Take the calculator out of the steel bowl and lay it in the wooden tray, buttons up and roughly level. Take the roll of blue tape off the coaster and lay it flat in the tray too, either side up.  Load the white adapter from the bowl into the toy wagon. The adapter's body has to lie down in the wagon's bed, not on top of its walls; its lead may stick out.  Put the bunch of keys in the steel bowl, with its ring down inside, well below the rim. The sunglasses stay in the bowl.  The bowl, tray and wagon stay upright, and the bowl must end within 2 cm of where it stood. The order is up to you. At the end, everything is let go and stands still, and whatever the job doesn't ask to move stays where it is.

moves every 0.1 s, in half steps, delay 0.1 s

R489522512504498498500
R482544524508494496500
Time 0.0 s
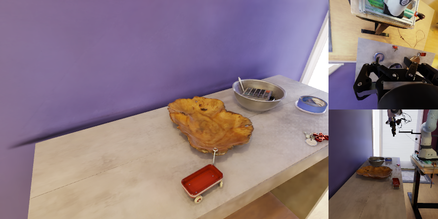C533 R659535400485594470423470443086e690425312

R472570534512492493481
R468588541514490493481
R469588539513490495483
R472590539513488495475
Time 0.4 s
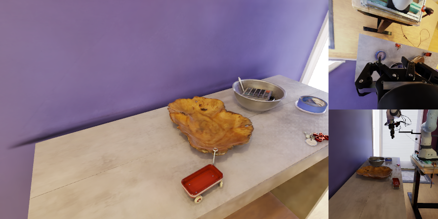C533 R655545405489596475424476439067e686425317

R473590540515488496481
R474580535514490497483
R473582533514490497483
R472584534514490497489
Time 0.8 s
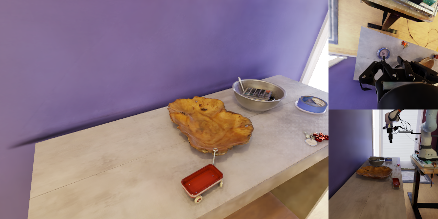C533 R653556409493598480427481434047e681426325

R473582533514492497491
R473588533514490497500
R473592533516490498500
R473596533516490498500
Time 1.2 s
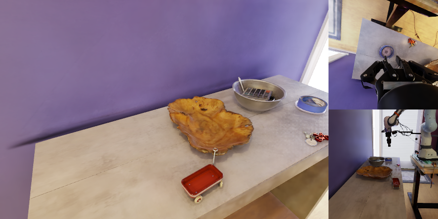C533 R649567413496599486429488430037e675428333

R477594528516490498500
R480584525514492497500
R484572520511492498500
R488558518510494499500
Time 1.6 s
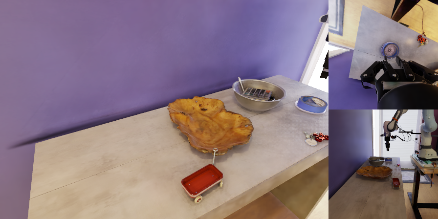C533 R646582417499600493433494426037e667432342

R488546518510494499500
R490528515509496501500
R491524513506496502500
R492520512506496502500
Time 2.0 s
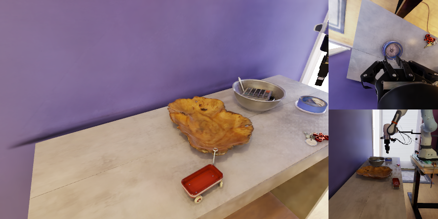C533 R646587418500600496434497425037e663435346

R492520512506496502500
R492520512506498502500
R492522512506498502500
R492522512506498502500
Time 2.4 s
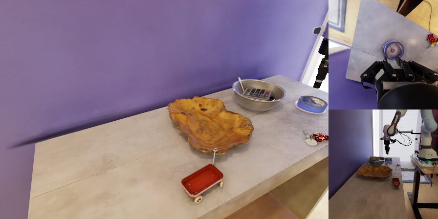C533 R645590418501600497435498424037e662436348

R493518510506498502500
R496512509
R496506509
R496502509
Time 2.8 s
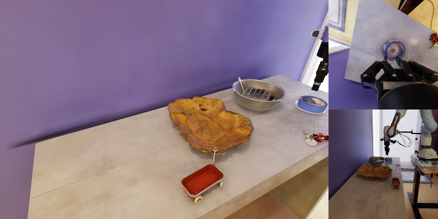C533 R645592418501600498435500424037e660437350

R496500509
R496500509
R496500507
R498502503
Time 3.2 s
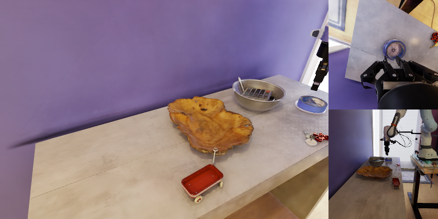C533 R645592419500600500436500424037e660437350

hold
hold
hold
hold
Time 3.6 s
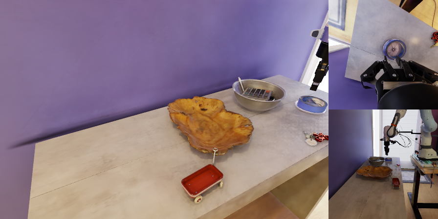C533 R644593419500600500436500423037e660437350

hold
hold
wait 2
R521512502
R541524504
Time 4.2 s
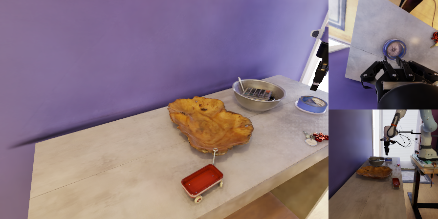C533 R645593420500600500436500423037e660438351

R541544504
R532558500
R514560497
R502554497
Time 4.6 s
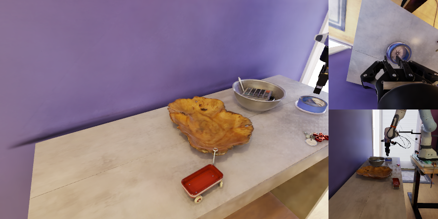C533 R650599420500600500435500424037e660441355

R497546501
R497542505
R498528506
R500516507
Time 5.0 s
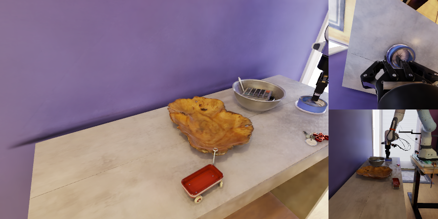C533 R650605419500600500436500423037e659444359

R499508504500500500463
R499502504500500500463
R498500503500500500466
R499500502500500500476
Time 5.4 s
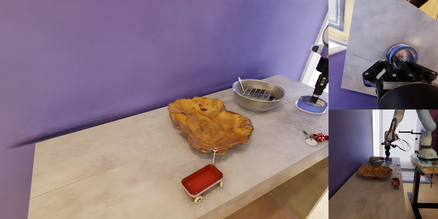C533 R650606420500600500436500424014e658445361

R500500500500500500486
R500500500500500500489
R500500500500500500489
R500500500500500500490
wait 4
R498480499
R498460499
R491422496498500499490
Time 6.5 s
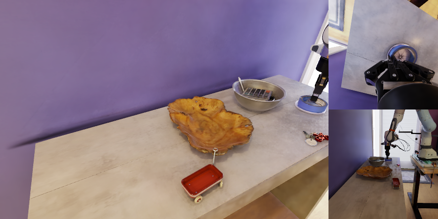C533 R650606420500600500436500424011e658445360

R483386489496500499490
R460360473492500497490
R441346458492502497490
R419356441492502497490
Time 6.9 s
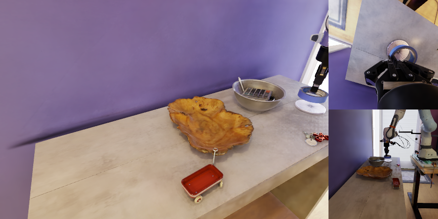C533 R647594422501600500437500422011e660439353

R407374427492504497490
R411406425492504497490
R420432429493504496490
R428450435493504496490
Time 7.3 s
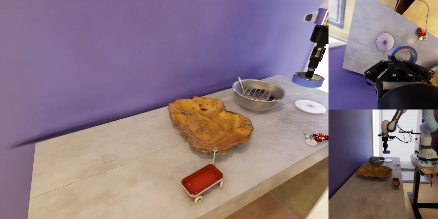C533 R631577416500600497437498422011e664432340

R456468451494504494490
R455474455494504494490
R449476458494504494490
R434476455494504494490
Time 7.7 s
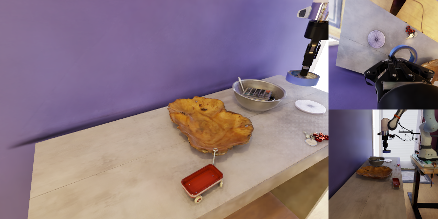C533 R621574410500600495437496422011e664430336

R447478464494504494490
R443482464496504492490
R438486463496504492490
R429492459496504492490
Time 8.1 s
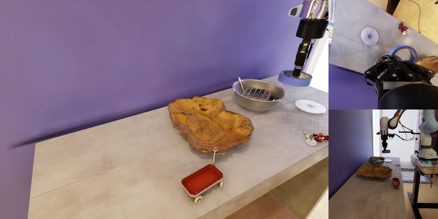C533 R609571404500600494438495422011e661430335

R445496468496504492490
R442502468496504492490
R439506469493506493490
R428508464493506493490
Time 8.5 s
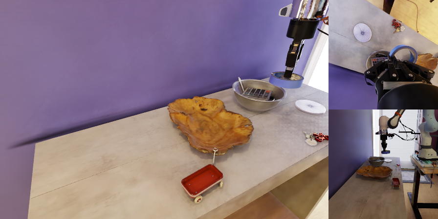C533 R600571400501600493438495422011e659431334

R442506471494506494490
R439510469496506492490
R436514466494506491490
R425516461493506493490
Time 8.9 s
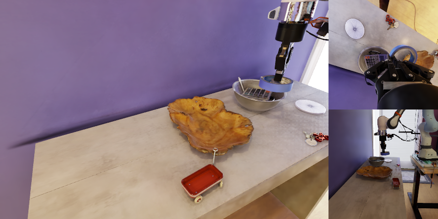C533 R590572396501600492438494422011e654433335

R441512470494506494490
R438516470494506494490
R436518469494506491490
R427522465494506491490
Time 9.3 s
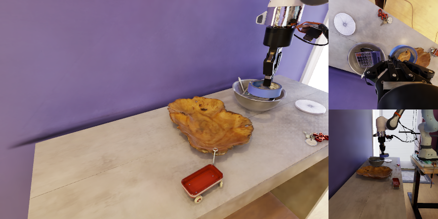C533 R578575391501599490438493422011e647436337

R442518471496506492490
R440522471496506492490
R438526470496506492490
R428528468494506491490
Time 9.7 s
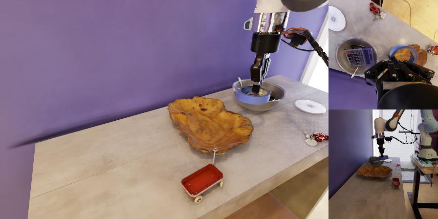C533 R568578387502599488438492422011e641440338

R445522475496506492490
R441528473496504492490
R440534471496504492490
R432540469496506492490
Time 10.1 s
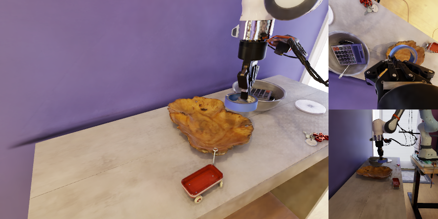C533 R560582383502599487438491422011e636444339

R447532474496506492490
R451538476497506491490
R457538481497506491490
R461536483497506491490
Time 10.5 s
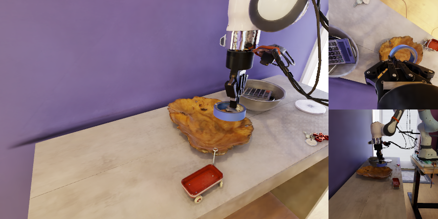C533 R550588379503599485438490422011e629451341

R463534483497504491490
R470528484498504492490
R482518488498504492490
R490516491498506492490
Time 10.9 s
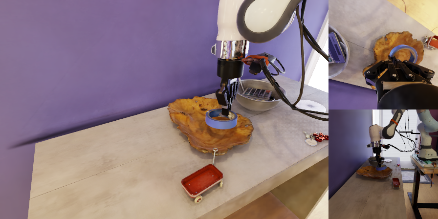C533 R545593377504599484438490422011e625455342

R496514492497506493490
R497514493497506493490
R498514492500504493490
R498514492500504493490
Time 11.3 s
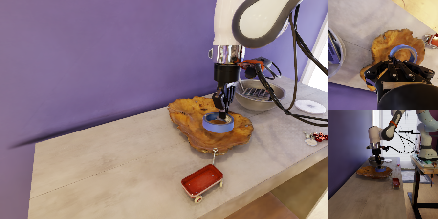C533 R543596377504599483437489423011e623458342

R497514493500504493490
R497512493500504493490
R499506494500504493490
R502502494500504493490
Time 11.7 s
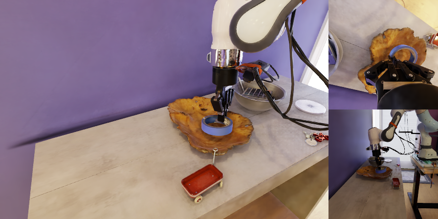C533 R543598377504598483437489423011e622460343

R503498495502504494490
R504496493502504494490
R506496494502504494490
R505496496502504494490
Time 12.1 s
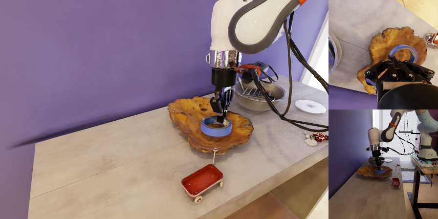C533 R542599376504598483437489423011e621460343

R507496500
R507498504
R507498507
R506498506
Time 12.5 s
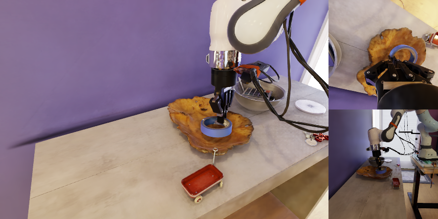C533 R542599375506598483435491424011e621460342

R505498503
hold
hold
hold
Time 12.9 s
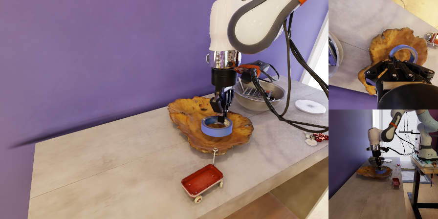C533 R543599376506598484435492424011e621460342

hold
R497510493
R494520491498500499490
R492530487497500498490
R487540487
R487534491
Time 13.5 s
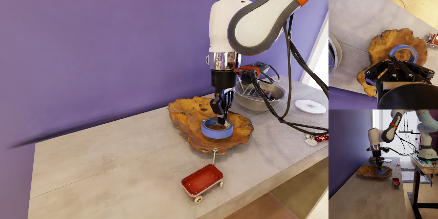C533 R543600375507598483436492424011e620461342

R486526495
R487518498498500499518
R488510499498500499518
R490508501500500500518
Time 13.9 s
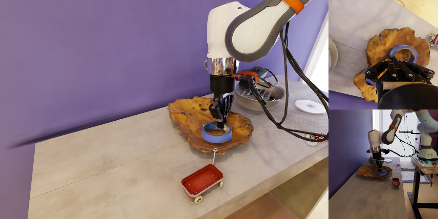C533 R542603374509598483436492424015e619463342

R493508500499500502508
R496508499
R498506499
R498504499
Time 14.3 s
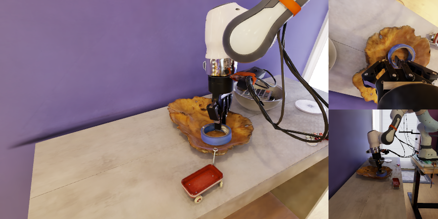C533 R541604374509598483436492424028e618464342

hold
hold
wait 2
R499476502
R499452502
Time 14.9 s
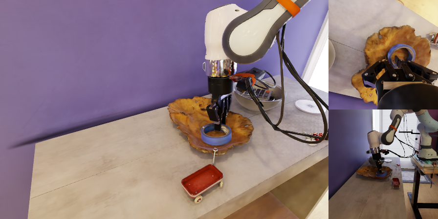C533 R541604374509598482436492424028e618464342

R507418504506498499500
R516388506509496497500
R548374522515492496512
R576374537519490493512
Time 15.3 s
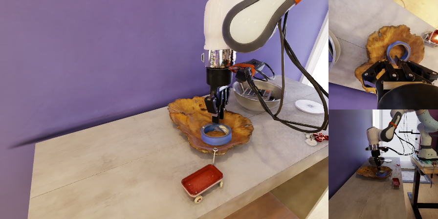C533 R539593377507599486437493422030e622459341

R601398544519492493520
R611422546517492492510
R611444543516492494509
R606460543516490494505
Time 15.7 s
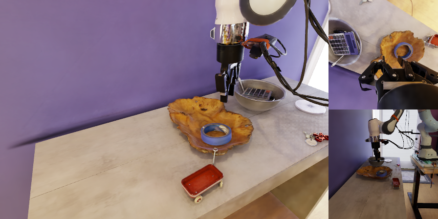C533 R548581385509599494439501421050e628450339

R601468544517490497505
R595474545517490500505
R594480547516488501500
R595484549516488501500
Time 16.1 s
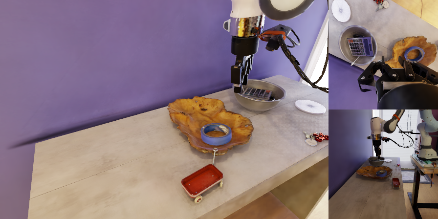C533 R562578394512599503442510419055e635444337

R595486549513488502500
R588494545513488502500
R578500538512488503500
R566504530511490502500
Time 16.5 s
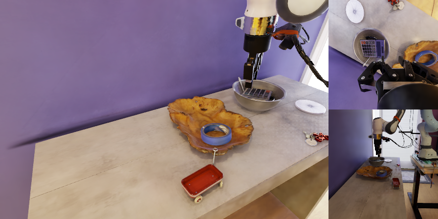C533 R572578402513599510445515418055e638442337

R555504522508490503500
R547500517508492503500
R534494511506492502500
R527498506503494502500
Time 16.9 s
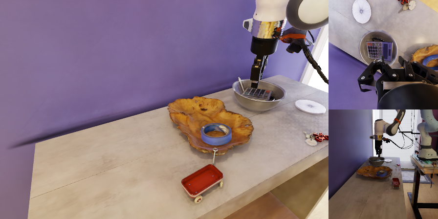C533 R580580407513598514447519417055e640441338

R521500502503494502500
R521504502505494503500
R521506505505494503500
R521510505506494502500
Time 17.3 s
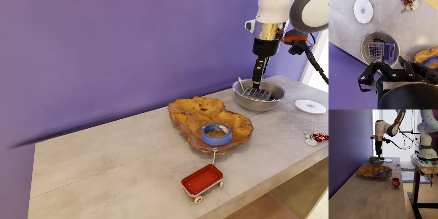C533 R581581407512598515447519417055e640441338

R520510506504494501500
R517508504
R512506503
R509502504
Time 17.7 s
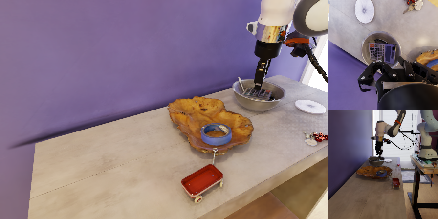C533 R583583408512598516449520417055e640441338

R508502503
R508500503
R508500503
R508500503
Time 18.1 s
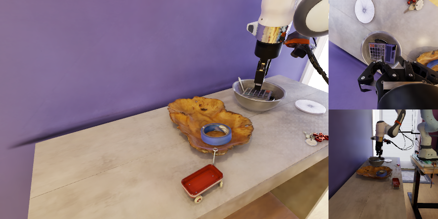C533 R583583408512598517449521416055e640441338

R506500499
R502498497
R499496497
R499496497
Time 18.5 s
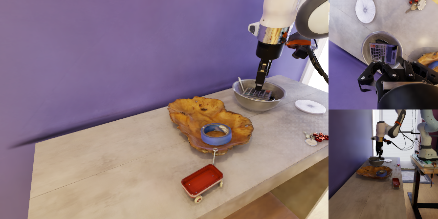C533 R584583408511598518449521416055e640441338

R499496497
R501496498
R501496498
R501496498
R501496498
hold
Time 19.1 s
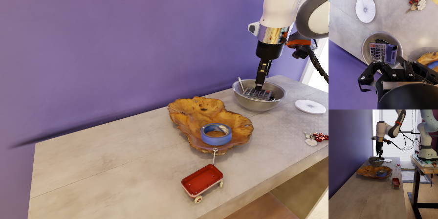C533 R583583408511598518450521416055e640441338

hold
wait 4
R496522502500504500500
R492542504500508500500
R491556506500508500500
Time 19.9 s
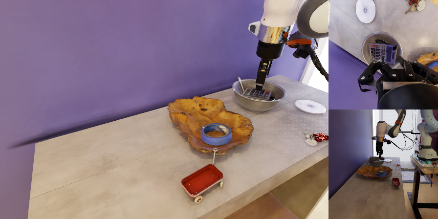C533 R584583408511598518450521416055e640441338

R487566508502510501500
R486568510503508499500
R484566513506508499500
R484558516508506498500
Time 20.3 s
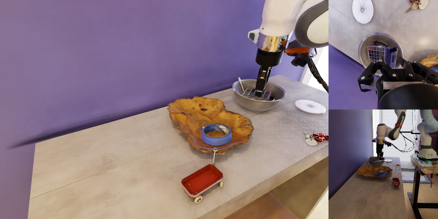C533 R585590407512598518449521417055e637444339

R485552519511506495500
R487548520513504495500
R488548521514504493500
R488540518512504496500
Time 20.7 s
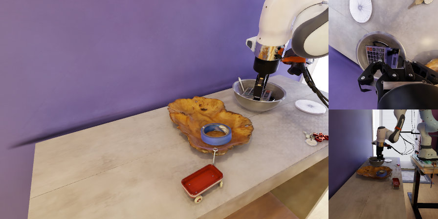C533 R585595408514597520449525418055e632447340

R487532515508504498500
R486522514506504499500
R486516514
R486510514516500498500
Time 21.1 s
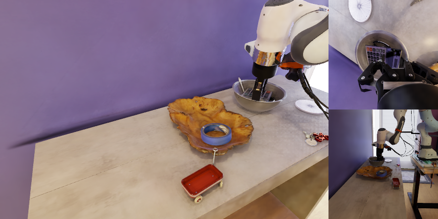C533 R585598409516596523449528419055e629449339

R487508515528498497500
R488506511536496497500
R491506503538494497500
R496504499538494497494
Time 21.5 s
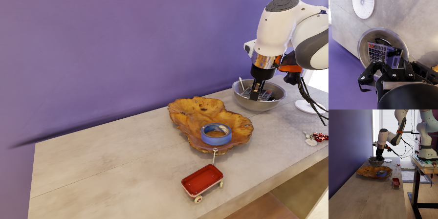C533 R583597411517592535451538422055e626451333

R497504501540492498494
R498502503539490500491
R498502506539488502500
R497504505538486504491
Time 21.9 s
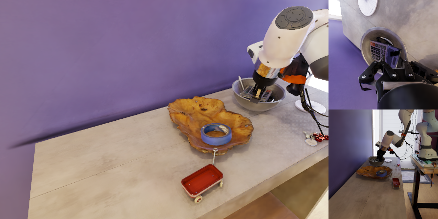C533 R582595410515584552455553428047e619455319

R498504506538484504500
R497502505538484504491
R497502508539482502500
R496500507540480501491
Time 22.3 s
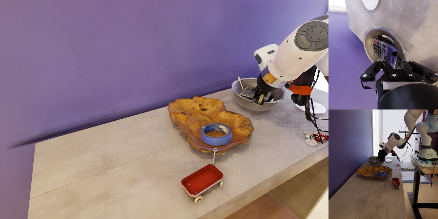C533 R581593408507573568459564436035e612467298

R494500508540478501495
R494498508540478501490
R493496510540476501495
R492494512540476501490
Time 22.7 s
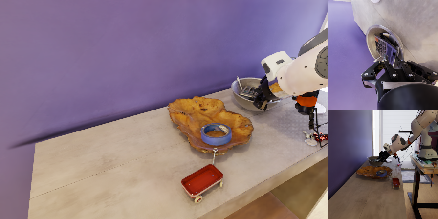C533 R581593407501562578464573442028e610484280

R494492513538478501495
R495494514529484500500
R497496515519490501500
R499500516511494502500
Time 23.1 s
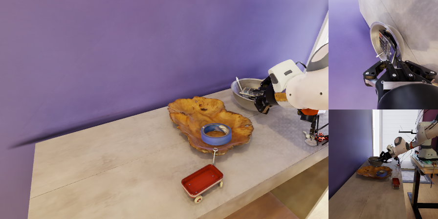C533 R580591407493549587469582451020e613504266

R502504516
R504508512502500501480
R505508511500500500480
R504508508500500500483
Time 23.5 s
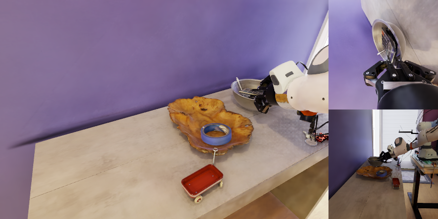C533 R579591408491546588470583453008e615510264

R503508507499500502492
R502508504499502502492
R503508502499502502492
R502508501
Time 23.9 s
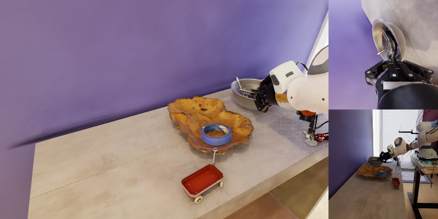C533 R580591409490546588470583454008e615511264

R501508498
R501508498
R501508498
R501482496
R501458491
R502430487
R501406484
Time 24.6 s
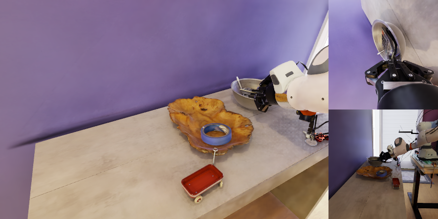C533 R580590409491546589469583454008e615510264

R505386479
R508380474499502494492
R505366472497506493492
R502354472498512492492
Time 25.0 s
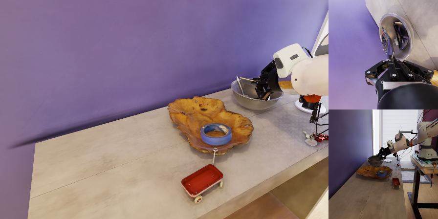C533 R578577409490545589467583455008e616500263

R470366463498516492492
R440388453496518492492
R423432446493516493492
R412462448493514493492
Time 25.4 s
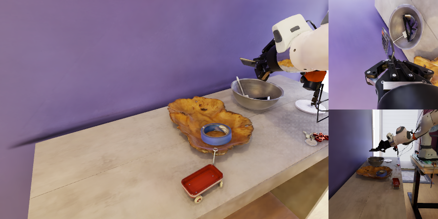C533 R571559406496542591464584459008e621480263

R412482455494514494492
R436492469496510492492
R435500475497510493492
R431504480498510492492
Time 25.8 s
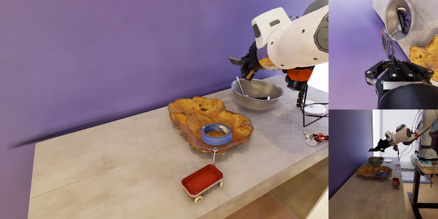C533 R559557399501544590462583460008e623470268

R420508475500512493492
R434502480500510493492
R431504477500510493492
R428506478500510493492
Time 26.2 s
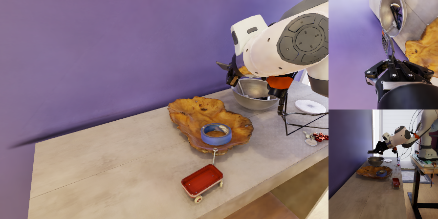C533 R547561396505545589459583461008e619471272

R420514475503510492492
R436508481503508492492
R433514481506508492492
R430520482507508490492
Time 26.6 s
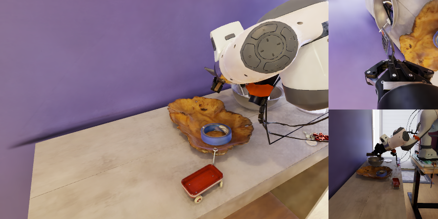C533 R538564393509546588457582462008e615474276

R421528478507510490492
R436520484507508490492
R438524485508506491492
R444526486508506491492
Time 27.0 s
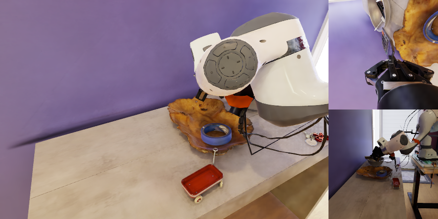C533 R529569390513546588456582464008e610481280

R448526484507506490492
R452524485507506490492
R458518486507506490492
R471506490507504490492
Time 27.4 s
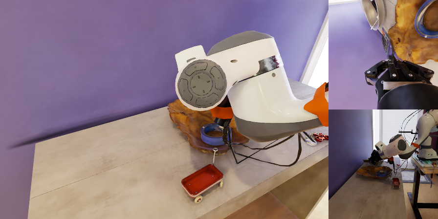C533 R522575388517545588455583466008e606489284

R478504490506502492492
R483504489506502492492
R487504487506502492492
R489506488504502491492
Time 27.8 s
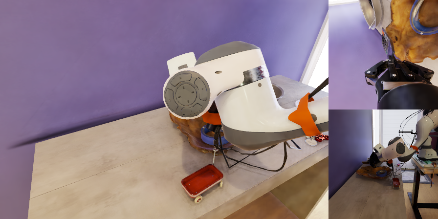C533 R519578388518545588455583467008e604493286

R489506488506502492492
R491506489506502492492
R491502489506502492492
R493496488504502493492
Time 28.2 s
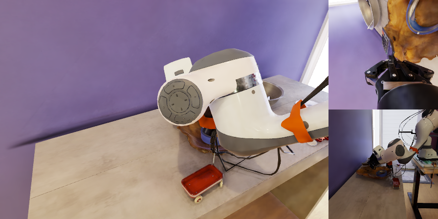C533 R518581388519544588455583468008e603496288

R495492489504502493492
R499488490504500493492
R501488488504500493492
R502488489503500492492
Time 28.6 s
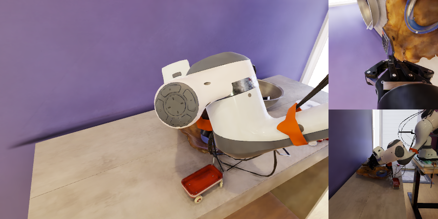C533 R517581388519544588455583468008e603498289

R502488489503500492492
R502488489503500492492
R501490491503500495492
R501494496
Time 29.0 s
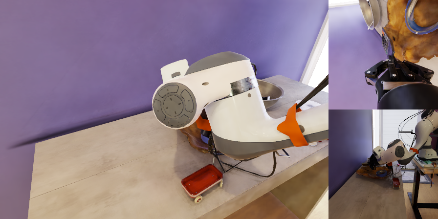C533 R517580387521544588456584469008e603498289

R501496498
hold
hold
R499496502
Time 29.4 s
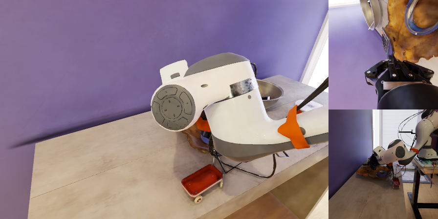C533 R517580386521543588457585469008e603498288

R499494502
R499494502
R499494502
R499496502
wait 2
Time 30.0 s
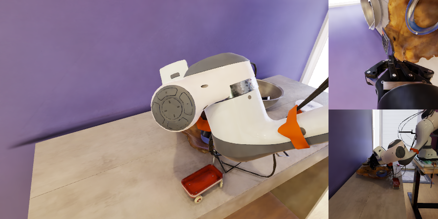C533 R517580386521542588457585469008e603498288

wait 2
R501514498
R501526498498502499492
R501534498
R499540497
R497542498
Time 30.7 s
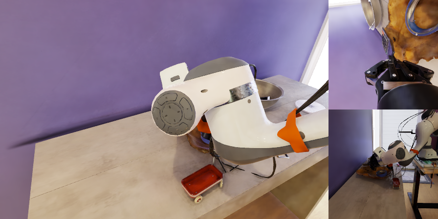C533 R517582386521541589459586470008e603500288

R497542498496504502492
R497534501495504504492
R497528501494506506492
R497520501494506506514
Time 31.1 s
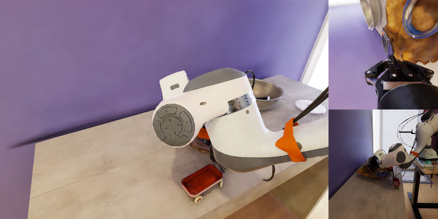C533 R517585386521540589460587471008e603503289

R497518501494506506500
R497518498494504506500
R498518499494504506500
R499518497492504504491
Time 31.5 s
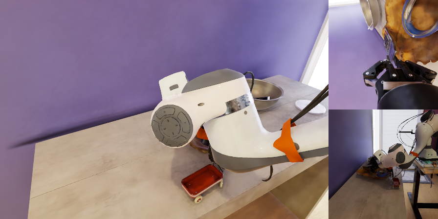C533 R517585387522540589459587471021e602503289

R501514498495504504489
R501508498496502502492
hold
hold
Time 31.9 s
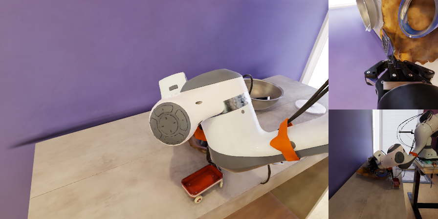C533 R517587387522542588457585470011e602504291

hold
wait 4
R499512497492500509509
R498526496485500519509
R498538499478498529517
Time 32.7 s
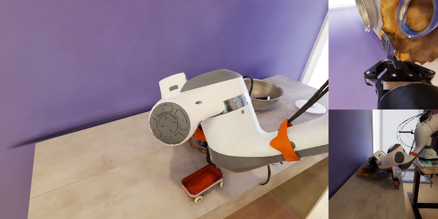C533 R517588386522544587456584469017e602503291

R502542504473498533510
R510542507470498533516
R516542506469500535508
R518534505468500536513
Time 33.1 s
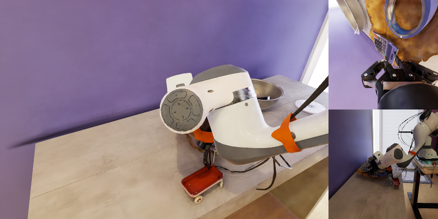C533 R516595387514555582444573460036e602500291

R519528503467500538506
R519518501465498537510
R518510498465498537500
R509504490469498532506
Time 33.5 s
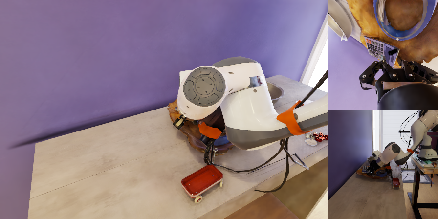C533 R516600389501569572431553450049e603492294

R502500482474498528500
R497490476478500522500
R491482474482500517500
R493448478481502511500
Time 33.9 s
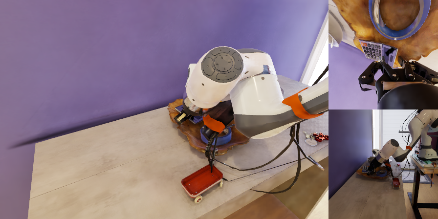C533 R515599387493575565426540446051e603486296

R494420484480504508500
R518392505478506504494
R545378526474508499494
R570398540473506497485
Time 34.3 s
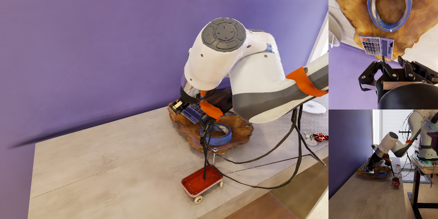C533 R513586387491580560421531447046e607475300

R584424547473504497490
R591450547475504498491
R573476528481500497500
R571486526483500496491
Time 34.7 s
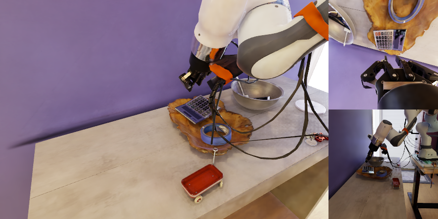C533 R521575396493585553419526448036e612463307

R571492531484500499491
R577490543484502499493
R563492535486500500500
R565492539484500502493
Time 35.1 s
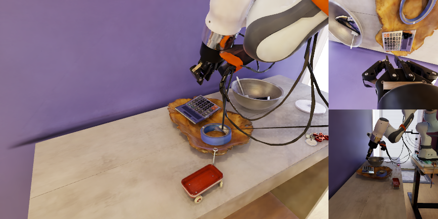C533 R530573402495588547417523449027e615458313

R567494540484500502493
R576494549483500503495
R561496539486498503500
R561498541488498504500
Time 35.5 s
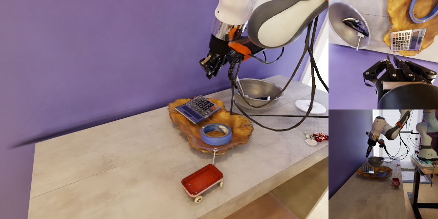C533 R539572409497591541416519450020e619454319

R565500544488500504500
R573504549485500504500
R558504539489500505500
R562506544489500505500
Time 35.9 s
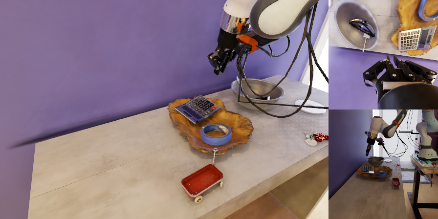C533 R547572417497593536414516451020e623451326

R564508545489500505500
R572512551487500505500
R560510540491500503500
R562512544491500503500
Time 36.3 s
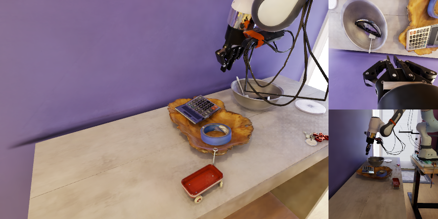C533 R557573426496595530412511453020e626450333

R565516544488500504500
R571522548485502504500
R560518540489500502500
R558520539489500502500
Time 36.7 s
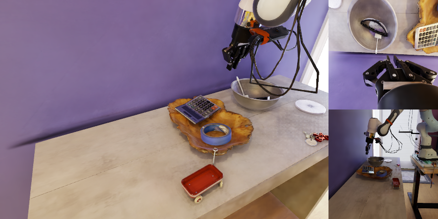C533 R564575432495597525411507455020e629450338

R550522534489500502500
R545524530489500502500
R544524532492500502500
R538524530493500500500
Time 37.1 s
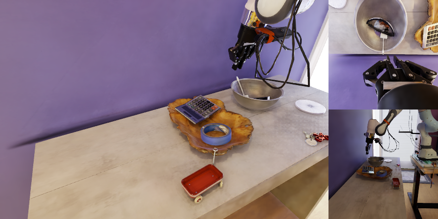C533 R571577437493598521410503456020e631450343

R527522521
R520526516496500499500
R516530516
R516534516496498499500
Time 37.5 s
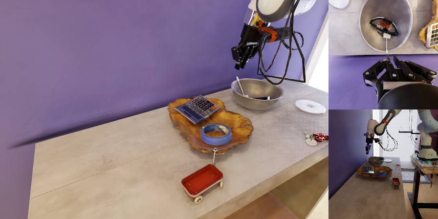C533 R574578439492598518409501458020e633450346

R518534517
R518534520497498498500
R518534520497498498500
R517530518
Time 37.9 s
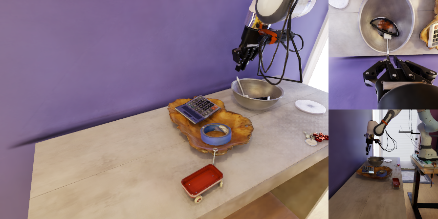C533 R575580440492598517409500458020e633451348

R514526514
R511522512
R510520509
R509520508
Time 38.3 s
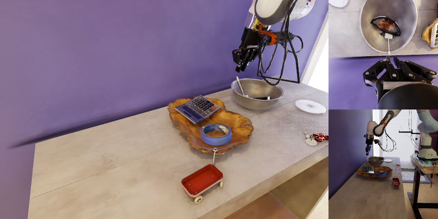C533 R576581441492598517409500458020e633452349

R510520509
R510518509
R507512507
R502506504
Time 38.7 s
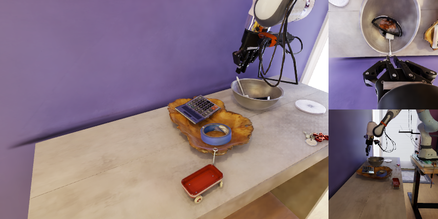C533 R577584442493598516410500457020e632453350

hold
R498496499
R498496499
R499496497
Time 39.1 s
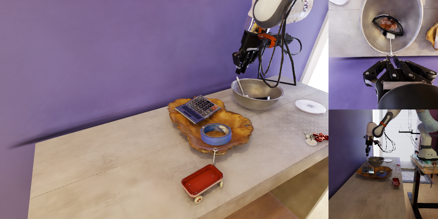C533 R577584443493598516410500457020e632454350

R501498496
R502498497
R502498497
R502498497
R502498497
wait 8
R504510483500504500500
R507522471500506500500
R510534461500508500500
R510540461502510501500
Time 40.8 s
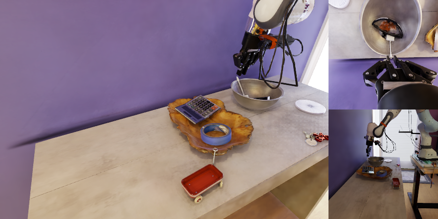C533 R578586440493599514410500457020e632454349

R505546475504508501500
R502550487506508502500
R497550501506506502500
R496554509506506502500
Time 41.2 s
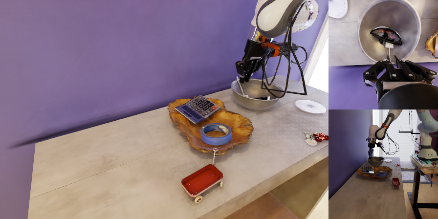C533 R580592433494599513409500459020e630454349

R494552516506504502500
R492550519506504502500
R491538520507504504500
R489528524507502504500
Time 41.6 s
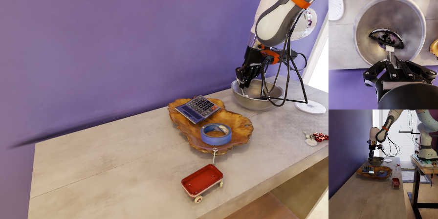C533 R580597432495599513408501460020e629456349

R489518524505502503500
R489514524505502503500
R489512524505502503500
R489512524505502503500
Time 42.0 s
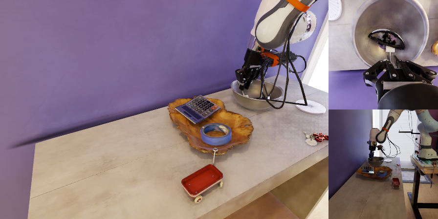C533 R580598433494599514408500460020e628457350

R491512520506502502480
R493512514504502501480
R494508508503500499482
R496504502500500500493
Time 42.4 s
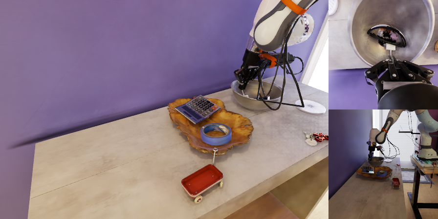C533 R579600435493598516408500461003e628459351

hold
hold
hold
R502498497
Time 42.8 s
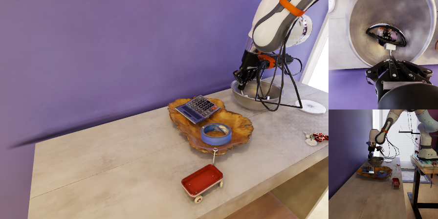C533 R579600436493598516408500461003e627459352

R502498497
R502498497
R502498497
R502478501
R499460504
R498442506
R501428506
R504420505
R505414503
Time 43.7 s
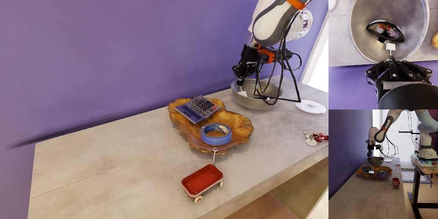C533 R577594438492598517408499461003e629457351

R505406503
R503398502
R503382495494488494498
R503368488493478493498
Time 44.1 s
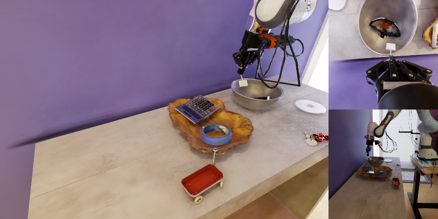C533 R576582440492598517408499461003e633451348

R495362461490466491498
R486362435488458489498
R477390417488458489498
R470418405490462491498
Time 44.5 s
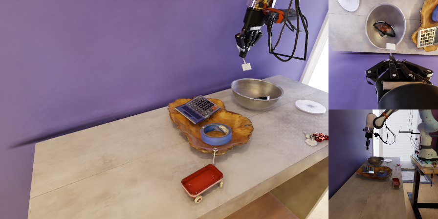C533 R574563437492599512414500448003e639444344

R468442404491464492498
R483468426493474493498
R485476425493474493498
R486478421494472491498
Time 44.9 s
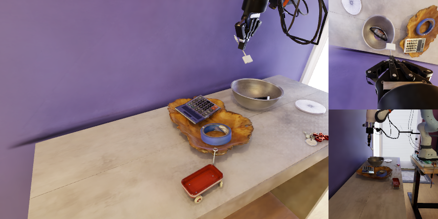C533 R567554426493600507423499437003e642440339

R481474410492468490498
R485478425494474491498
R485478422493474493498
R484480419494472491498
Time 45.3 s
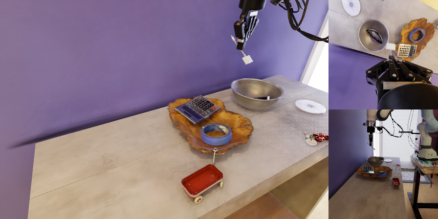C533 R561551415496600504431500428003e643438336

R478480411494468491498
R486482428496474492498
R483484426496474492498
R482486423494472491498
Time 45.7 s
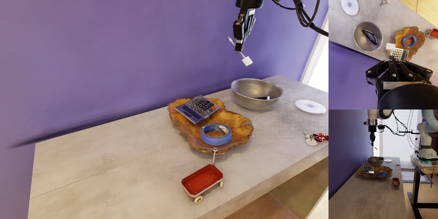C533 R556550405497600502439500421003e643437334

R477486412495468489498
R484486431497474491498
R479486431497474491498
R479488428495472489498
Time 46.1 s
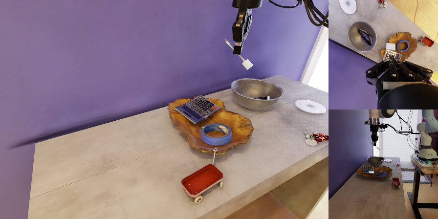C533 R552549395500600500449500414003e642437331

R473490419495470489498
R479490438497476491498
R476494436497474491498
R474498434498472489498
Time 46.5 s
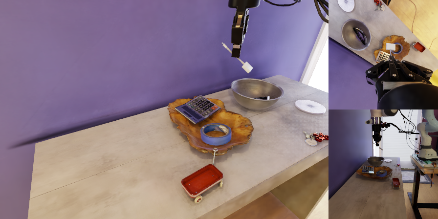C533 R546548383503600498459499409003e641437329

R468502426498468489498
R474504442499474490498
R471508439499474487498
R470510437499472487498
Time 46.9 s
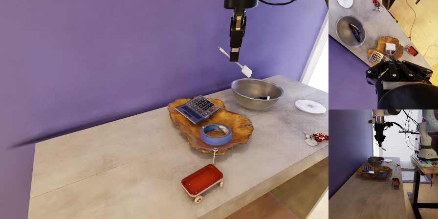C533 R542547372506600497470499405003e639438327

R463512429499470487498
R470510444499476490498
R469514443501474488498
R468516440501472488498
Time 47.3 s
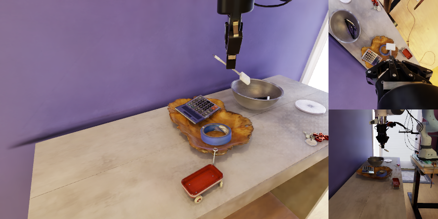C533 R537549363510600497480499402003e636440325

R463516429500468486498
R469514445501474488498
R469518443501474488498
R467520442501472488498
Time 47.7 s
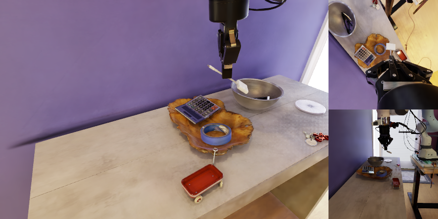C533 R532550353513599498491500400003e632442324

R462524431502470487498
R468520447501476488498
R468524444502474489498
R466530443503472488498
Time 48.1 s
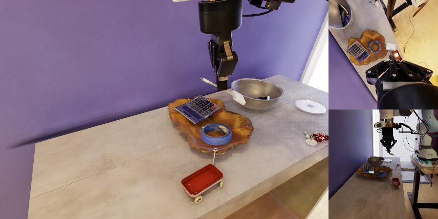C533 R527553343517599500502499400003e627446321

R463534434503468488498
R470528448502474489498
R468536447503474488498
R469542450503472488498
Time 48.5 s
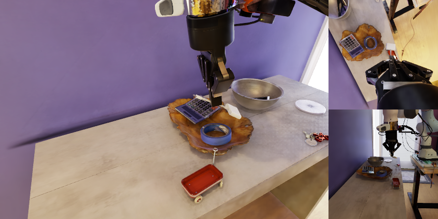C533 R522557334520598502514500401003e621451319

R464550442503468488498
R471540454503474488498
R475552459505474489498
R476562464505472489498
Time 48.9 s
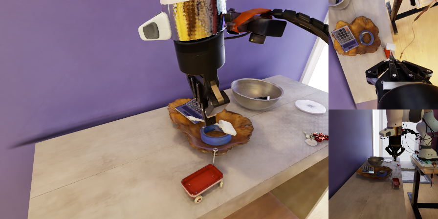C533 R518564326523597505525500403003e616458316

R475574462505468489498
R481558471505474489498
R486562481505476489498
R491560492505476489498
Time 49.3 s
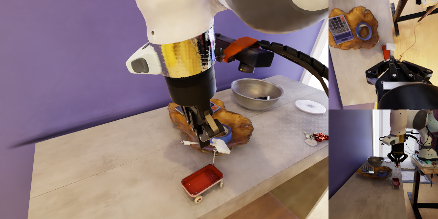C533 R515573320525596509535500406003e611465314

R496560499504476491498
R498556499506478492498
R497548498504480493498
R495532497503484495498
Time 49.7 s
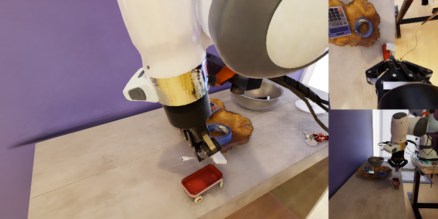C533 R515582320528595512543499410003e607471313

R493526496505484496498
R492522497504486498498
R494522498504486498498
R495524497504486498498
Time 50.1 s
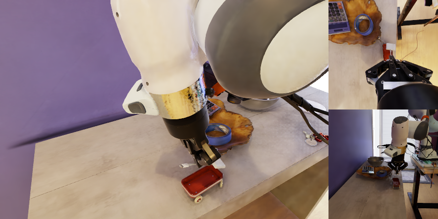C533 R514585320528595514547499412003e606474313

R494526498504486498498
R494526498504486498498
R492524497504488498498
R492518497503490499498
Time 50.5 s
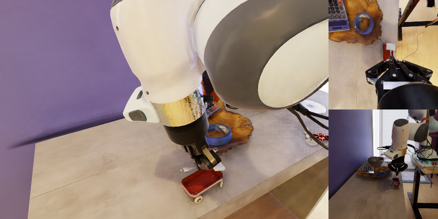C533 R515588320529594515549499413003e605476313

R492512497503490499498
R492508497503492499498
R494506498503492499498
R495506497503492499498
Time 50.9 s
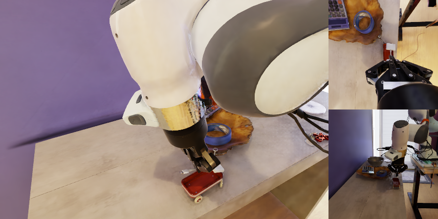C533 R514589320529594515550499413003e605477312

R497506498503494499498
R498504499
hold
R498500506
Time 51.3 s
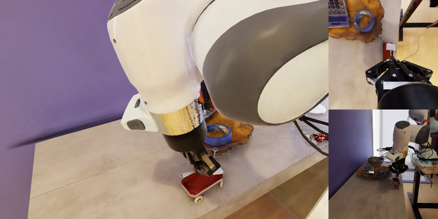C533 R514590319529594517552499415003e604478312

R499498504
hold
hold
hold
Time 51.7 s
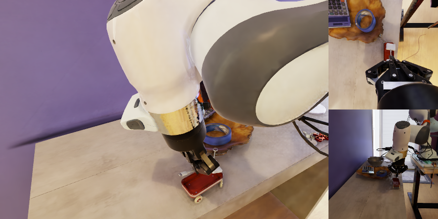C533 R514590320529594518553500415003e604478311

hold
R499508497498498503498
R498516496496494507498
R496522495493494510498
R499526497492492512498
R506518499494496508498
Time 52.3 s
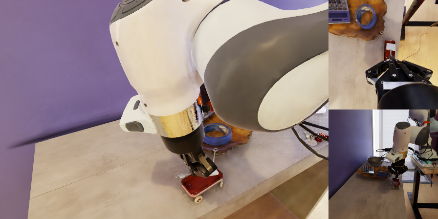C533 R512592319525595517555501416003e604478311

R512508501495498504498
R513504502
R512506501
R512512501
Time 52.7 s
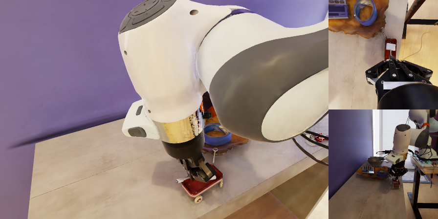C533 R511595319523596517556501417003e604478311

R512518501
R512522501
R509524501
R506520502
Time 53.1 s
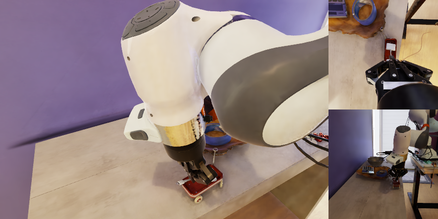C533 R512597319523596516556501417003e604478311

R506512502
R506506502497500501517
R503502502497500501517
R503502502497500501515
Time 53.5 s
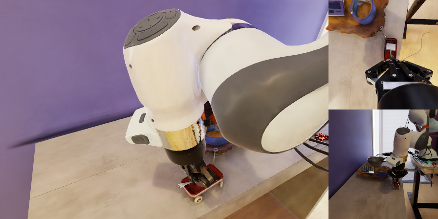C533 R512598319523596516556501417009e604479312

R503502502497500501505
R504502501
R506502499
R505500496
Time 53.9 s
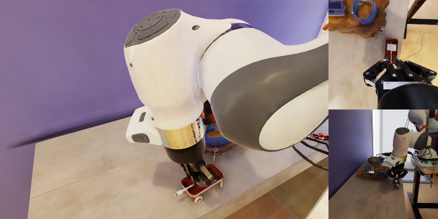C533 R512599320522596516556501417019e604479312

R503498495
R502496497
R502496497
R503496499
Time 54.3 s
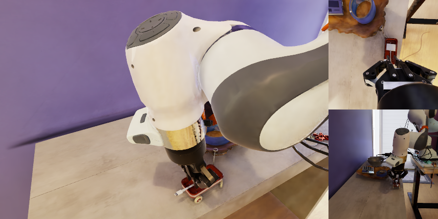C533 R512599319522596515556500417019e604479312

R502474501
R500452500
R500428500502502501500
R504414498501504498500
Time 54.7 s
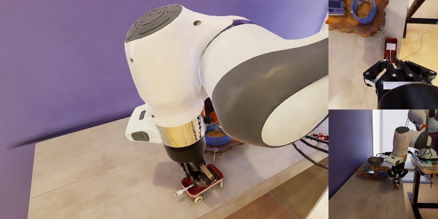C533 R511596319521597515557500418019e605477313

R540408512499514497500
R573408525499522497500
R600432534498528496500
R614450536498528496500
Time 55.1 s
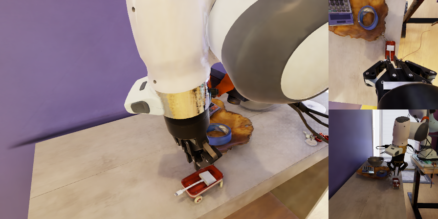C533 R515583322521597515552501415019e610467314

R615468534496528499500
R588482520497522501500
R588490520498524503506
R586492522498526503506
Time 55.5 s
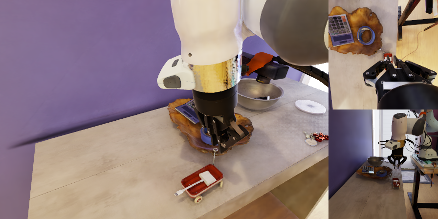C533 R527580327523597512545500411020e617456317

R594492529498528503505
R573490525498522503500
R573490528498524503500
R576492527498524503500
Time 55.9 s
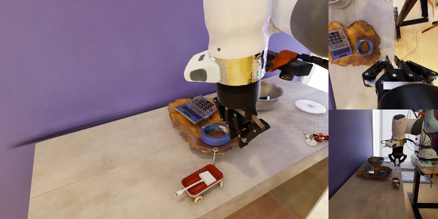C533 R539580332523597510538500407025e623449318

R585494531499528504500
R565494525499524504500
R569494527499524504505
R571494526498524506505
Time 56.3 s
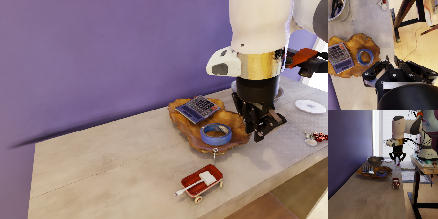C533 R550580336524597508530500405026e629444320

R580498532498528506505
R563496525498524503500
R565496529498524503500
R565496529499524504500
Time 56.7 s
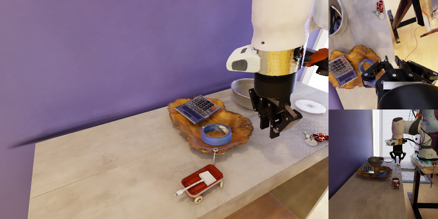C533 R561582341523597506522500402031e635440321

R573500535498528506500
R557498526498524506500
R560498529498524506500
R562498530499526504500
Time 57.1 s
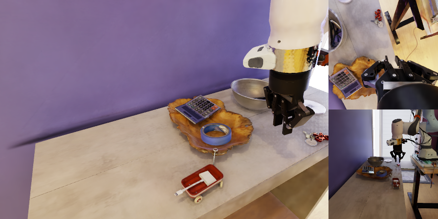C533 R572583346523597503514500401031e640437322

R570500535499528504500
R553498529499524504500
R556500531501524506500
R558502532500526507500
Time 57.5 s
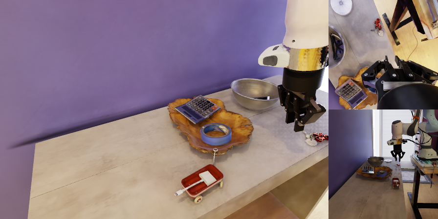C533 R584585351522597501505500400031e645434324

R568506539500528507500
R553502533501524506500
R554504534501524506500
R556506535501524506500
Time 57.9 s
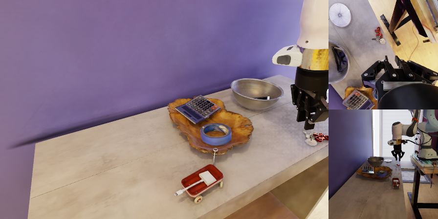C533 R593587354521598499497500400031e649433325

R564510541501526506500
R549506535501522506500
R546508536501522506500
R541510535502520504500
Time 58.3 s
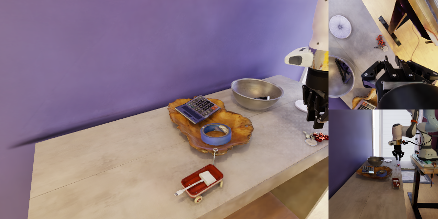C533 R604590358520598498488500401031e651432326

R539512536501520503500
R534512535501518503500
R525510534502516504500
R513506528502512504500
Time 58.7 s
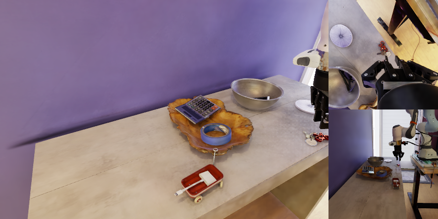C533 R611592361519598496482500402031e652432328

R507508526501510503500
R503510524501510503500
R502512526501510503500
R503516528501510503500
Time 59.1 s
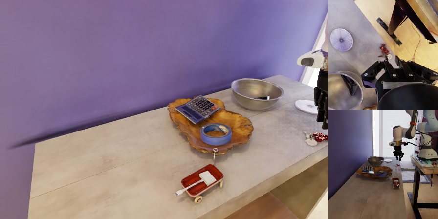C533 R614593362518598496479500402031e653432329

R503518528502510501500
R503520528502510501500
R499518526500508500500
R495514525500508500500
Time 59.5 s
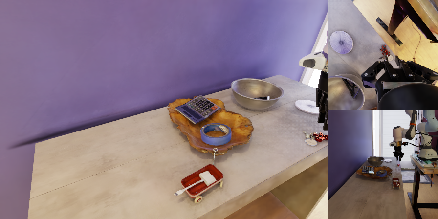C533 R616595362517598496476500403031e652432330

R492510526500506500500
R490506525
R488504525
R488504525
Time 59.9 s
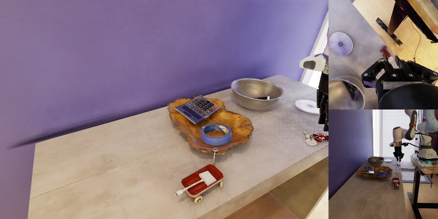C533 R617596363518598495475500403031e651433330

R489504524
R490504518
R495504511
R498504503
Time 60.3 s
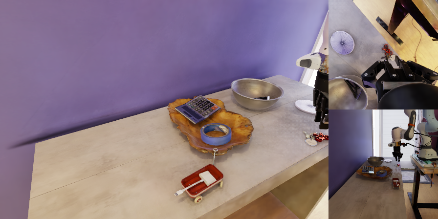C533 R615596366517598495474500404031e650433331

hold
R501498496
R501496496
R501496496
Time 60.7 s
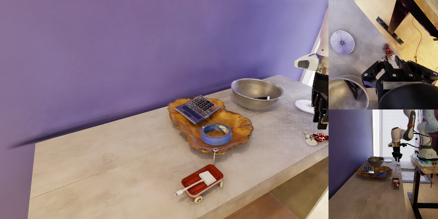C533 R615597366517598495474500404031e649434331

R501496496
R501496496
R501496496
R501496496
R501496496
R501496496
R501496496
R501496496
R501496496
R502496497
R502498497
R504498498
hold
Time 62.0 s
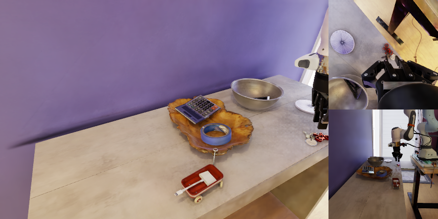C533 R615597366517598495474500404031e649434331

hold
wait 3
R498520499502506501500
R498538496503512499500
R498548496503512499500
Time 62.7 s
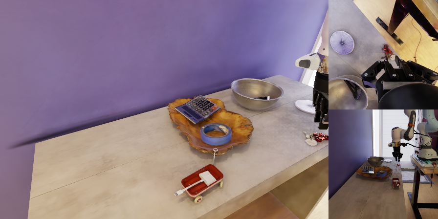C533 R615597365517598495473500404031e649434331

R494556498504510501500
R492560502504508501500
R489560505503506502500
R488548507503504502500
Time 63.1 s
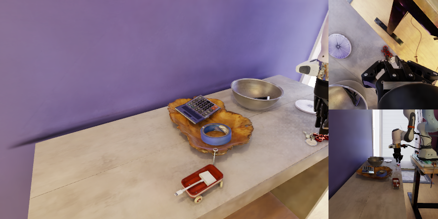C533 R617601364518598494470500405031e646436332

R486538510
R487528513
R487522513
R487518513503504502469
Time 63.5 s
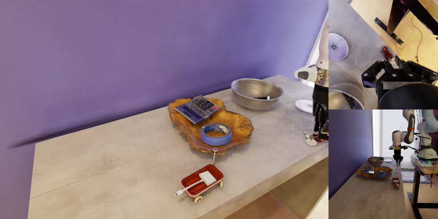C533 R617604363518598494469500405031e642438334

R488518511503504502469
R490518508502504501472
R494514506502502501482
R496508502502502501492
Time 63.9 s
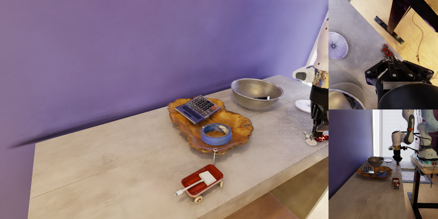C533 R615606365517598495468501405005e641439335

R502504501
R504502498
R504502498
R504502498
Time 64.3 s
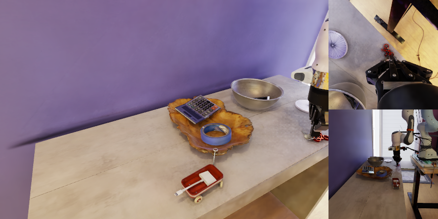C533 R614606365517599496468501405002e640440335

R504502498
R504502498
R504502498
R504476498
R504450498
R504420498
R505392496
R504364498499508502498
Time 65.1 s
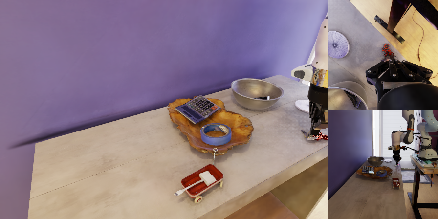C533 R614602367517598496467502406002e645437333

R504346498499518504498
R499344512501524506498
R497348527501526506498
R490364547501526506498
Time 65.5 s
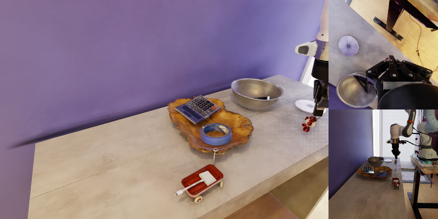C533 R612587369514599495458502409002e657430328

R483380568501528506498
R480404580502526504498
R479424585501524503498
R482442570499520502498
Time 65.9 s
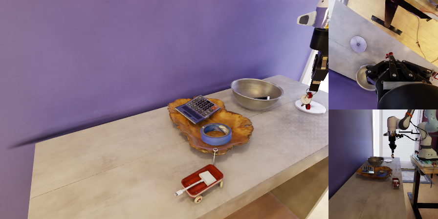C533 R608572380509599496446501416002e668427325

R477454569497520501498
R475462573498522499498
R475468570498520499498
R473472576498520499498
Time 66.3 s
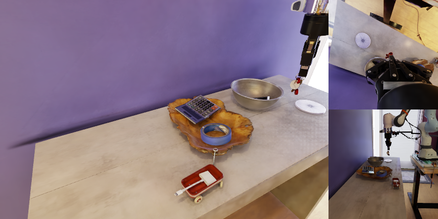C533 R604565391506600496437501422002e667427327

R470474581498520499498
R473476576498520499498
R471480579498520499498
R468484582498520499498
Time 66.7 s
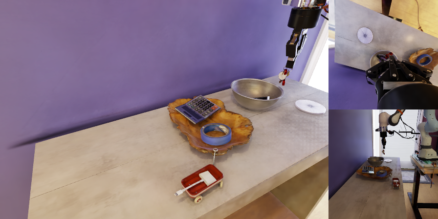C533 R600563403504600497429501429002e661430331

R470484576498520499498
R470488581498520499498
R467492584498520499498
R469492578498518499498
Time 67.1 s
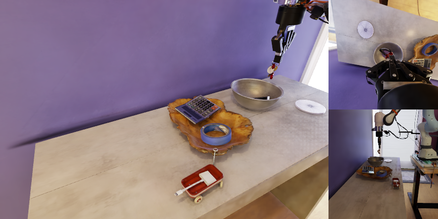C533 R596563415502600499422501437002e654433336

R467500581498520499498
R466506583498520499498
R469508575498520499498
R469524571498520499498
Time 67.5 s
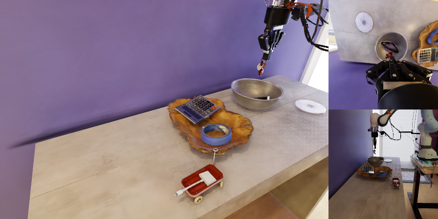C533 R591565429500600500415500447002e647439342

R470536566498522499498
R472536556498518499498
R478548540498512499498
R481558528500508500498
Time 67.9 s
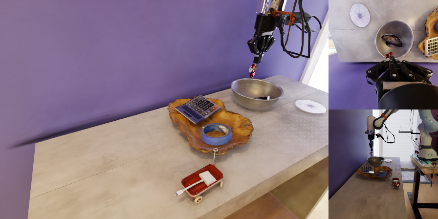C533 R589572436501600500411501455002e641445348

R483566518
R484570513
R484560509
R484550509
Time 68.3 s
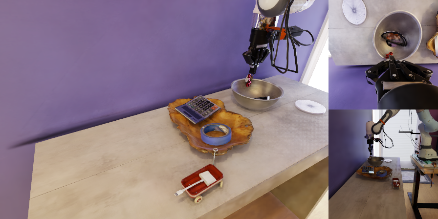C533 R588586438502600500409501458002e635453353

R484538509
R484532509
R486530507
R486526507
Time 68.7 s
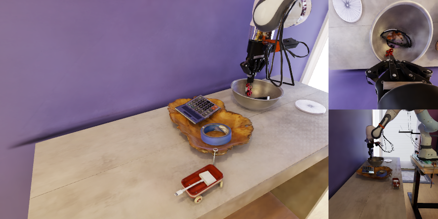C533 R588594438502600500409502459002e632457355

R486516507501496503498
R486510503501494503498
R486504500499494504498
R486502495499494504498
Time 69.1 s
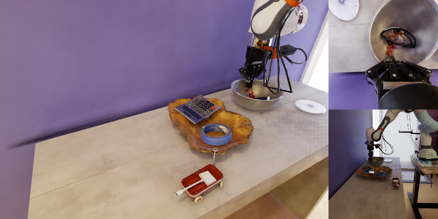C533 R588600438502600500409502460002e631461357

R488496499499494504498
R489496498501494503498
R491494496501494503498
R491496492501494503498
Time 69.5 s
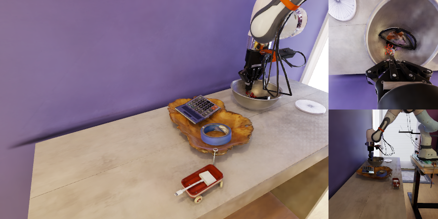C533 R588602437502600499408501460002e630462358

R492496490501494503498
R493494493501494503498
R496490495501494503498
R497488498501494503498
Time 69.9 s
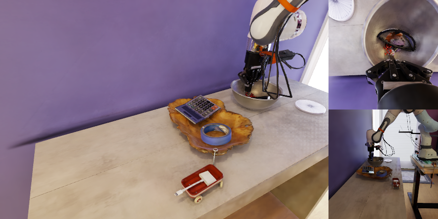C533 R587603436501600499409501460002e630462358

R497486498501494503498
R497484498501494503498
R496484499501494503498
R497484498
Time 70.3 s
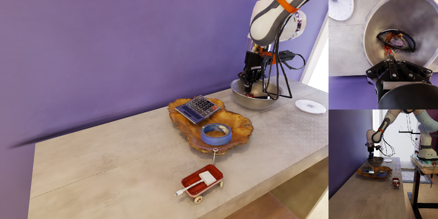C533 R587603436501600500409501459002e630462358

R497484498
R498486496
R499486494
R502490494
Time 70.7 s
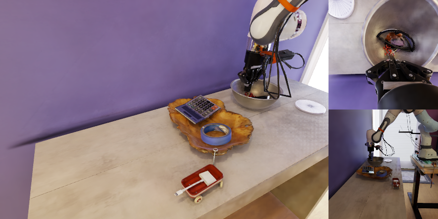C533 R587602437500600500410500457002e630462358

R502496494
R502500494
R501502496
hold
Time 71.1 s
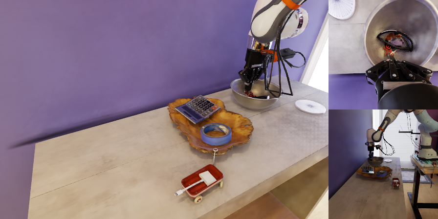C533 R587601436500600500410500457002e631461357

hold
hold
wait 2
R500500500501500498518
R500500500501500498518
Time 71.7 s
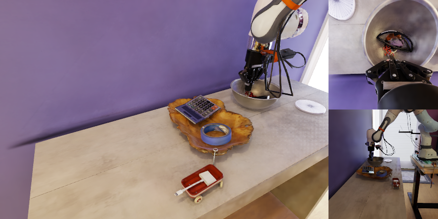C533 R587601436500600500410500457003e631461357

R502500501501500498517
R503500502501500498506
R505500503
R505500503
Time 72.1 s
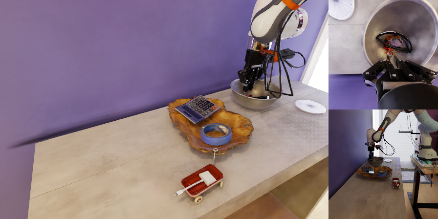C533 R586601435500600500410500457020e630461357

R503500502
hold
hold
hold
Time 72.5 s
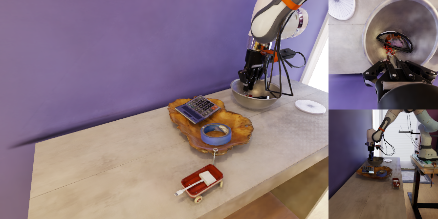C533 R587601436500600500410500457020e630461357

hold
R502478501
R501454503
R500426500
R501406496
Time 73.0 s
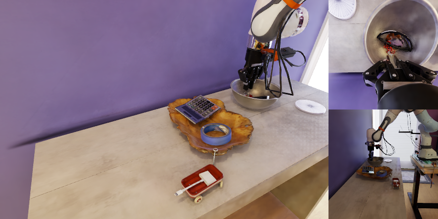C533 R587599437500600501410501457020e631460356

R506394487
R511392481
R526394462
R538398444
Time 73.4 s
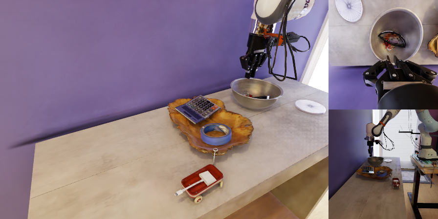C533 R586585437500600501410501457020e635452351

R550404425
R559406412
R555420419
R548432426
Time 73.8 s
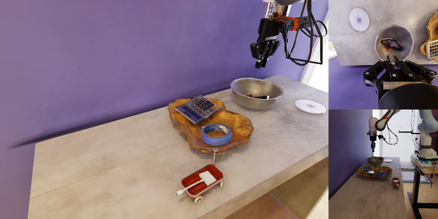C533 R592572430501600501410501457020e643442344

R532454449
R520472467
R511486483
R504492493
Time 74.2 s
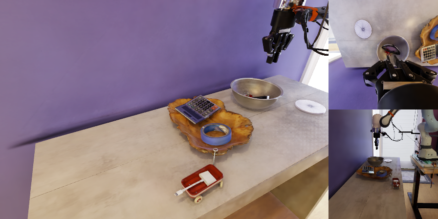C533 R597566422500600500410500457020e650436339

R503494499
R500492500
R500492500
R500492500
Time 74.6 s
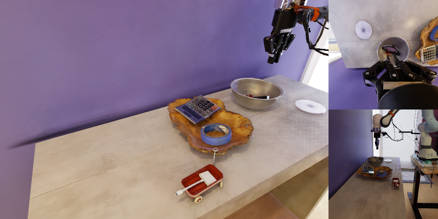C533 R597566422501600500410501457020e651435338

R500494500
hold
hold
hold
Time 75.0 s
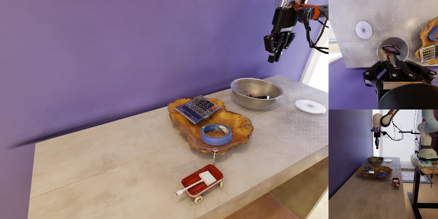C533 R597565422501600500410501457020e651435338

hold
hold
hold
hold
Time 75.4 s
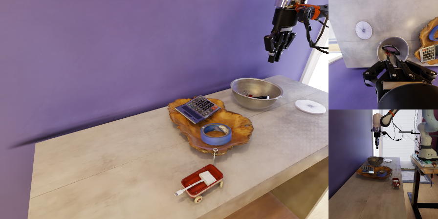C533 R597565422501600500410501457020e651435338

hold
hold
hold
hold
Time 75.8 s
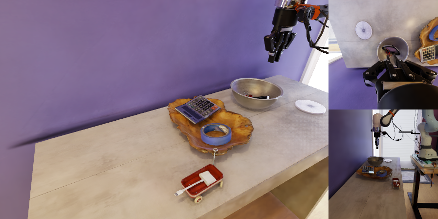C533 R597565422501600500410501457020e651435338

hold
hold
hold
hold
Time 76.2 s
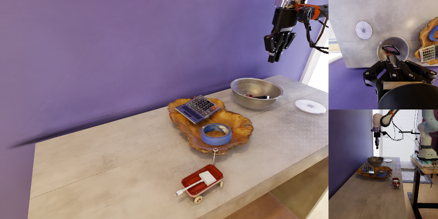C533 R597565422501600500410501457020e651435338

done
